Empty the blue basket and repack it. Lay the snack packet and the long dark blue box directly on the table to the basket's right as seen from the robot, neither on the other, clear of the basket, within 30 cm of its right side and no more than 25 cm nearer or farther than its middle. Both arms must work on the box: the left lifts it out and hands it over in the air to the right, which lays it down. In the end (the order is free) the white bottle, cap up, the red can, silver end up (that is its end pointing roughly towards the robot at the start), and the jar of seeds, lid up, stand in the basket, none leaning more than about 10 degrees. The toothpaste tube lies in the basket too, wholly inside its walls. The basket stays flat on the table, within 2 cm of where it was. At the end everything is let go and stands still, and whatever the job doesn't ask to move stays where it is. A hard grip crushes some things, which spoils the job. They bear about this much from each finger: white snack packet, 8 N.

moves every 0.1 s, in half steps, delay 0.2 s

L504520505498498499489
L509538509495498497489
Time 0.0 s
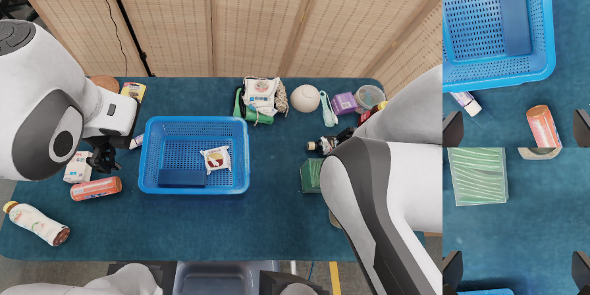C568 R568632286502600501491501400085e556549167 L444631301500600502488502401085e432548183

L513560514490496497491
L518578517487494495500
L522588519485494494500
L523592520483492493500
L526590519483492493500
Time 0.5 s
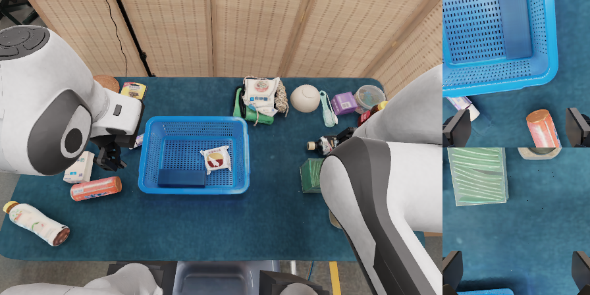C568 R568632286502600501491501400085e556549167 L445637303501600499489499401074e433546188

L526588519483490493500
L526586519482490492500
L528584520482490492500
L529582523482490492500
L529582525482490492500
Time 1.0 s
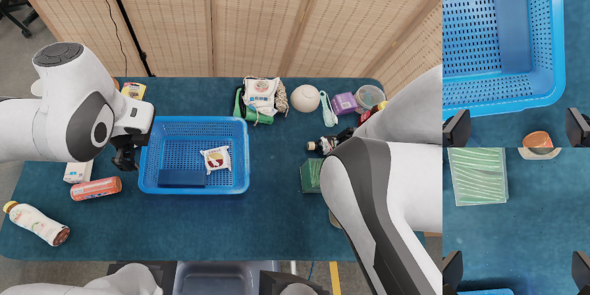C568 R568632286502600501491501400085e556549167 L448652306505599490492490401074e434542203

L528582524482490492500
L526582523481492494500
L521562521487494495500
L520558518489494496500
L520552513491496495500
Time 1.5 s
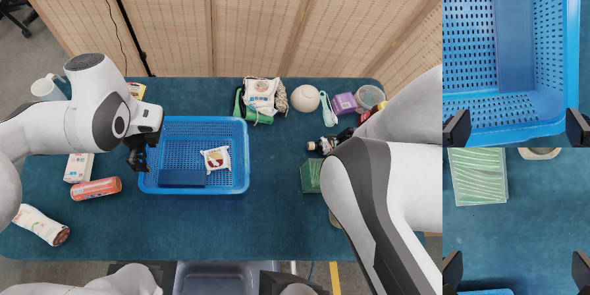C568 R568632286502600501491501400085e556549167 L451666308510598480496481402074e435540219

L519548511491496495500
L516540509493496496500
L514536508493498496500
L512532507495498497500
L513530505
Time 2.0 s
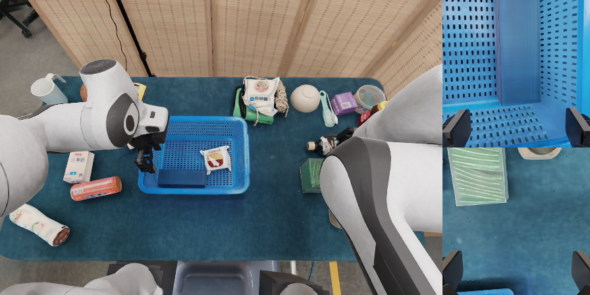C568 R568632286502600501491501400085e556549167 L453673309511596476498476403074e437541229

L512530502496500495500
L512528502
L512528502
L510526503497500496500
L510520503
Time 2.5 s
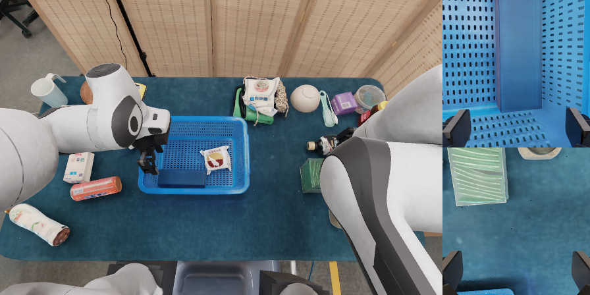C568 R568632286502600501491501400085e556549167 L454677308512596474499474404074e437541233

L509516505
L509512505
L509510505
L509508505
L509508505
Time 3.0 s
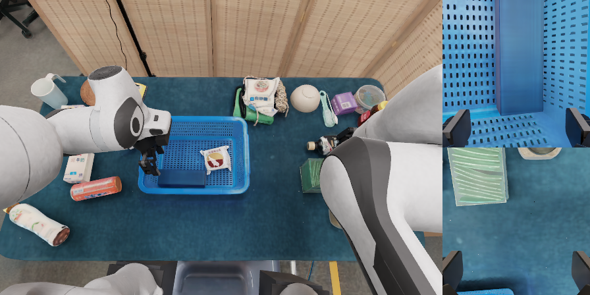C568 R568632286502600501491501400085e556549167 L454679308513595473500473404074e437542235

L507508504
L505508503
L501504503
L499502502
hold
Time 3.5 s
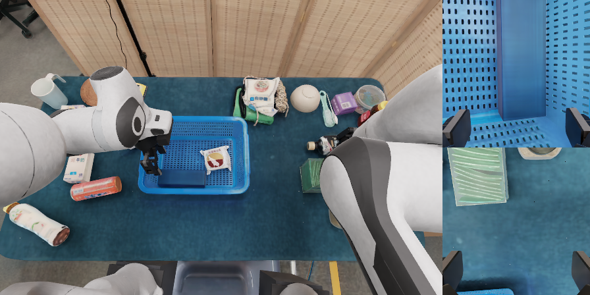C568 R568632286502600501491501400085e556549167 L455680309514595473499473404074e438542236

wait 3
L504518493
L508538486
L510560478500502500500
L509578471
L508576468
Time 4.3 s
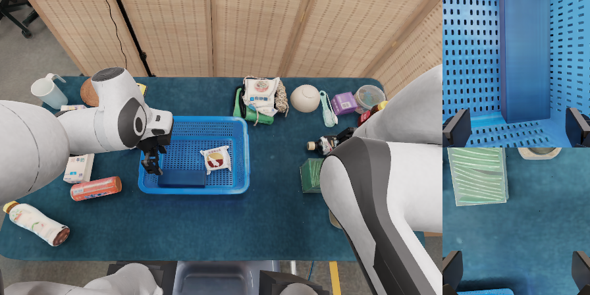C568 R568632286502600501491501400085e556549167 L455682309514595473499473404074e438543238

L508568473
L508556477
L509546480
L508540482
L508538482
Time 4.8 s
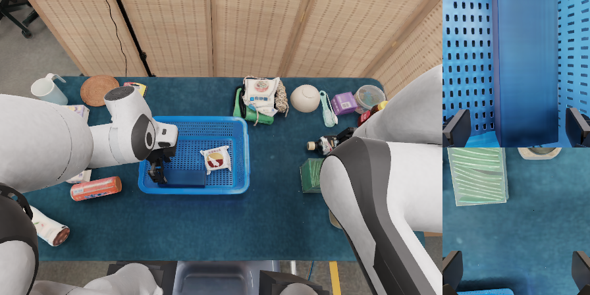C568 R568632286502600501491501400085e556549167 L457694306514595472498472404074e440545246

L505528482
L504518484
R482502508501500503500 L504508489
R461506517500500504500 L503502490
R440508526500498509500 L505500491
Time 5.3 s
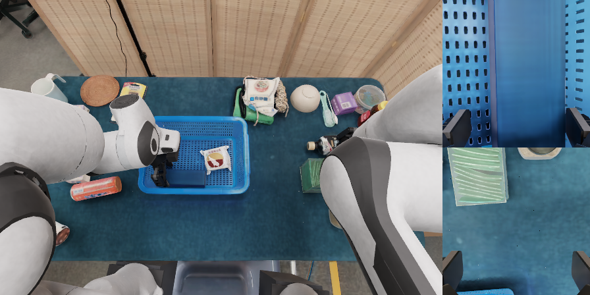C568 R568632286502600501491501400085e556549168 L457700304514595472498472404074e441547250

R424512534499498511500 L503500490
R417514539499500511500 L500500491500502500460
R416514540498500512500 L500500491500500500460
R415514542497500514500 L498500492500500500460
R415514542498500515500 L498498499500500500460
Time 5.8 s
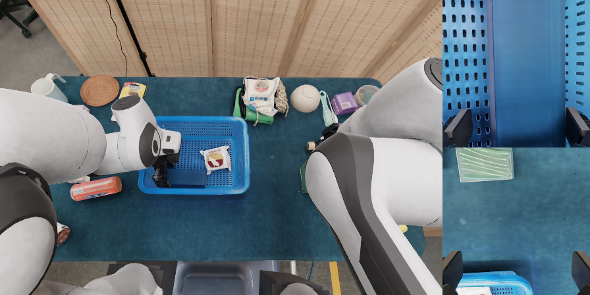C568 R558632290497600502493502400085e557548170 L458700303513595473498473404067e441547250

R417514543498500515500 L496498503500500500460
R418514541498500515500 L499498502500500500460
R416514540496500516500 L497480505500500500460
R416514540496500516500 L496460507500500500460
R415516542496500516500 L496436511
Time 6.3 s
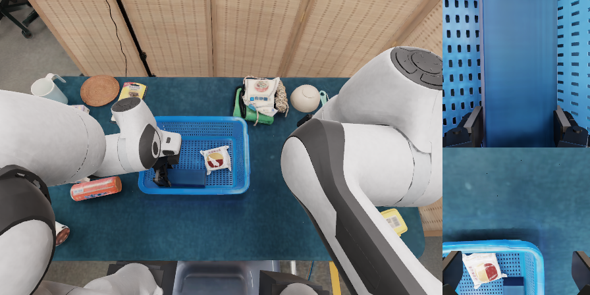C568 R545634296488599503494502400085e559545177 L458700303513595472498473404051e441547249

R415518542498502517500 L496418511
R420518538497502514500 L508404514498502499490
R426518534498500512500 L521396516
R435516530496500511500 L530400516497498501490
R438516530497500510500 L543406517497498501490
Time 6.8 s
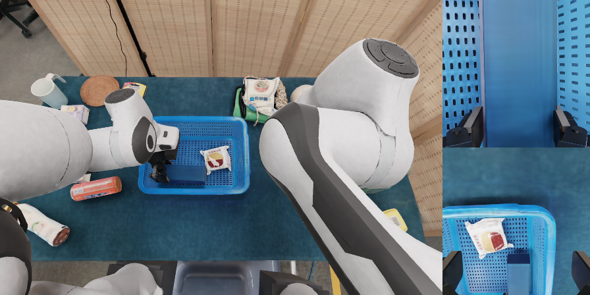C568 R531636301478598502495501400085e560542185 L459691304515595473496474404050e440544242

R440518531497500510500 L555414517496498500490
R440520531499500511500 L564418517496498500490
R440522526499500511500 L568424517
R445524525498500508500 L566430516497498498490
R452524521498500508500 L560438515
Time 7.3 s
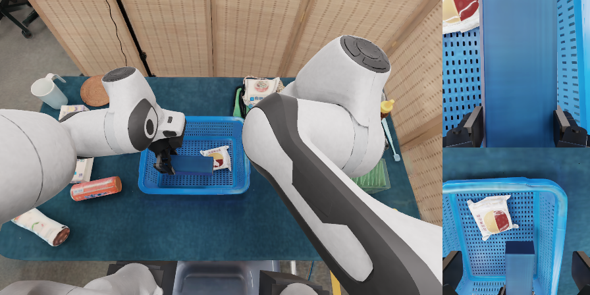C568 R522638306472596502495501400085e560541192 L467676307517595474494474404050e439541233

R457522520499500506500 L551446512494496499490
R464518516 L541456509494494499490
R467520514500498504500 L533462507496494500490
R470522513 L528466507495494502490
R471522511 L525468505495496502490
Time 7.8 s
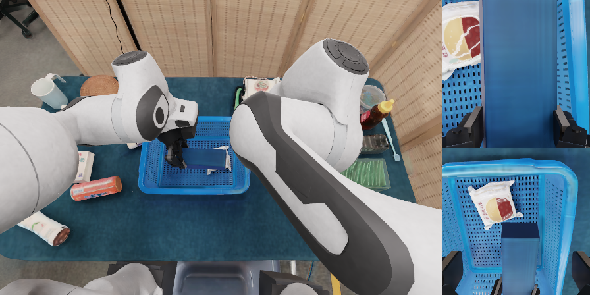C568 R516641308469595502495501400085e559540196 L476668309519595474492475404050e440541230

R474524511499498506500 L525468505495496502490
R475524509499498506500 L525468505495496502490
R475524509 L525468505495494502490
R477522508 L523468504495494502490
R478518506 L519474503495494502490
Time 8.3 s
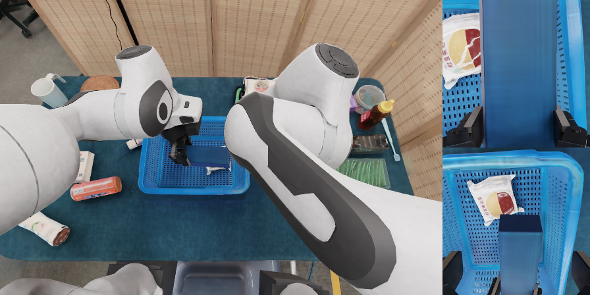C568 R514643309467594502495500400085e559540199 L479665310519594473492475404050e440541229

R481514505 L514478503495496502490
R484510505 L511480501495496502490
R485508506 L511482501495496502490
R485508506 L511482501496496503490
R488508505 L511484501496496503490
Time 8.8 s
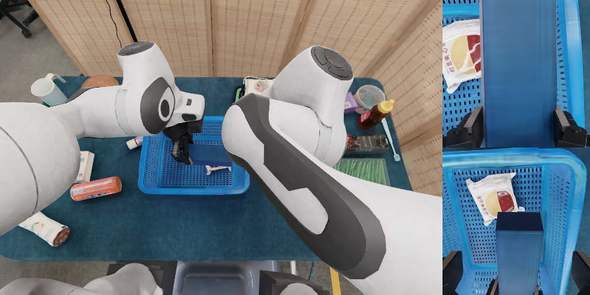C568 R513645309467594502495500400085e558540201 L480664310520594473492474404050e440541229

R491506504 L508486502
R496504503 L503490502
L499494502
L495500502
L493502501
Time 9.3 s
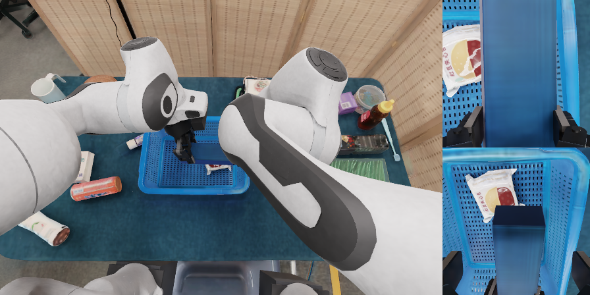C568 R511646310466594501496500400085e558540202 L482662310520594472494473404050e440541229

L494502499
L496502500
L497502498
hold
hold
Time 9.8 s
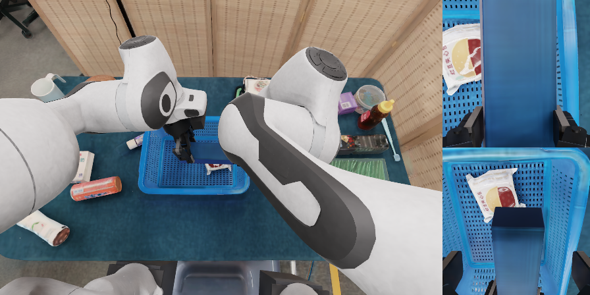C568 R511646310466594501496500400085e558540203 L482661311520594472494473404050e440541229

hold
R494514499
R488532498500502504500
R481548497
R480558496
R482554495
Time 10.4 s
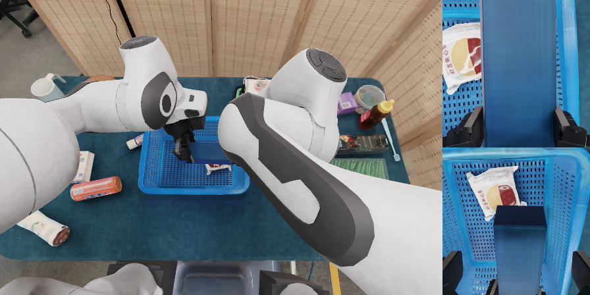C568 R510647310465593502495500400085e558540203 L481661311519594472494473404050e440541229

R484546496
R486538497
R489532496
R490526497500500500500
R491524495
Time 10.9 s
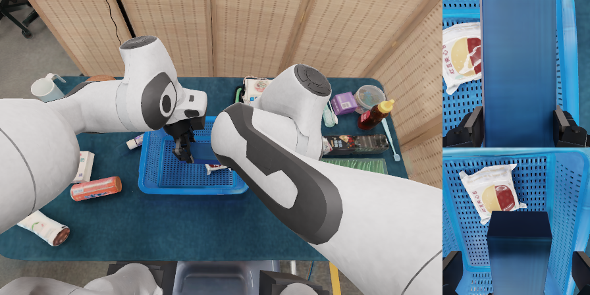C568 R507655310464593502495500400085e556540208 L481661310519594472494473404050e440541229

R491524495
R491526495
R491524495
R493520496
R495516497
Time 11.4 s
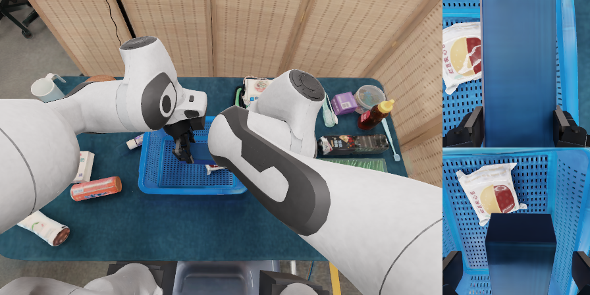C568 R506658310463593501495499400085e556540211 L481662310519594472494472404050e440541229

R497512496
R497508496
R497508496500500500460
R497508496500500500460
R497508496500500500460
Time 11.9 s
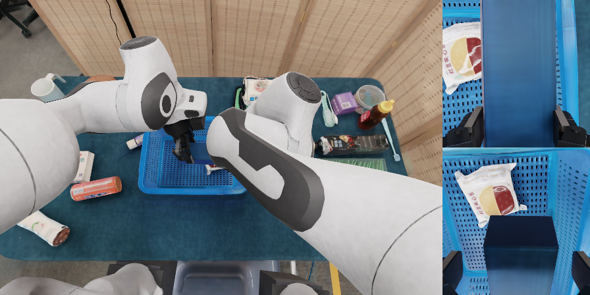C568 R505659310464593501495499400084e555540212 L481661310519594472494473404050e440541229

R497506496500500500460
R499504497500500500460
R500500500500500500460
R500500500500500500460
R502500501500500500460
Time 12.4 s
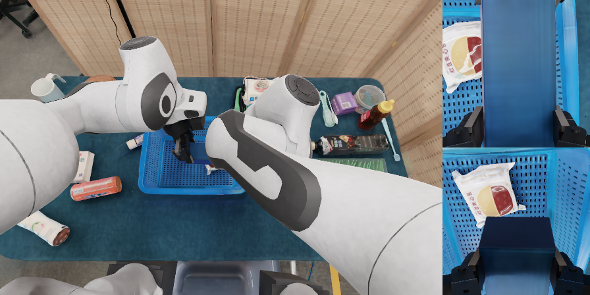C568 R505660310463593501495499400045e555541212 L481662310519594472494473404050e440541229

R502500501500500500460
R502500501500500500460
L502500501498500499536
L502500501498500499536
L502500501498500499536
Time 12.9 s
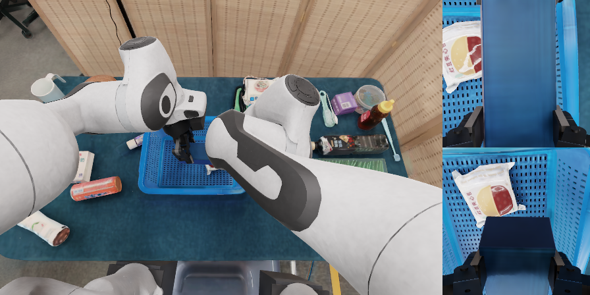C568 R505660309463593501495499400044e555541212 L481662310519594472494473404050e440541229

L502500501498500499529
R521496512 L498478508498500499521
R540494522 L495458513498500499512
R560490531500498500490 L479440525500496500500
R573486538 L463430534503492499500
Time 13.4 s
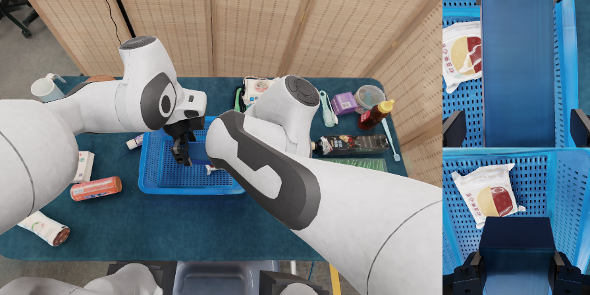C568 R506661310463593501495499400044e555541213 L481661310519594472494473404083e440541228

R576482540497494501490 L443450537505488503500
R574480539497492501490 L430472536504486505500
R573480541496492500490 L424498531504484505500
R572480540496492500490 L425514527504482505500
R572482540496492500490 L426524526506482506500
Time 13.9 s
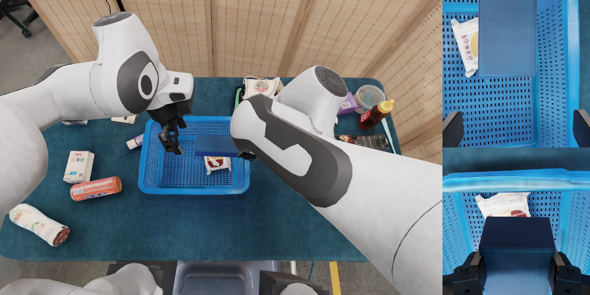C568 R518659316463593503496502400044e557541214 L474651316521595476499476403085e438540225

R572484540495492502490 L426532526508480507500
R573486538493492501490 L426536526509480505475
R574488539493490501490 L427540524509478505475
R574490539494490499490 L426540526510478506478
R576494540496490500490 L427542524510478506487
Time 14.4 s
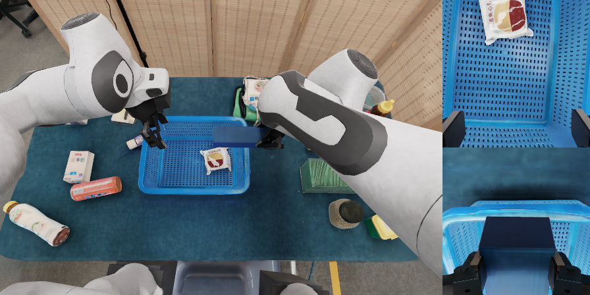C568 R531657323462592502499502400044e559541218 L462654321523596483511480403078e436540225

R576498540495492502490 L427544524510478508495
R575502537493492501490 L427544524510478508500
R575508537493490501490 L428546527508476507500
R574512539493490501490 L428546527508476507500
R573518538493490501490 L428548527508476507500
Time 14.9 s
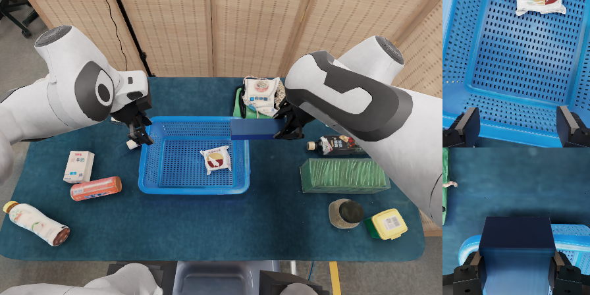C568 R544658330461592501502502400044e560543224 L449659325523597492524486404060e435540226

R571524537493490501490 L428550527509476505500
R568534533493490501490 L431550526509478505500
R565540531495490502490 L434552525509478505500
R557546529495490502490 L435554526507478504500
R551550528495492502490 L437556527508478502500
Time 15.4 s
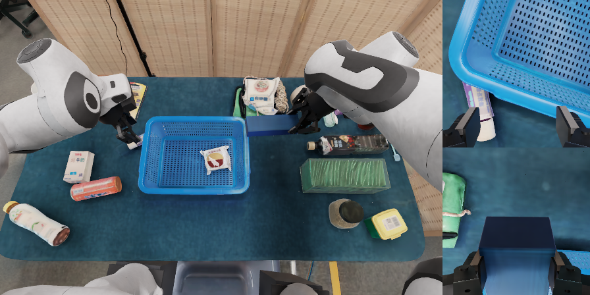C568 R556663336461592499507502400044e562546234 L436665330521598501537493407060e434541229

R543554526494492503490 L440560526508480502500
R538558526495494504490 L442564527508482502500
R532562525497494505490 L455572523505486503500
R530566524498496503490 L465576522505490503500
R526568523498496503490 L478560515503494502500
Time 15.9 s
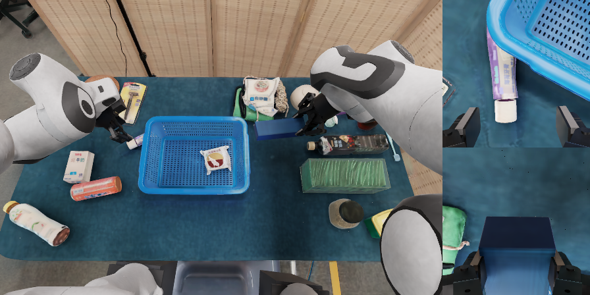C568 R564675339461592496512500401044e564551245 L426673334519598508550498413060e433542236

R521568523 L484544512
R515566522500496504490 L490526510
R512560520 L492514510
R508548518 L494510510
R506536517 L494510510
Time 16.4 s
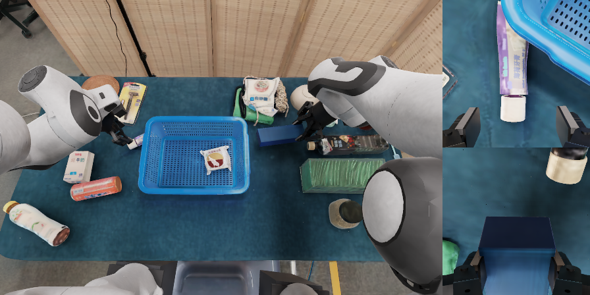C568 R568689340460592494514499401044e565557254 L423680335518598510554499416060e432544243

R504526518 L495510509
R502520517 L496510507
R503516515 L497508505
R503510515 L498504503
R504508514
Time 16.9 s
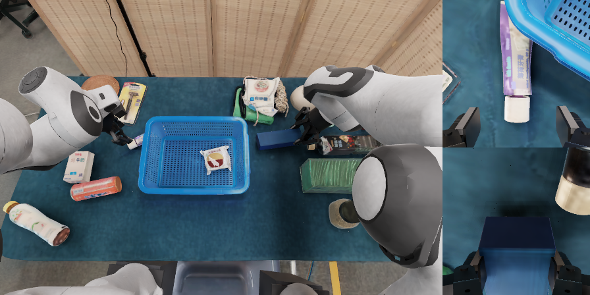C568 R568697340460592493515499401044e566561259 L422681336518598511553500415060e432544244

R503508515
R501510514
R501508514
R502504513
R504498514
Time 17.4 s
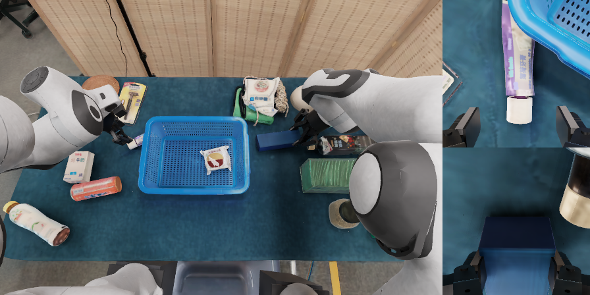C568 R568700340460592493515499401044e566563261 L422682337518598511553500415060e432545245

R502498513
R502498513
R502498513
R503498511
R502498508
R500498504
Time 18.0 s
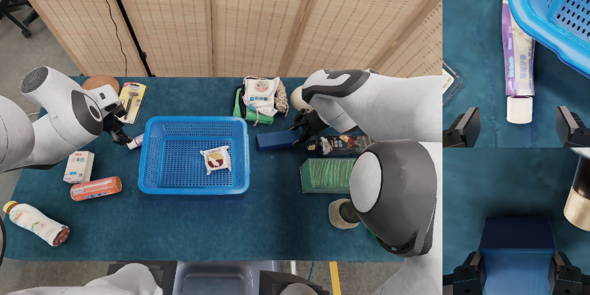C568 R568700341460591494515500401044e567563261 L422682336518598511553500415060e432545245

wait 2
R497498496
R497498496
R497498496
R497498496
hold
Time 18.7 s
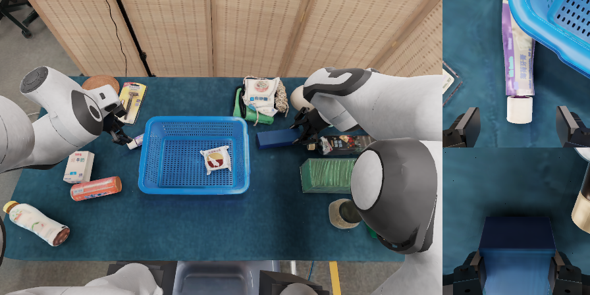C568 R569700342459591494515500401044e568564262 L422682336518598511553500415060e432545245

hold
hold
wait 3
R501498498500498500534 L504518500
R501498498500498500534 L508536502
R502498501500498500534 L510556506500502500500
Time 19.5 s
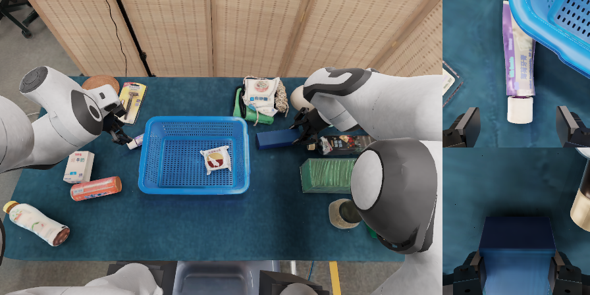C568 R568700342459591494515500401044e568564262 L422681337518598511553500415060e432545245

R502498501501498498527 L508572511
R512478502501500498518 L506582515
R522458501501500498510 L505586516
R520430497500500496500 L503582520
R518408492499498493500 L502574526500504504500
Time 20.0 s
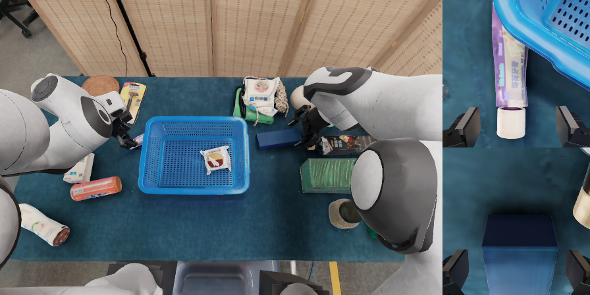C568 R568699343458591494515500401077e568563261 L425689336519598511553499415060e433547250

R510416490499500493500 L498558529
R484420480499502490500 L497552530
R460432469498502487500 L496548528
R459454463495502488500 L495540525
R446462461496502486500 L495532522
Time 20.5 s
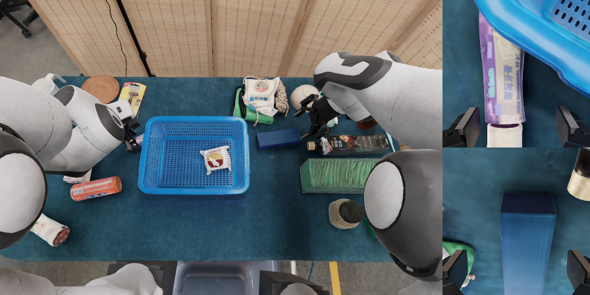C568 R570686345460591495517502401078e567558255 L427699336519598510552499414060e434551258

R443468459498502487500 L495524522
R438472459500502484500 L495518522
R435472460502502483500 L493516521
R433474460503502481507 L495514518
R432476462503502481507 L496512511
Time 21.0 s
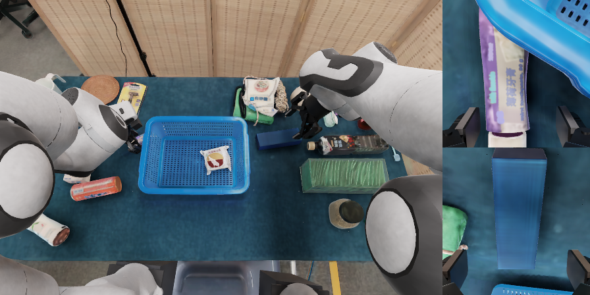C568 R559679341463593493518500402078e563553248 L427702337518598510551499414060e433553261

R432478462503504481505 L497508505500500500460
R434482463503504481500 L499504502500500500460
R434484463505504482500 L500498500500500500460
R435486464505504482500 L501496498500500500460
R434488463505504482500 L501496498500500500461
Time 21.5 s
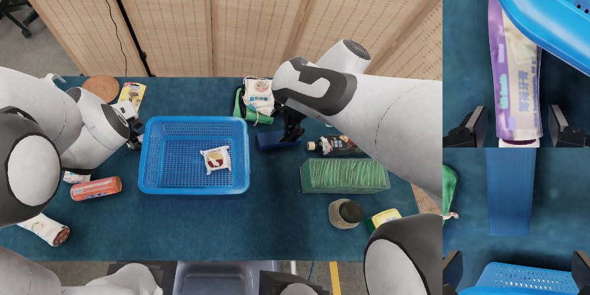C568 R545674336471595493519499402085e558549241 L426704339518598510551500414044e433554264

R433490465505502482500 L501496498500500500469
R433492465508502482500 L498482503500500500470
R432494467508502482500 L493468512500500500470
R432496467507504483500 L491454520500500500470
R432498467507504483500 L487440523
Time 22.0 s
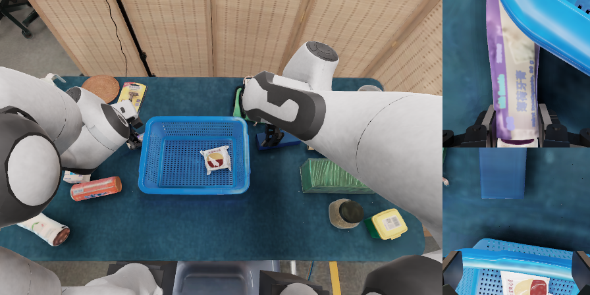C568 R532672332478597494520498402085e555547236 L426703340518598511551500414030e433554264

R437500470508504486500 L487422527
R440504472508504486500 L487410532
R455504478507504488500 L491420525
R460506478507502488500 L490416526497496498490
R461508480509502489500 L488416525496496500490
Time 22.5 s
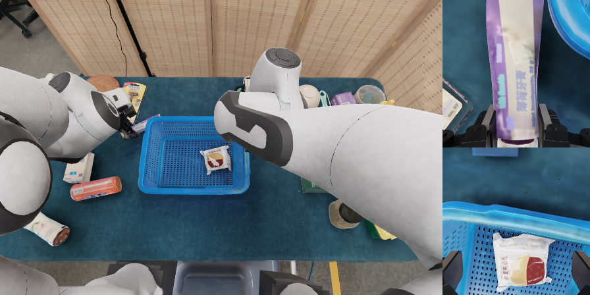C568 R518672327486599495520498402085e552546234 L423694346518598512550502413030e433552260

R458510481508502490500 L487416527496496500490
R448518478508502490500 L486412529496494500490
R442526477507502488500 L486410529496494500490
R439540478507502488500 L491434516493496501490
R437552481507502488500 L495458504493496501490
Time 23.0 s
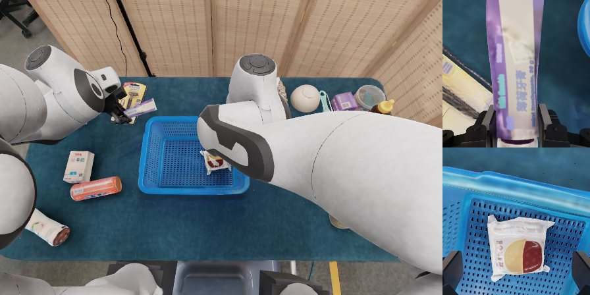C568 R510673324491599496521498402085e549546234 L420680354518597513550502413030e432549256

R456546489507504492500 L499480493493496501490
R467550493507504492500 L501490487493496501490
R476548498506504494500 L501492487495496502490
R479546500506502494500 L501492487495496502490
R479538500507502495500 L501492489495496502490
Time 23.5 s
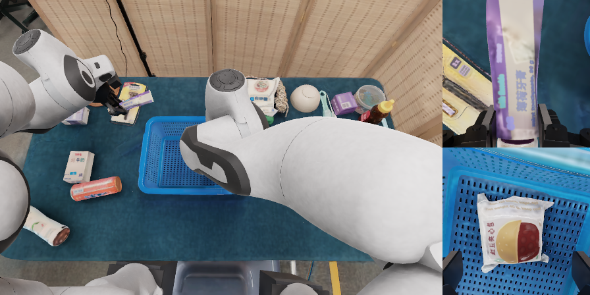C568 R501679320496600497521498402085e546548236 L419674356519597513550502413030e432548254

R481536501507502495500 L500492491
R485532503506502497500 L500492496
R486530504506502497500 L499494497
R488528505506502497500
R488528505506502497500
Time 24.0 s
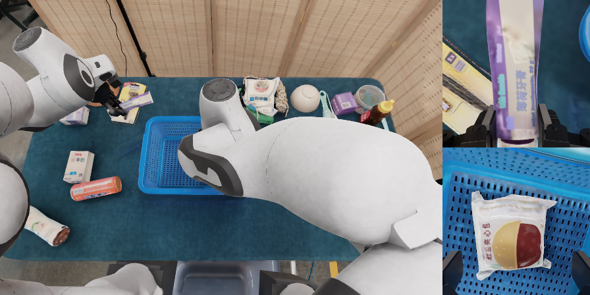C568 R500685319498600497521498402085e543550239 L419673355518598510551500414030e432548253

R488528505506502497500
R488524505505502498500
R488520505505502498500
R489514508505502498500
R489510508505502498500
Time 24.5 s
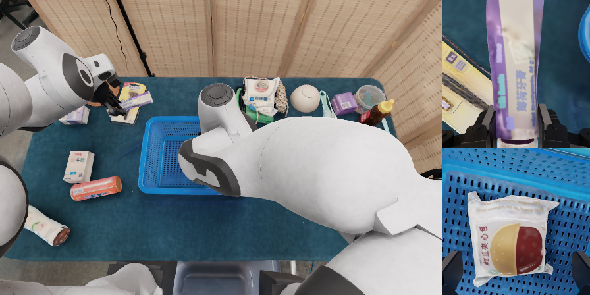C568 R499688319499600497521498402085e542551241 L419673355518598510551500414030e432548253

R489508508505502498500
R490508506505502498500
R491508504
R495506504
R500504504
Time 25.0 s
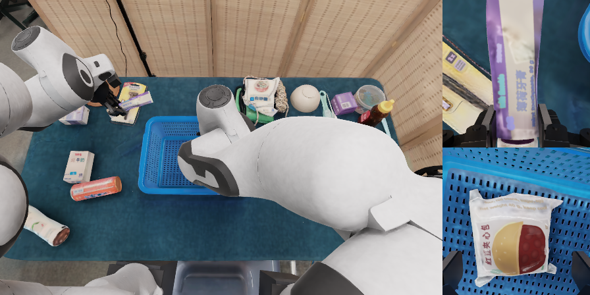C568 R498689320500600499520499402085e542551242 L419673355518598510551500414030e432548253

R503500504
R503498502
hold
hold
hold
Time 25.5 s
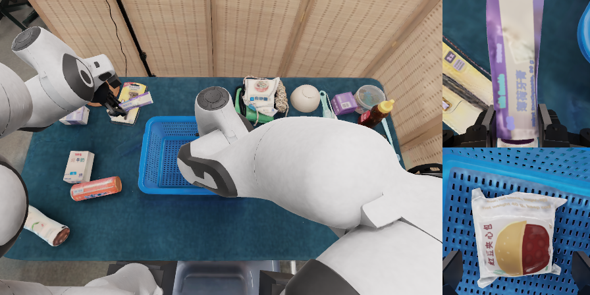C568 R498690320500600500520500402085e541552243 L419673355518598510551499414030e432548253

hold
R498516499500496500500
R496532503
R496546503500494500500
R496554503500494500500
R498552503
R497546505
R499540506
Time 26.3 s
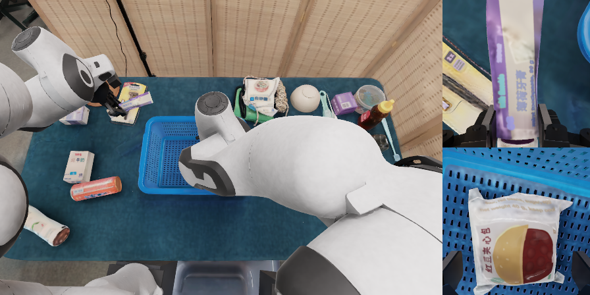C568 R498695320500600500521500402085e540554245 L419673355518598510551499414030e432548253

R499538506
R499534506
R499532506
R499524506
R499516506
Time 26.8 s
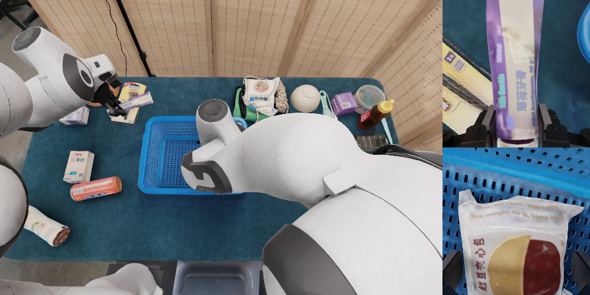C568 R498702320500600500522500402085e538557250 L419673355518598510551499414030e432548253

R500508504 L511482492502494501490
R500504504 L522464485500490500490
R500502504 L540458469500484500490
L553456458501480498490
R499502502500498500493 L561462447501478498490
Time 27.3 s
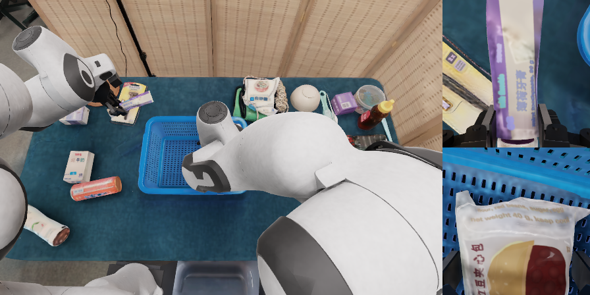C568 R498705320500600500522500403085e537559251 L420672355517598511553500415030e432547251

R500504500500498500493 L564468442501476498490
R500502500500498500495 L563476439500474500490
L562480438500474500490
R500484500 L562484438500472500490
R500464500 L561486440501472498490
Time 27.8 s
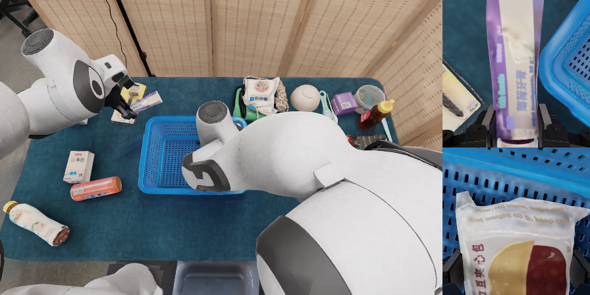C568 R498705321500600500523500403078e537559251 L431667347516598513563500422030e434543241

R501440498 L560488442501470498490
R503416495 L560488442501470498490
R510394490 L555490446500470500490
R517382486 L550492450500472500490
R520382484 L542492457501476498490
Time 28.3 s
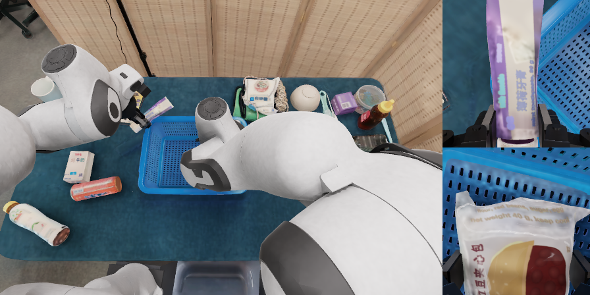C568 R497700323500600501523501403078e538557249 L443666338514598515574500433030e435541231

R535388478 L540496461503476499490
R549394477 L540498461503476499490
R556406474495502502500 L537498461500478500490
R566420472495502502500 L544502458500474500490
R570432468495502502500 L550504455500472500490
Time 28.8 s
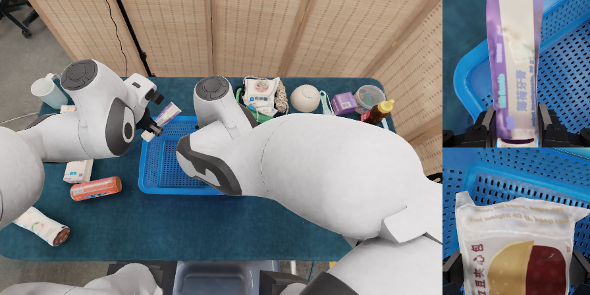C568 R500682324501600502524502403078e543550239 L452666331511598517583500444030e436540225

R576446466495502502500 L554508452501470498490
R580454467494502503500 L556512449501468498490
R582462468494502503500 L555518450503468499490
R582468468494502503500 L552522451502468501490
R579470468495502502500 L551530453500468500490
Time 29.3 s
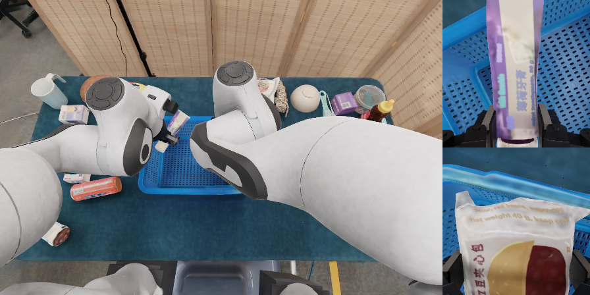C568 R511673325501600502524502403078e549546232 L462669324509598518591500458030e438540221

R576470466 L547534457500468500490
R552474467 L539542462500470500490
R530478466 L535550467500470500490
R513482468 L531562474500470500490
R506486469 L528570479498470499490
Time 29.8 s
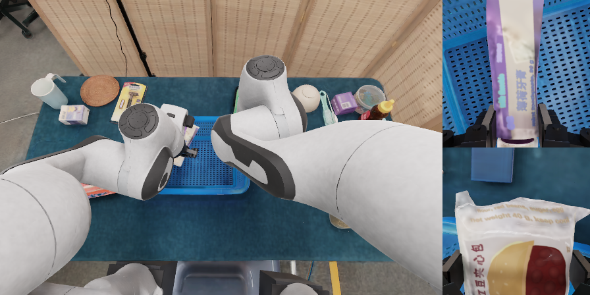C568 R524670325502600502524501403078e552544228 L472674315505598520596500473030e442540220

R506486469 L525576484499472497490
R505488471 L520580488497474496490
R503488474 L517580494496476495490
R502490483 L513576501495476493490
R501494489 L513564509495478493490
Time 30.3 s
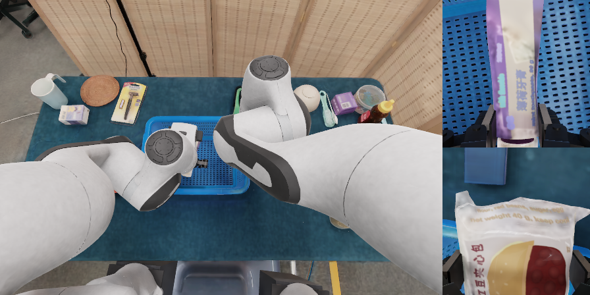C568 R525669322501600500523500403078e553543226 L477686310500597523599503487030e444542230

R502498497 L513554518497482494490
L510546524497486496490
R498504503 L508538523497488496490
R498504503 L508534523499490497490
R498504503 L504526521498492499490
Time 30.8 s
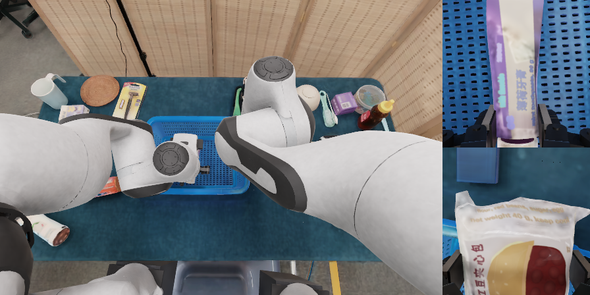C568 R525667320500600500523500403078e554542223 L478696307500598521600501494030e440545245

R498504503 L504524521500492500490
R500504504 L502522522500494500490
R500504504 L500524521500494500490
R500504504 L500522521500494500490
R500504504 L500518521500494500490
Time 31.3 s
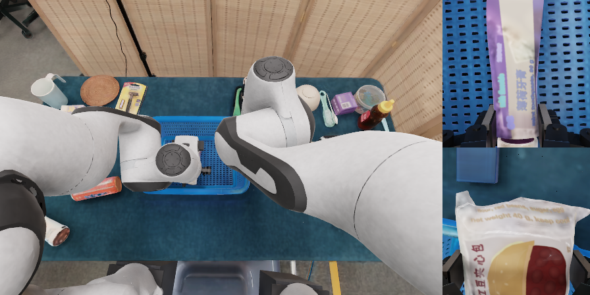C568 R525667320500600500523500403078e554542223 L479699307501598521600500496030e440547251

R500502504 L500514521500494500490
R499502506 L500510521
R499500506 L499506522
R499498506 L499506522
R499498506 L499506518
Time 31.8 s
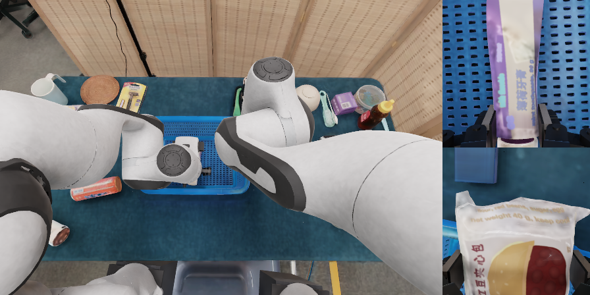C568 R525668320501600499523499403078e554543224 L479701308501598520600500496030e439548254

R498498503 L499506511
L500504504
hold
hold
L496498500
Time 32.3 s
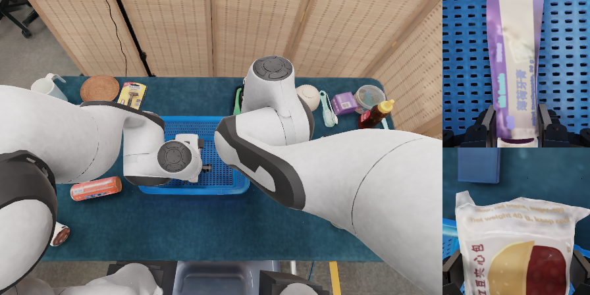C568 R525667321500600500523500403078e554543224 L479702310502598520600499498030e439549255

L496498500
hold
hold
hold
hold
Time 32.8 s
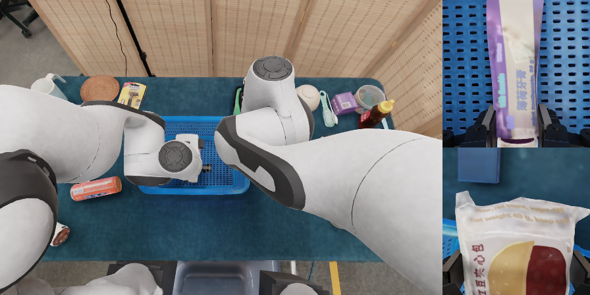C568 R525667321500600500523500403078e554543224 L479702310501598520600500498030e440549256

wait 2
R511484488 L500496500502500501525
R522470476 L500496500502500501525
R541476454 L500496500502500501525
R560484433 L500496500502500501519
R572504416 L498476495500500500510
R575518409 L498454487
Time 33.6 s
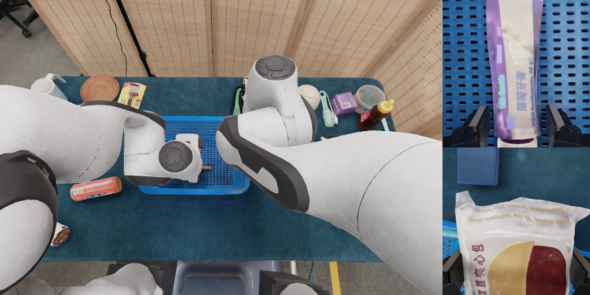C568 R527666319500600500523500403078e555542222 L479702310500598521600500499049e440549255

R555516430 L497458485
R548520438 L484438480499510502500
R543526444 L472426476499516502500
R540526449506498501500 L468426475500518500500e532462351
R541530450 L448416478503526499500e521466333
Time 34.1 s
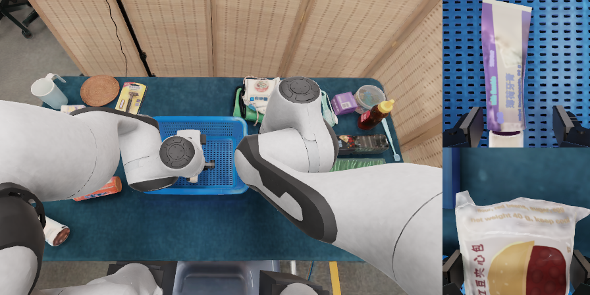C568 R537670308501600498522498403078e558541214 L481695311502598521600498500055e441546247

R542534453 L432408478504534500500e501470325
R541536454 L421398477505538498500e476476320
R532526463 L432414478506534497500e469484350
R532536463 L426420484506536494500e454490369
R535548462 L419434489504538493500
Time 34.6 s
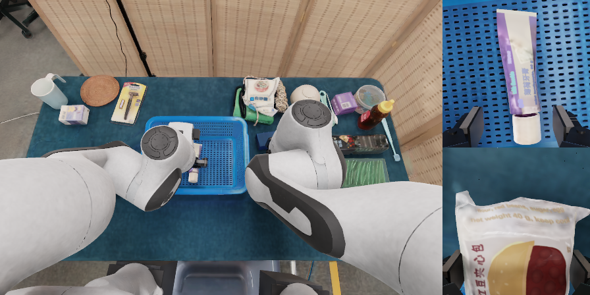C568 R543677301500600498522498402078e559540213 L475684310504598519599498489055e443541228

R532544467 L433458493503530495500
R532560467 L427470496503530495500
R530574471 L422478496501532494500
R523562479 L439488494500526496500
R520574481 L431490492501528494530
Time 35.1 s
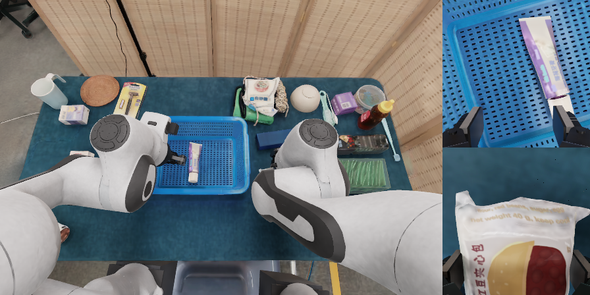C568 R547685296499600500522500402078e559541215 L463672310510597520596496471055e435540211

R517582486 L427490487501532494530
R513566489 L442494486503526495528
R512564491 L434494484504528493519
R510560494 L425494479504532493511
R508542498 L440496480503526495500
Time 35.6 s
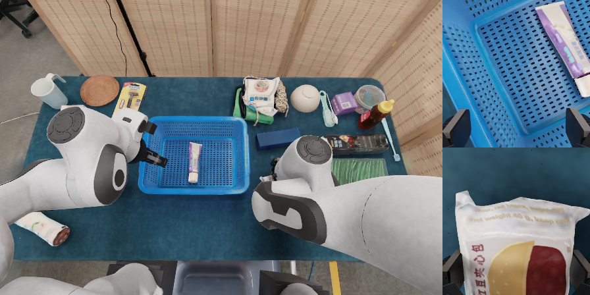C568 R549697293500600500522500403078e557543226 L450670310516597518590493457078e430541207

R505538498 L431496476503528495500
R502534501 L423496469505532496500
R501524503 L436500471504526497500
R499518502 L427500467505528496500
R501510503 L425500458505532496500
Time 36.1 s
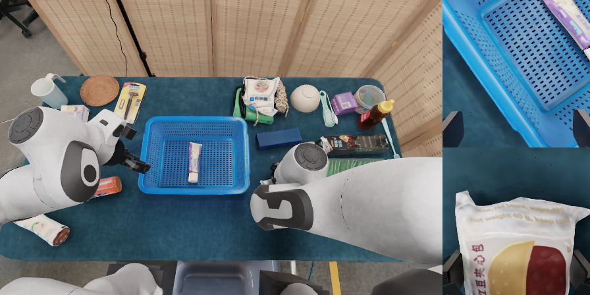C568 R550704292500600500522500403078e555546235 L439668307522596515582490444085e425542202

R501506503 L441502465505526496500e501508469
R501502503 L434500461505530496500e503508470
L427502458506536494500
L441502465505530496500
L429502467506532494500
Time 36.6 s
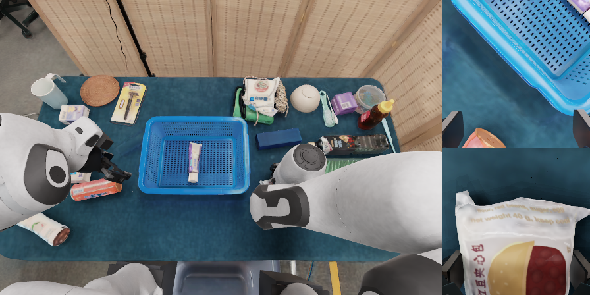C568 R550705293500600500523500403078e555547237 L428668301527596511572488431085e423544196

L421500470505538496500
L435500478505530496500
L424502481505532496500
L415504480503538495500
L428508485502532497500
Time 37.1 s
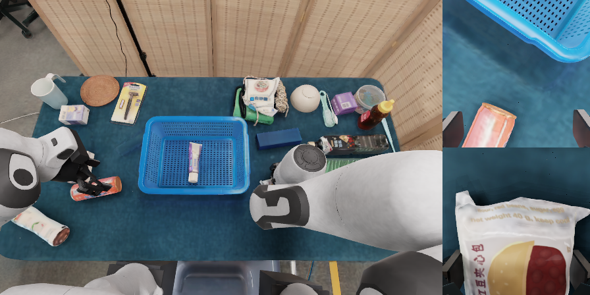C568 R550706293500600500523500403078e555547237 L417668295533594508558487419085e422545193

L415510488501534498500
L408514485501538498500
L423514490499532497500
L416516490499534497500
L410518489499538497500
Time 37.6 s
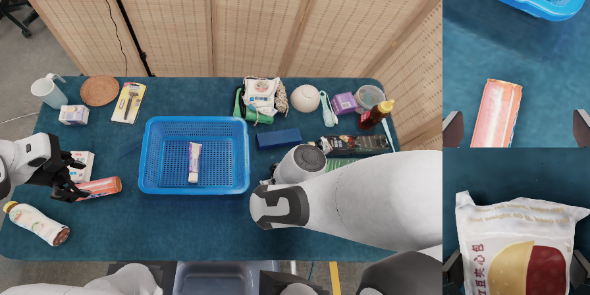C568 R550706293500600500523500403078e555547237 L406667291537593503541487410085e419545196

L424516492498532499500
L414518491498534499500
L408518488499538497500
L424516492501532498500
L416518490499532497500
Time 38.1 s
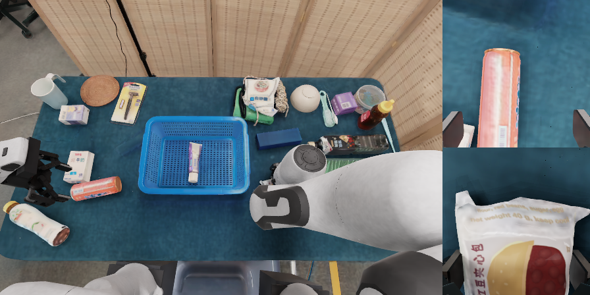C568 R550706293500600500523500403078e555547237 L393668289540592497524486404085e417543205

L412518490500536496500
L428516494500530496500
L415518492499532497500
L407520490500534496500
L422518491501528498500
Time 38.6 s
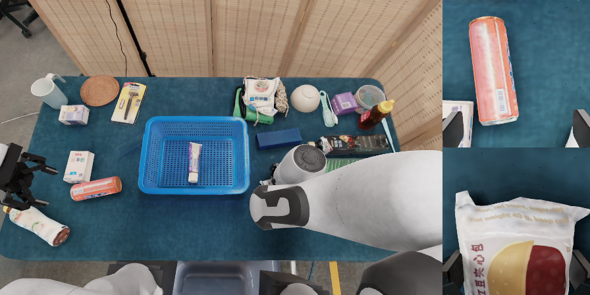C568 R550706293500600500523500403078e555547237 L381670286541591490506487401085e417542218

L413522488498530499500
L407524487499534497500
L422520489499528497500
L410524485498528499500
L403528481499532497500
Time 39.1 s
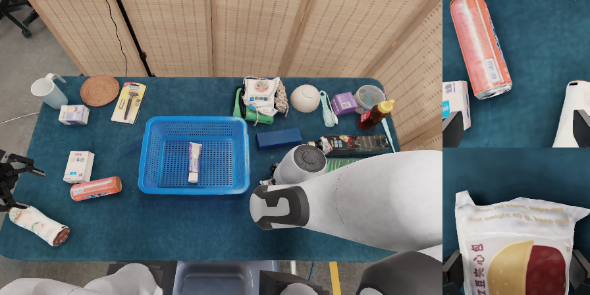C568 R550706293500600500523500403078e555547237 L369671285541590484489488401085e420543235

L422524484500526496500
L416528483500526496500
L412532481501528494500
L425528486500522496500
L426532484500522496500
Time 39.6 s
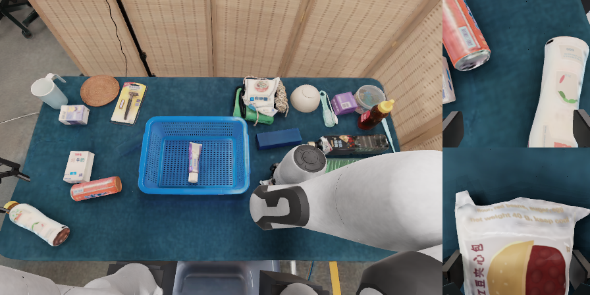C568 R550706293500600500523500403078e555547237 L356672282539589478474487404085e420548251

L433532486501520494500
L436532487501520494500
L442532489503516495500
L451534489503514495500
L461534488503512495500
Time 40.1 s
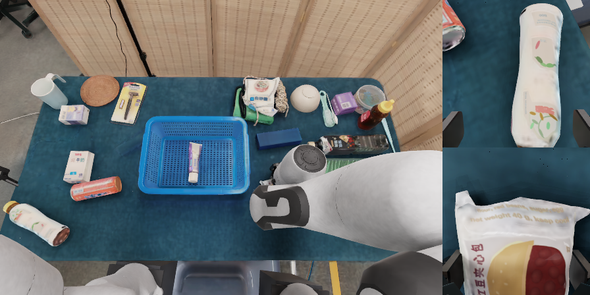C568 R550706293500600500523500403078e555547237 L346675279538589473464487408085e417554259

L467534489503512495500
L472534489503510495500
L474534490505510496500
L474534490505510496500
L473532492505510496500
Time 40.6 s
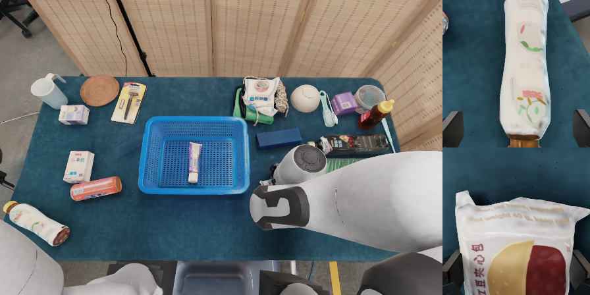C568 R550706293500600500523500403078e555547237 L342678277537588470459487410085e414557263

L474530493505508496500
L477526496506506497500
L479524497506504497500
L481520497505504498500
L483520498505504498500
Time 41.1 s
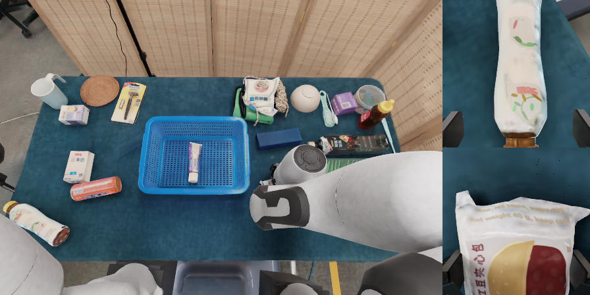C568 R550706293500600500523500403078e555547237 L340679276537587469457487411085e413559265

L483520498505504498500
L483518498504504497500
L488516498
L491510500
L496504503
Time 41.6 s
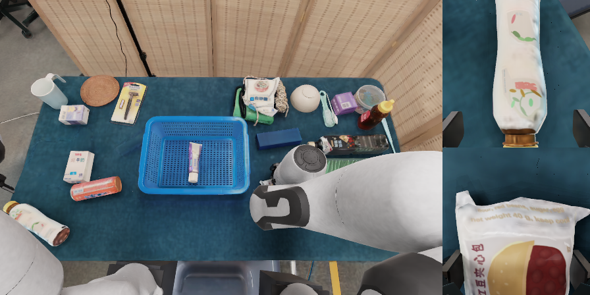C568 R550706293500600500523500403078e555547237 L339681276538587470456489411085e412560266

hold
L501496503
L502496501
L503496499
L504496497
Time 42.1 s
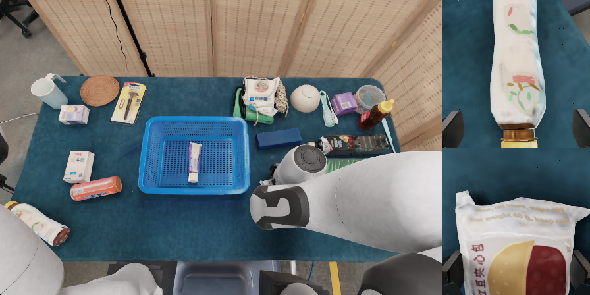C568 R550706293500600500523500403078e555547237 L338683276538587470454489412085e411561267

L504496497
L504496497
L504496497
L504496497
R500500500500500500507 L511514492
R500500500500500500507 L518530487
R500500500500500500505 L526548482502496501500
L533562482
R500478500 L534566480
R500454500 L531566481
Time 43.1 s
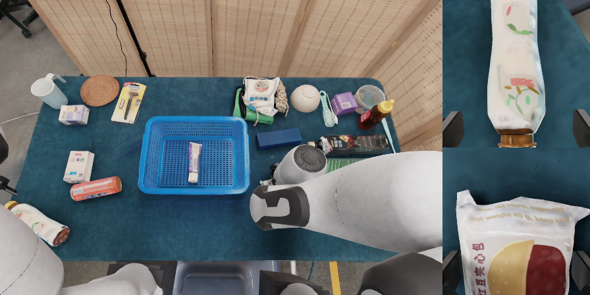C568 R550706293500600500523500403085e555547236 L339686275538588471455489411085e411562267

R509428496497490501500 L527564481
R519408490497482501500 L522562480
R520422488497482501500 L516548484
R540428481496472503500 L515544485
R559436471496462503500 L514542487
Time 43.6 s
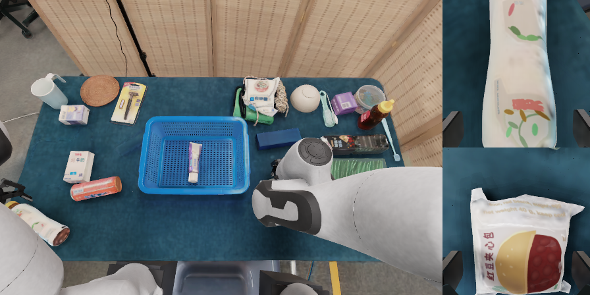C568 R550697294499600500526500404085e557544228 L345695271538588472457490410085e410563268

R556454474495468502500 L510536490e485508503
R563458473495466502500 L507528492e485506498
R563462473495462502500 L503520495
R570464473495456502500 L500514496
R576462471495452502500 L500510496
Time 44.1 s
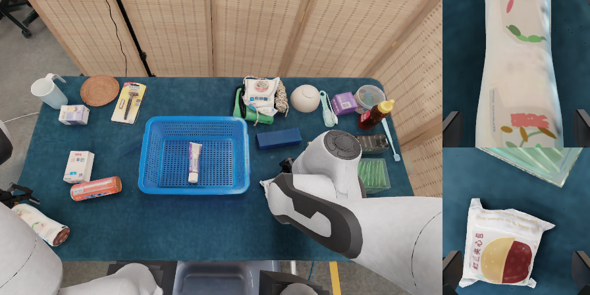C568 R558687291497600497544499410085e562541213 L347700270538588472457490410085e409564269

R578462470495450502500 L502508497
R578462470494450503500 L502508497
R578464470494448503500 L501506494497502501460
R577464472494448503500 L500504496497502501460
R580464476494448503500 L498502495497500501460
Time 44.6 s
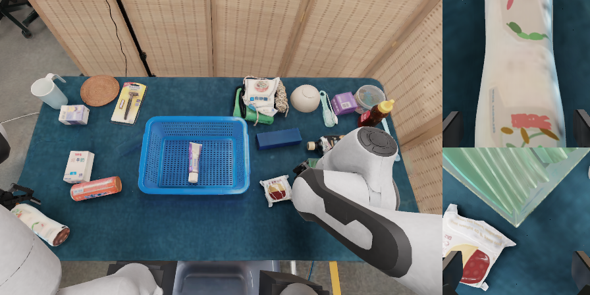C568 R570681286496600493568498427085e565540204 L347701270538588472456491410084e408564269

R582464477494448503500 L499502497498500499460e492498493
R584466476494450503500 L498500499498500499460e492498493
R584468476493452501500 L500500500498498499460
R585470474493452501500 L506486501499498502460
R586472472493454501500 L515470502499498502460
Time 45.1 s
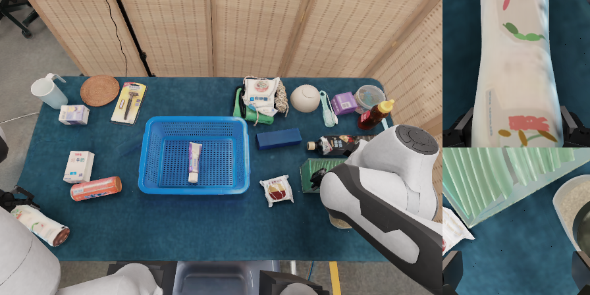C568 R582676282495599489587499451085e568541196 L347702269538588471455490411058e408564268

R589478472493456501500 L525450500502498505460
R590482470493460501500 L536430501506498510490
R576498471493466501500 L547408506512498516490
R559510476494474499500 L554398509515496518490
R543518480494478499500 L559400510518496517490
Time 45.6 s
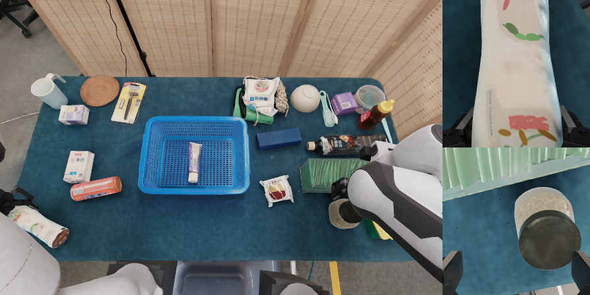C568 R595672277496599486597501476085e570542193 L347699268534589469455486412056e410560265

R536520484495482497500 L560414508520496513490
R530518487495488497500 L558430507520496509490
R527516492496492495500 L552444506518496505490
R523512495496494495500 L544454506516496504490
R523510496496496495500 L536460509514496503490
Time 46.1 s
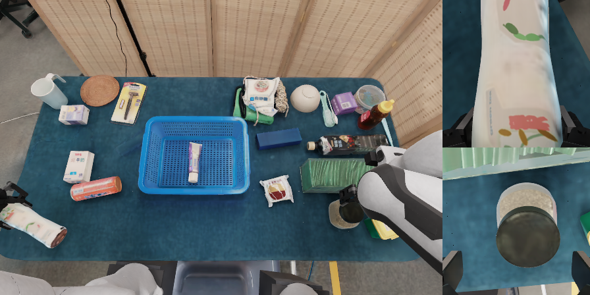C568 R599673275495599484599502486085e571542193 L352685269522594473456485411056e418547246

R522510498497496496500 L533466511512496502490
R522510498497496496500 L529468509511496501490
R521508500 L526470510508496502490
R518504501 L525470509508496502490
R512502502 L523476508509496500490
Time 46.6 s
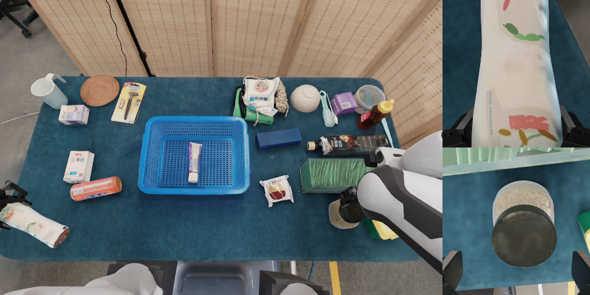C568 R600674274496599483599502488085e571541194 L356680269518596477457487411056e419543230

R507500504 L520482509508498498490
L517486507506498497490
L513488505
L510490503
L509490505
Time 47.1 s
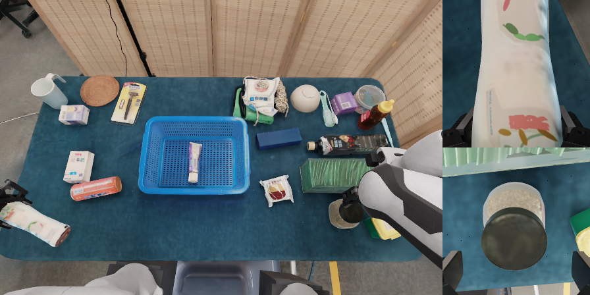C568 R602675274498598483599500488085e571541196 L358678269517596479457488410056e419542223

L509490505
L508492502
L506494501
L505496498
hold
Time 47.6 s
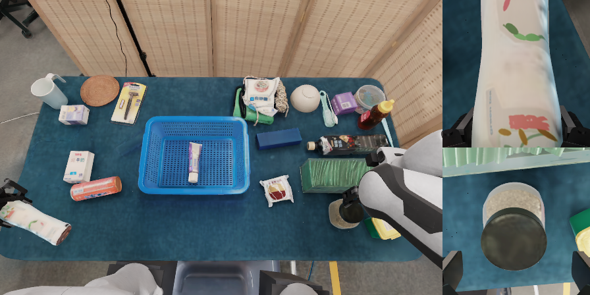C568 R602675274498598483599500488085e571541196 L358677270517597481458490410056e418542221

hold
hold
hold
hold
hold
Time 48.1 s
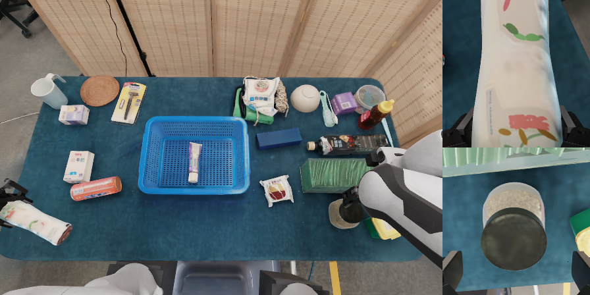C568 R602675274498598483599500488085e571541197 L359677270518597481458491410056e418542219

R496516503500494500500 L513478505501498507490
R494534506500488500500 L526454510502496513490
R494552503500488500500 L552438522505494516490
R494564499498488499500 L572430531511494517490
R495556497496492500500 L564444524513494514490
R496556495496496500500 L565450520513494514490
R496556495 L562456516512494516490
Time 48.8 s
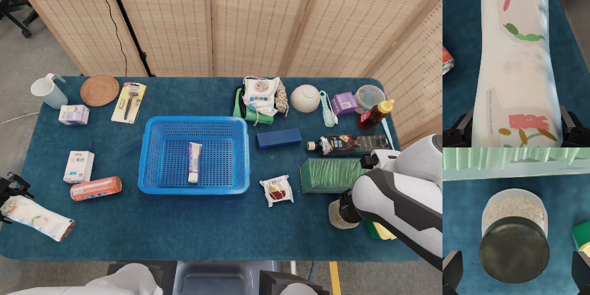C568 R602680275499599484600500494085e571541201 L364670273510597479461485409056e420542208

R496562495 L566458516511494517490
R495566493 L572456519510494519490
R495564493 L573456520509494521490
R495560493 L572456519510494524490
R496544495 L569458520510494524490
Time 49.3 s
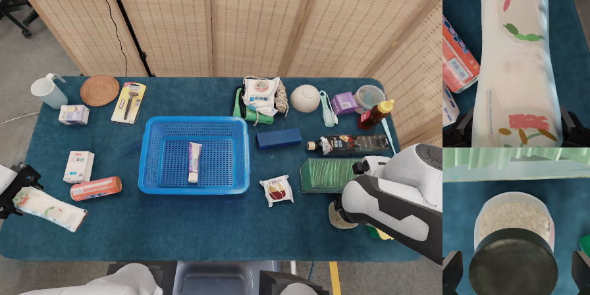C568 R602689274499599484600500495085e571541210 L376662277500599484466485407056e425545193

R497530498 L568460517509494525490
R498518499 L568462517509492525490
R497510501 L567462519509492525490e524522449
R496506503 L567464519508494527490e520520456
R496506503 L568464522508494527490
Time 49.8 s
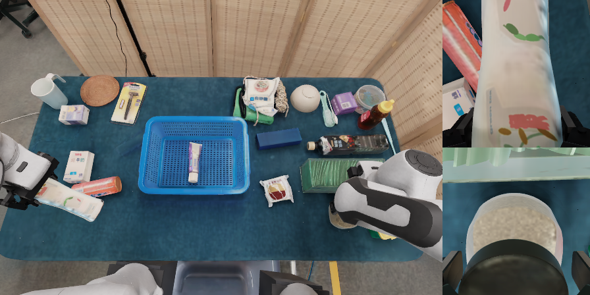C568 R602695272500598483600500496085e571542218 L389655282486598488473484405056e430548184

R496506503500500500460 L570464523510494528490
R499506502500500500460 L571466525510494528490
R500506500500500500460 L571468525508494527490
R500504500500500500460 L573470525508494527490
R494490499498500499460 L575472526506494526490
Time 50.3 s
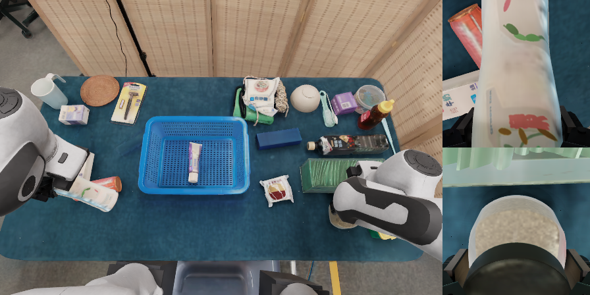C568 R601695273499599483600500495070e571542219 L401648286469595491480484403056e433550179

R485478498498500499460 L577472526507494524490
R475460500498500499460 L578472529505492523490
R464444499 L577472534505492523490
R452420501 L578476536504492523490
R445402499 L578482536500492521490
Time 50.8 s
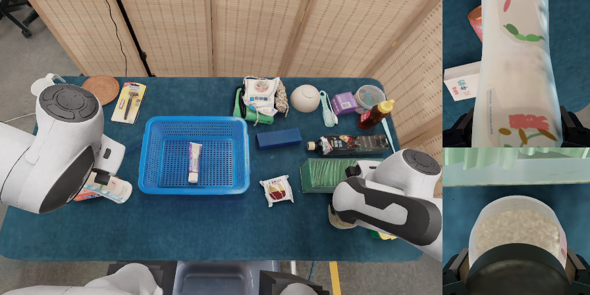C568 R600694273499598482600500496067e570542217 L413643290452588495487487402056e435550180

R451410498 L565490531498494515490
R453410494 L567494532498494515490
R456414489 L571496533498492517490
R469434485 L581498536498492520490
R483452486 L589500538499492522490
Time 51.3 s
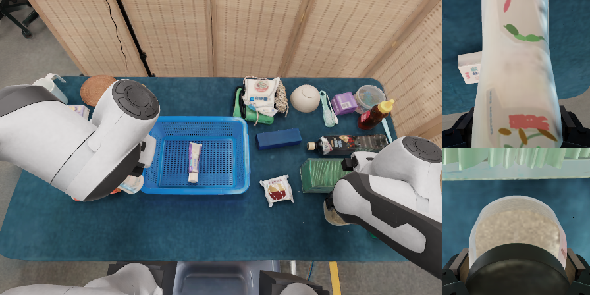C568 R592683275498598482600502497067e571541203 L424639294440580496493491401056e438546187

R494470485 L592508540499492522490
R502480485500502496490 L591516541497492521490
R505482487498502495490 L586526543497494521490
R505482487499502493490 L581532543496494523490
R505484491501502494490 L576544540496492523490
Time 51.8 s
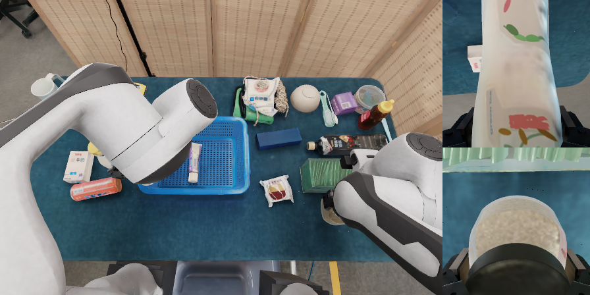C568 R588678274497598483600503497067e571541194 L438638298430571496500494400056e443543200

R503486495 L571554537497492521490
R503492495 L563568535496492520490
R503498495 L556576531496492520490
R504502497 L547584526495492518490
L543588521495492518490
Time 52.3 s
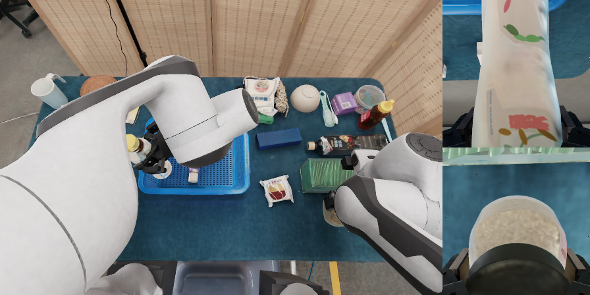C568 R589675273499599483600500496067e571542190 L450645303420560495504498400056e447541222

L535588515496494516490
L526582510494494515490
L522570505493496512490
L516558504492496510490
L512548502494498506490
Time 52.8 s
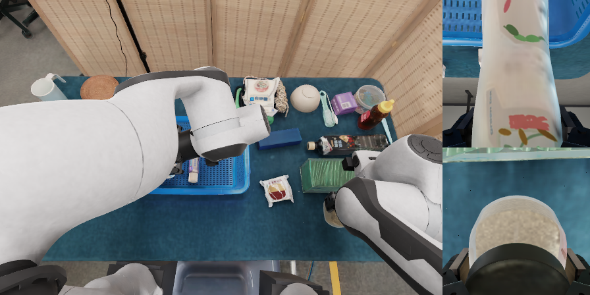C568 R589675273499599483600500496067e570542189 L454658306415552493508501400056e450546244

L511538501494498506490
L509532500494498503490
L507524499494498503490
R502500505 L505524498492500502490
R502500505e510502503 L505526498492500502490
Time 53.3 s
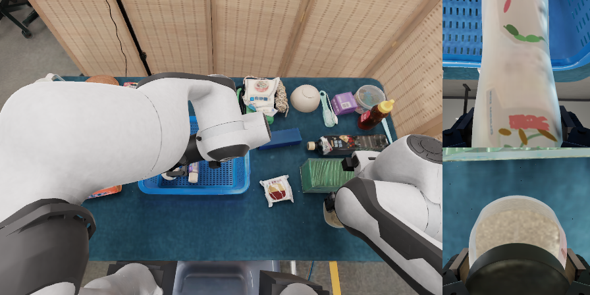C568 R589676272499599483600500496067e570542190 L456666307413549492510502400056e451550253

R502498505e511502501 L506528497492500502490
R502498505 L506526497493500501490
R497500505 L507522495493500501490
R498500503 L506518497493500501490
L506514497493500501490
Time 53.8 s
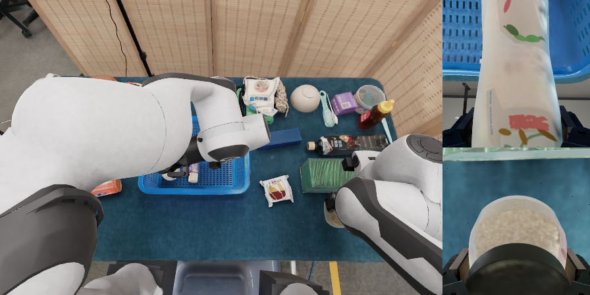C568 R589676273500599483600500496067e571542190 L456668307413548492510502401056e452551256

L506512497493500501490
L505512496493500501490
L505510496493500501490
L502508497
L501502498
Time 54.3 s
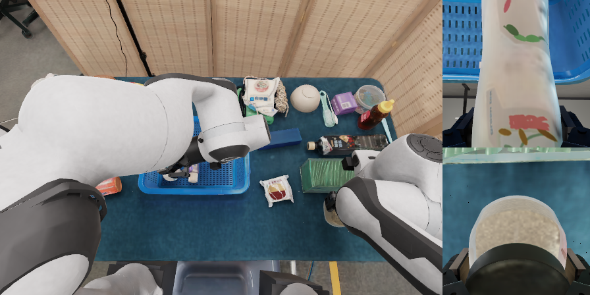C568 R589676273499599483600500496067e571542190 L456669307413548492510501400056e452552257

hold
hold
hold
hold
L501498498498500499529
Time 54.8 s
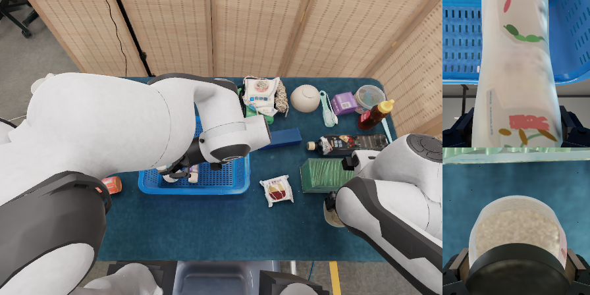C568 R589676273499599483600500496067e571542190 L456670307412547491510499401056e452553258

L501498498500500500529
L501498498500500500529
L501500498501500498522
R485480506 L522496498500500496514
R473462512 L538486501500500496506
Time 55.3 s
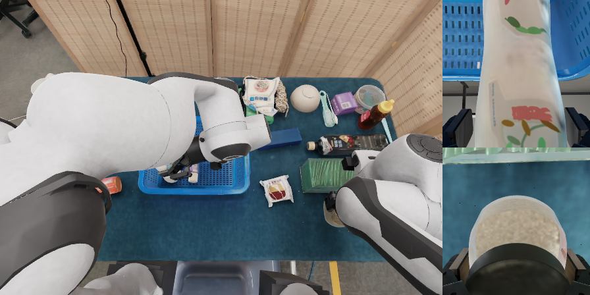C568 R589676273499599483600500496067e571542190 L456669307412546491510499401075e452553258

R455452519 L556476501
R440446522 L568468501
R433452522 L557450500501500489500
R432460520 L542434498503500481500
R442468514495502504490 L523432496505500478500
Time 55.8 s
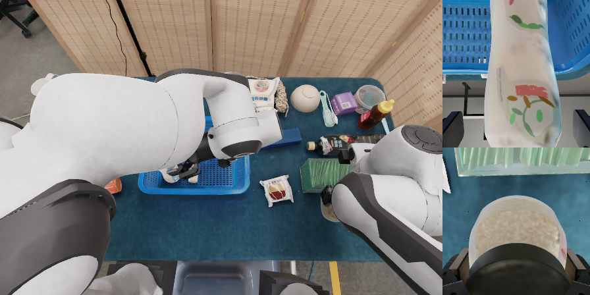C568 R585671277501599484600499496067e572543188 L464665308412547491509499400085e454552256

R446474511495502504490 L492422493507500472500
R448474512494502503490 L472422489509500466500
R449476513494500503490 L457430483510502465500
R440474517494500503490 L436448476511502463500
R434474520495500502490 L422464471513504464500
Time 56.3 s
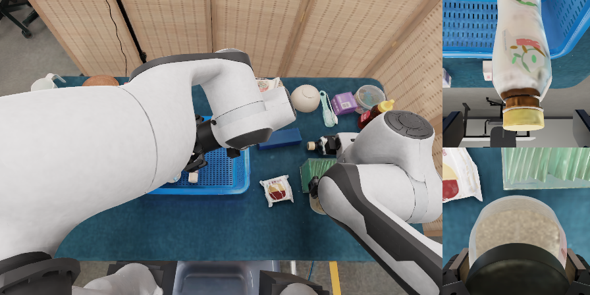C568 R575666281500599485600499496067e572543188 L468650309420560492510499400085e451546242

R427474524495502502490 L411486467514504462487
R425476527495502502490 L405502466514504462487
R425478527492502502490 L405516466514502462490
R427480528492500502490 L407524465514502462500
R426482530492500502490 L411530467515502460500
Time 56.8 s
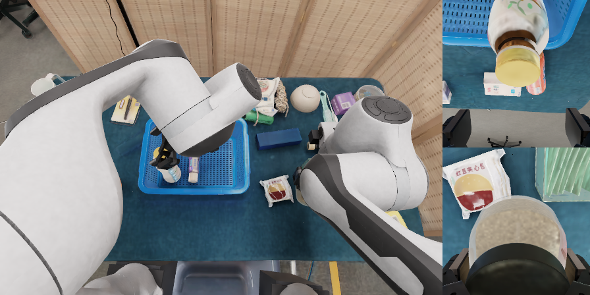C568 R564661286500599486600499497067e572542190 L457642306436577496509502400073e445541215

R426482530493500501490 L415534467515502460500
R424484529491502500490 L417538468516502459500
R424486529490502501490 L421540470516502459500
R424488531490502501490 L422542475517502457500
R424490531492500502490 L425544479517502457500
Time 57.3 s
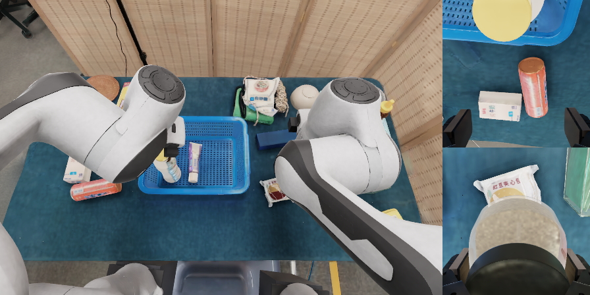C568 R551658292500599486600500497067e569541196 L441645302456590501509506401072e438544195

R424492531493500501490 L428544485517502457500
R424494531493500501490 L430546491516502459500
R424496531492502502490 L432546494516502459500
R424498531492502502490 L433546497515500460500
R423502533490502501490 L434546495514500462500
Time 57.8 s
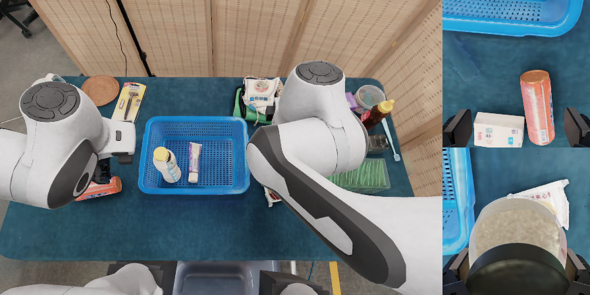C568 R538656299500599486600499498067e565540203 L427651300482598508509510401072e432548183

R423506533490500501490 L433544493515500465500
R421510532490500501490 L436544487515498465500
R421514532493500501490 L437546481512498466500
R423518533493502501490 L441548474512498466500
R424522534493502501490 L441550470512498466500
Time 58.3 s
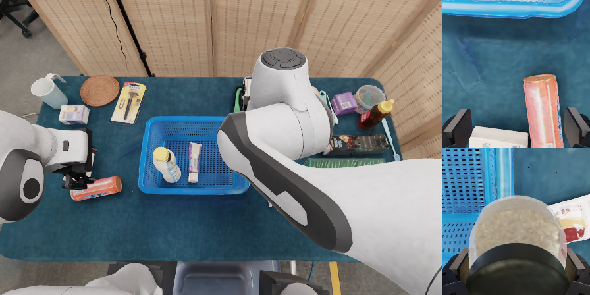C568 R525656305500599486600500498067e560540212 L414657299507599515511514402072e426549181

R426530534494502503490 L445552467512498466500
R428538535494502503490 L445552467512498466500
R431546535494502503490 L445554472510498465500
R433552534 L441552479509498466500
R437560531 L436552483506498469500
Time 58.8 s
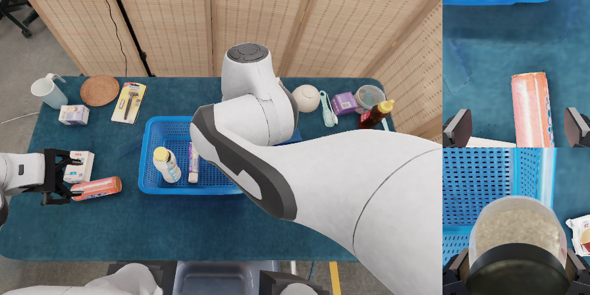C568 R513660310501599484600499499067e553542222 L403664292531593522514518403072e419551180

R441564529 L433552486505500471500
R449576526 L424558488502500471500
R455586523 L418562487501502473500
R459590521 L415566488500502475500
R466576516 L428554490499502481500
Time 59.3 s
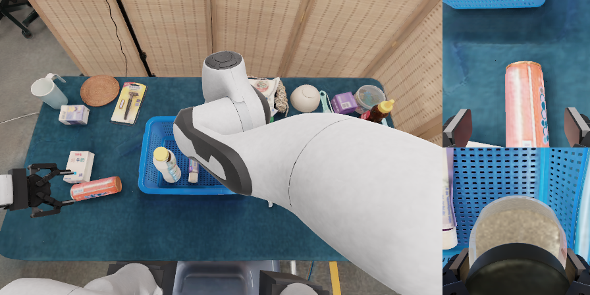C568 R504671315501599484600498499067e545546232 L393673288552580529518523404072e406553185

R473570512 L447550496499500486500e429524545
R478560511 L467542502500500488500
R482550508 L482538504500500488500
R485544506 L490524506500500491500
R486538504 L493512505
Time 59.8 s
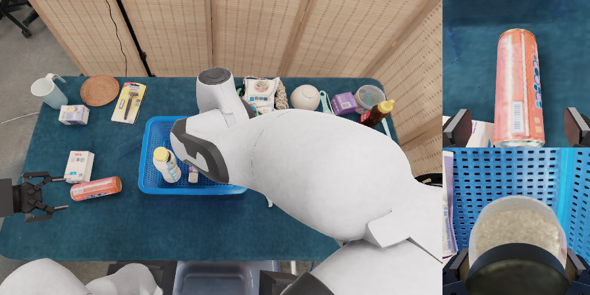C568 R500685317502599483600498499067e539551240 L383683286563572529520521404072e392557195

R486534504 L494504503
R486530504 L494502499
R488522505499500506490 L493504496
R489520503499500506490 L493504496
R489520503497500505490 L495504497
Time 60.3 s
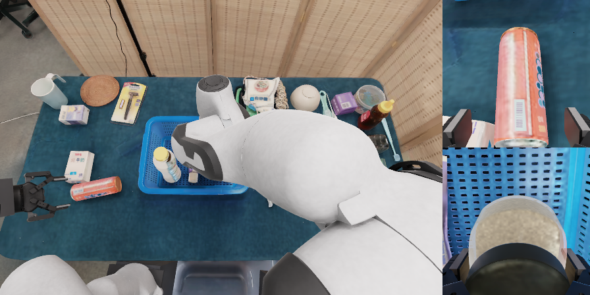C568 R500691317502599483600497498067e537554244 L383685287566569529520521404072e388559196

R490522501497500505490 L497502498
R490522501497500505490
R490518501497500505490
R490512501497500505490
R490508501498500508490
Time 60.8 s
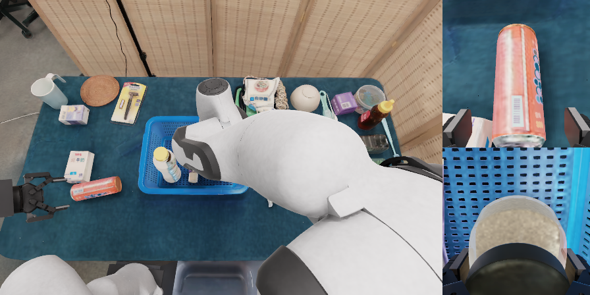C568 R500693317503599484600497498067e536555245 L383686287565570529520521404072e388559196

R489506503498500508490
R490506501497500505490
R495506502
R496504503
R499504502
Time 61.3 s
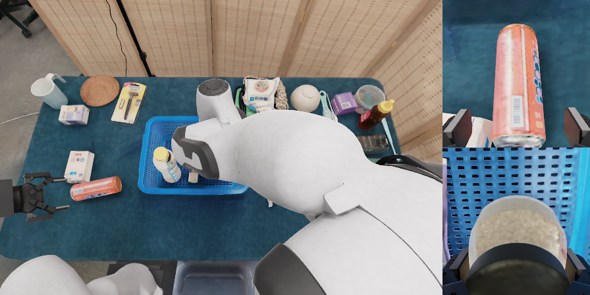C568 R499694317501599483600499498067e536555246 L383686287565570529520521404072e388559195

hold
R501504498
R501504498
R501504498
R501504498
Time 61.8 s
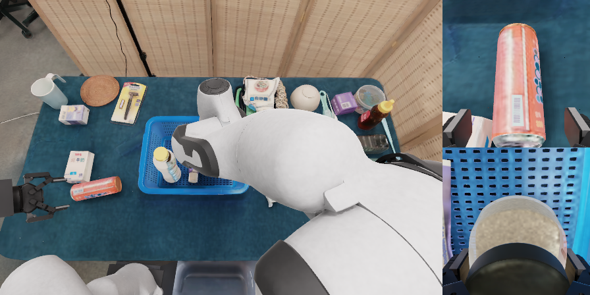C568 R498694318500599483600500498067e536556246 L382686287565570529521521404072e388560195

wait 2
R501504498
R501502498500500500518 L513512505
R501502498500500500518 L524526511
R501502498500500500518 L537538516
R501500498500500500512 L547548519
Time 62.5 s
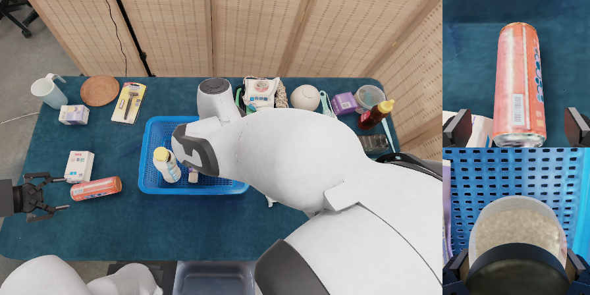C568 R498694317500598482600500498070e536556246 L382686287565570530521521404072e387560195

R501470507 L549550518
R500444512 L548550517
R504418514 L544548515
R508398511 L542548514
R528388504 L534542512
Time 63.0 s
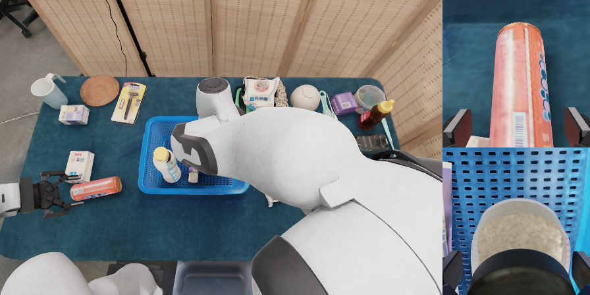C568 R498694318500598482600500498085e536556246 L390693291565570530521521405072e382563197

R548388497 L529536509
R560398490 L524530506
R576410483 L515522502
R587420475 L510516499
R586432468 L505512496
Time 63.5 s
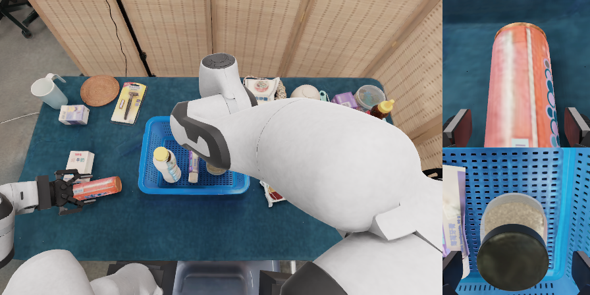C568 R500678321498598482600501497085e541551241 L395699293565570530521522405072e378567200

R587438463 L503512495
R583442461 L503510495
R581444460 L502506497
R581444460
R581446460 L499500497499500502460
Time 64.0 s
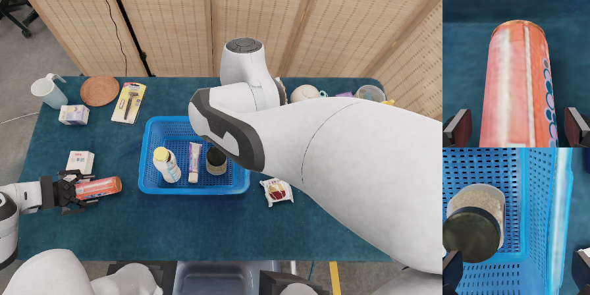C568 R513668320499598482600501497085e548546233 L396701293565570530521521405072e376568201

R581448460 L499500497499500502460
R582448459 L499500497499500502460
R581450458 L499500497499500502460
R581450458 L500484496499500502460
R578452459 L500464496499500502460
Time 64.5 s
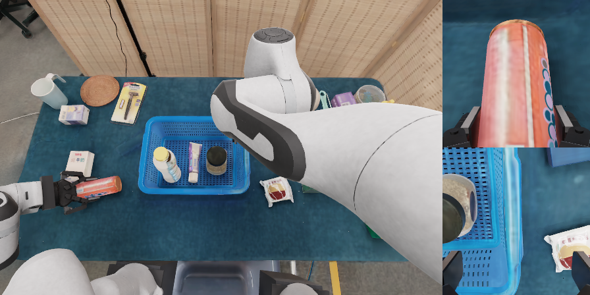C568 R525660318499598482600500497085e554543226 L396701294565570530521521404053e377568201

R578452459 L504444497498500503460
R578454459 L505428498498500508490
R571458459 L511418501494500515490
R562464461 L514420503491500520490
R551470462 L516432500488502521490
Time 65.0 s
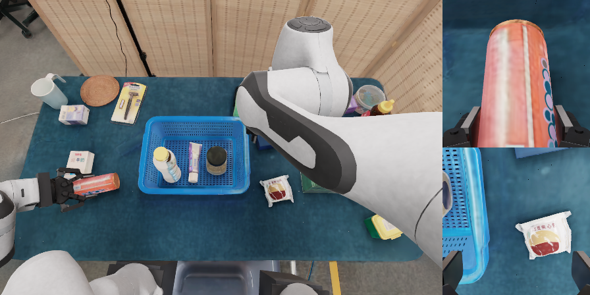C568 R538652316499598482600500497085e558541219 L396695295563572531521523405053e381564199

R541476463 L514448496489502519490
R536480468 L510460494490500517490
R534482468 L505466496492498514490
R531484469 L503470499494496510490
R528486470 L501472503498496508490
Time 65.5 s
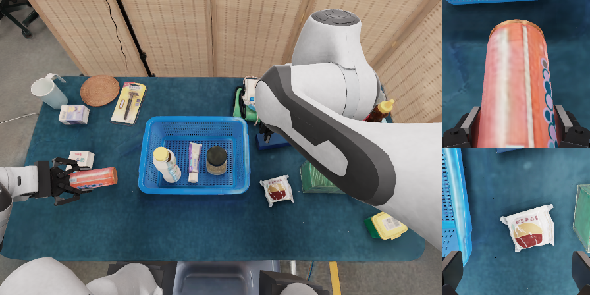C568 R545648314499598482600501497085e561541214 L399683297553580527516521404053e394554199

R528486470 L500474504499498506490
R527488472 L501474507499498506490
R527488472 L500472509499498506490
R525488471 L498474508499498506490
R520490472 L497480505
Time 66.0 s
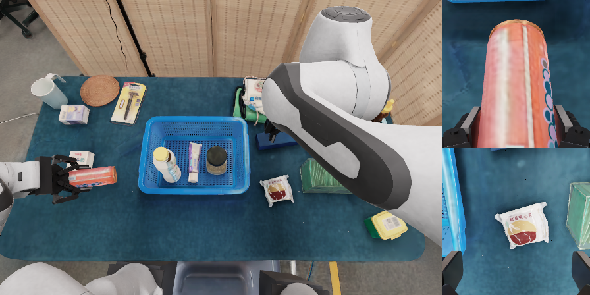C568 R548646313499598482600500497085e562540213 L400680297548584525516520403053e400551198

R517492473 L496486503
R515494474 L496490500
R515496474 L496490500
R515496474 L495488502
R511496476 L496490503
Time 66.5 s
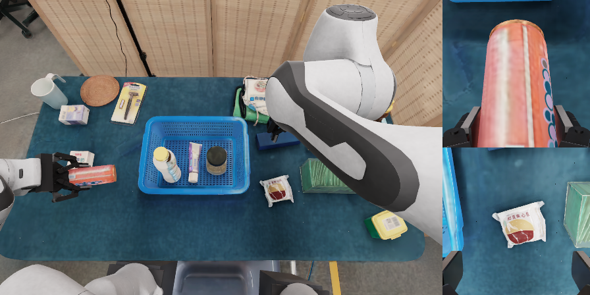C568 R549645313499598482600500497085e563540212 L400678298546585525515519403053e402550198

R505496482 L499492502
R500496491 L502494501
R497498496 L502496501
R496502503 L502496501
R495504504
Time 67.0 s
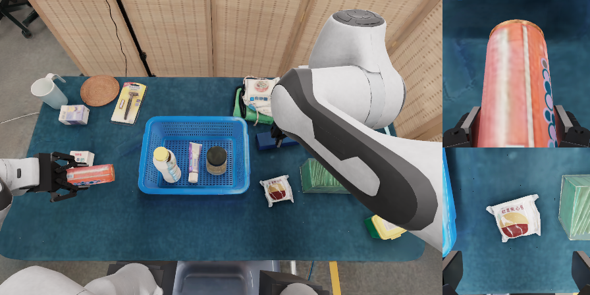C568 R551644309500598483600500498085e564540208 L399678298545586525516520403053e403550197

R497504505
R500504504 L501496503
R500502504 L499496502
R502502505 L498496503
R500502504
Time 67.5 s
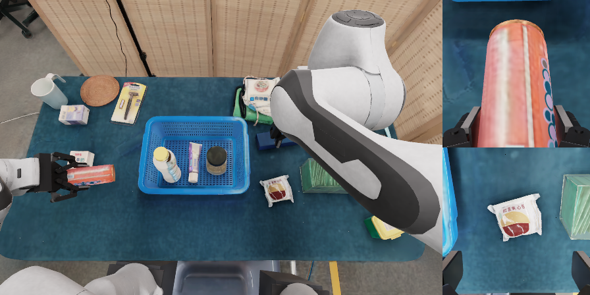C568 R550644309500598483600500499085e564540208 L400677298546585525516520403053e403550197

R500502504
R500502504
R499500506
R499500506
R499498506
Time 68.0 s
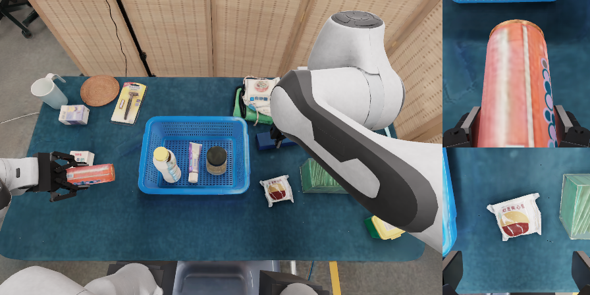C568 R551645309500598482600500498085e564540208 L399677298546585525516520403053e403550197

R500498504
hold
hold
hold
hold
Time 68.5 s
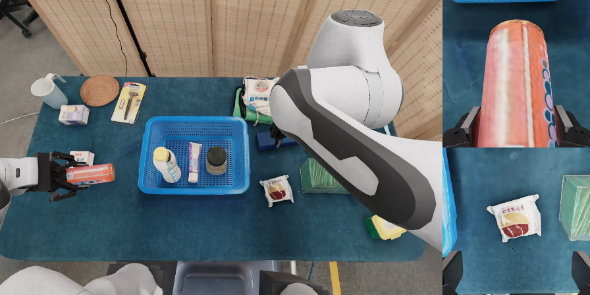C568 R551644310500598482600500498085e564540209 L399677298546585525516520403053e404550196

L504474500495496504490
L508446502491490509490
L524408511483482518490
L539382520479476525490
L559380526475472529490
L571388528473470533490
L575404530471468532490
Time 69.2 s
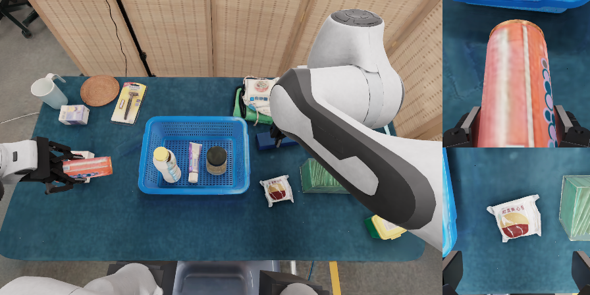C568 R551644310500598482600500498085e564540209 L403664301537591520523512403053e412548191

L575416530470468534490
L566434530472470530490
L557448529473472528490
L549462532474474527490
L547470535474476527490
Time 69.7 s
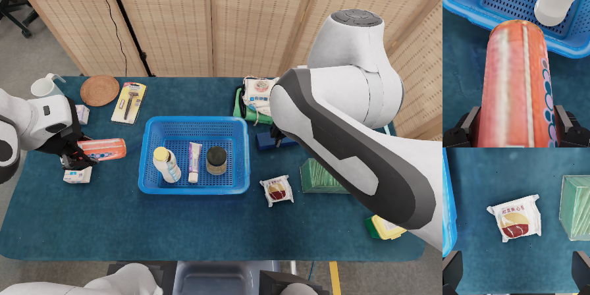C568 R551644310500598482600500498085e564540209 L419645306516598508540501408053e423547188

L551478540474478527490
L558482544473478524490
L562488546473478524490
L565492547472480526490
L564502549472480526490
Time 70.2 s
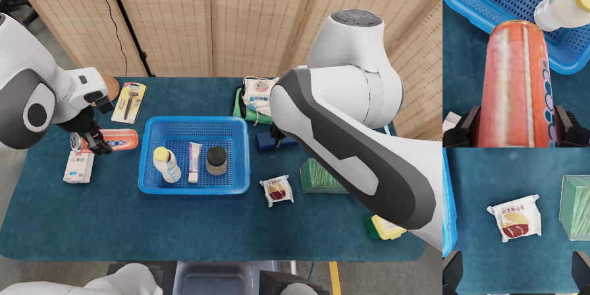C568 R551644310500598482600500498085e564540209 L430638310502600495555495417053e428543198

L566508550472480526490
L566522550473478524490
L564530549473478524490
L559544546473478524490
L555554544473480524490
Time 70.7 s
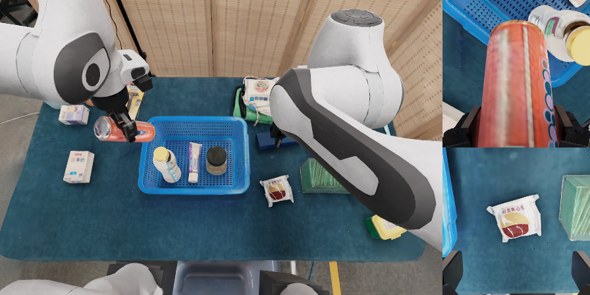C568 R551644310500598482600500498085e564540209 L443637316489597479568492427053e433540215

L548564541473480524490
L545570539473480524490
L538576535473482524490
L533580532474482522490
L526584528474482522490
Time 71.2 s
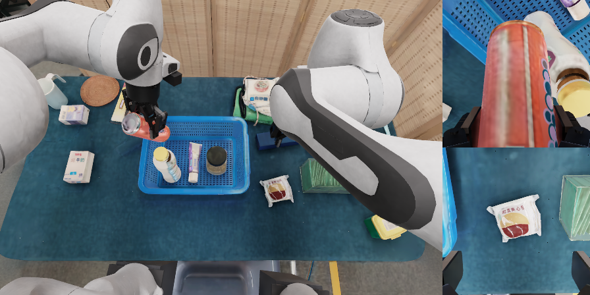C568 R551644310500598482600500498085e564540209 L453645321481591463579492439053e440542236

L523586524475482520490
L519588520475482520490
L518588517476484519490
L515590515479484518490e522566604
L514590512480484516490e518568599
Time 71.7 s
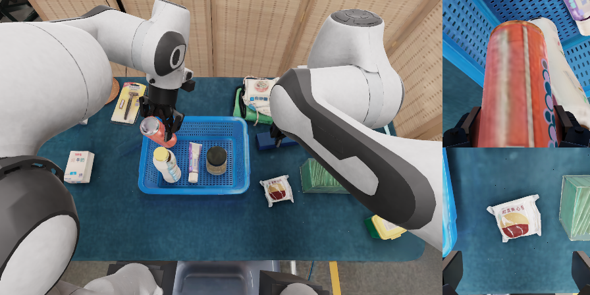C568 R551644310500598482600500498085e564540209 L457659323475582448587495450053e446550255

L510586510481486514490
L504578509483488511490
L502566508484490509490
L502556505487492507490
L503546504489494503490
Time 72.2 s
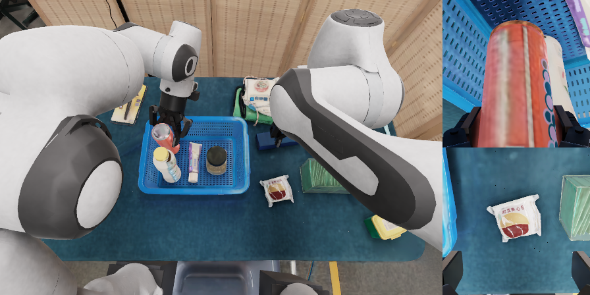C568 R551644310500598482600500498085e564540209 L459673325472574438591500459053e449559268

L503540502492496502490
L504534500493498501490
L503526499494498499490
L504526497494498499490
L504528497494498499490
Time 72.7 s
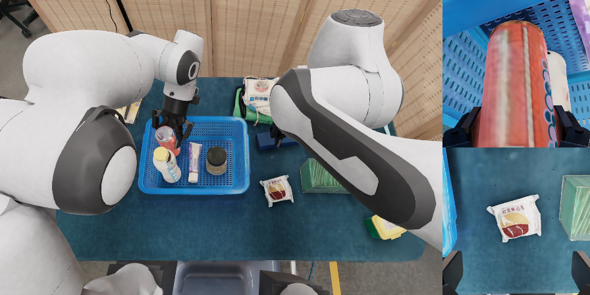C568 R551644310500598482600500498085e564540209 L459680325472571435592502461053e450564274

L502532497
L502530497
L504526497
L503522499
L503518499
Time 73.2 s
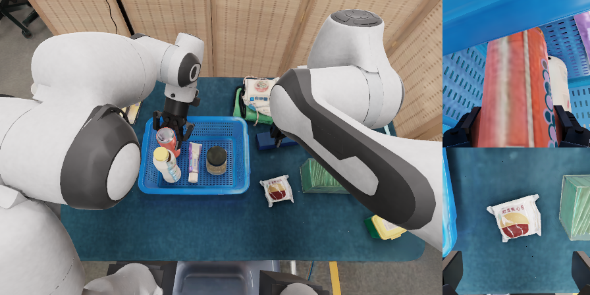C568 R551645310500598482600500498085e564540209 L459682325472570434592502462053e451566275

L503516499
L504516497
L504516497
L504512497
L503508499
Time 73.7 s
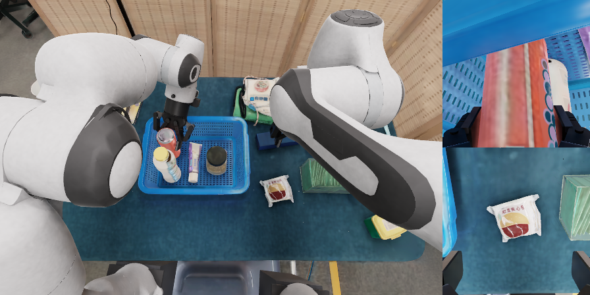C568 R551645310500598482600500498085e564540209 L459684325472569434593502462053e451567276

L503502502
L502498501
hold
hold
hold
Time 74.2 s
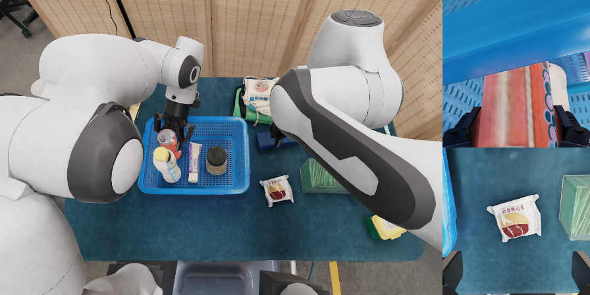C568 R551645310500598482600500498085e564540209 L459685325473569433593501463053e451568277

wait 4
L499498497501502498532
L499498497501502498532
L499498497501502498532
L499498497500500500525
L505486512500500500517
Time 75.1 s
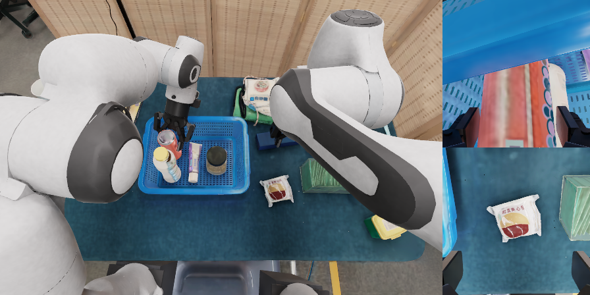C568 R551645310500598482600500498085e564540209 L459685326473569433593500462064e451568277

L511472526500500500509
L518448542
L524430556
L527400558
L525380557
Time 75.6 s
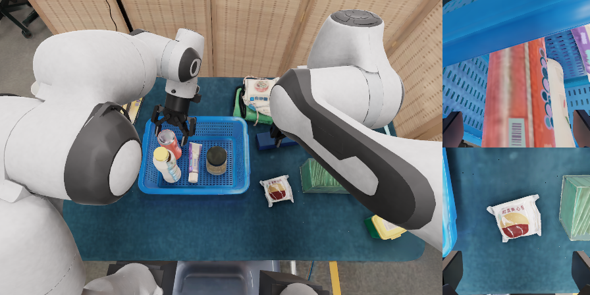C568 R551645310500598482600500498085e564540209 L460680329473570434593500462085e451567277

L520386546
L516400534
L512440520
L508474511
L506500506
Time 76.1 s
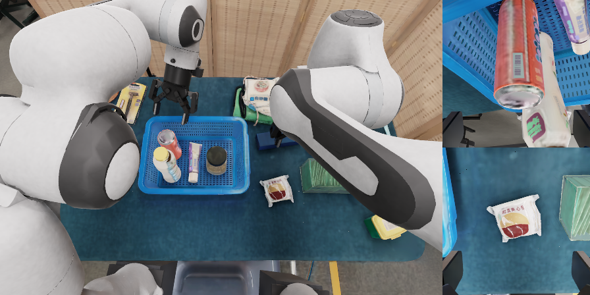C568 R551645310500598482600500498085e564540209 L463659337474571434593500462085e451566276

L505510503
L504510505
L503508506
L501504507
L499500506
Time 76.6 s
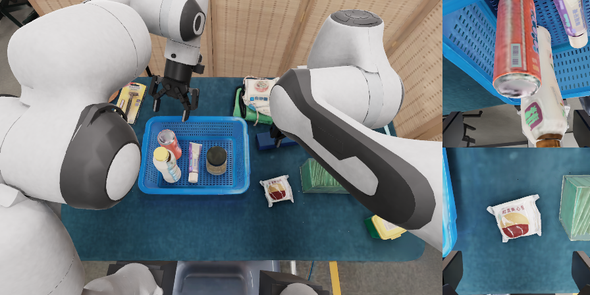C568 R551645310500598482600500498085e564540209 L464657337473570434592499462085e451566276

L498498503
L499496502
hold
hold
hold
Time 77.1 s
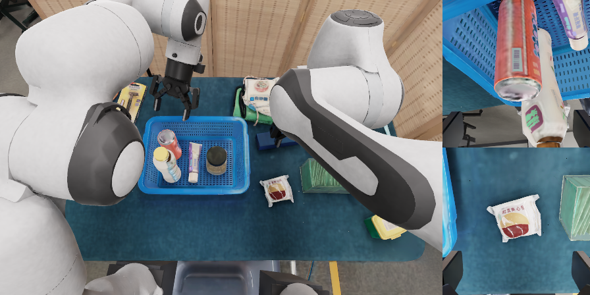C568 R551645310500598482600500498085e564540209 L464657338473570433592500462085e451567277

hold
hold
hold
hold
hold
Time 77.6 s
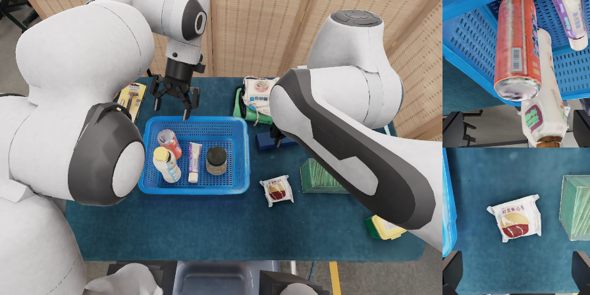C568 R551645310500598482600500498085e564540209 L464657338473570434592500462085e452567277

hold
hold
hold
hold
hold
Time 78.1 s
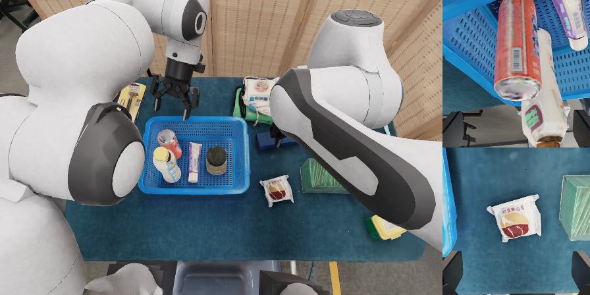C568 R551645310500598482600500498085e564540209 L464657338473570434592500462085e452567277

hold
hold
hold
hold
hold
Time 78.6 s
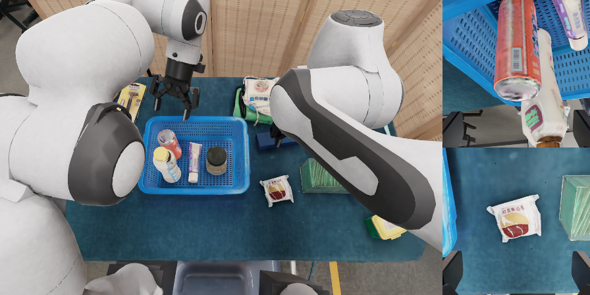C568 R551645310500598482600500498085e564540209 L464657338473570434592500462085e452567277

done
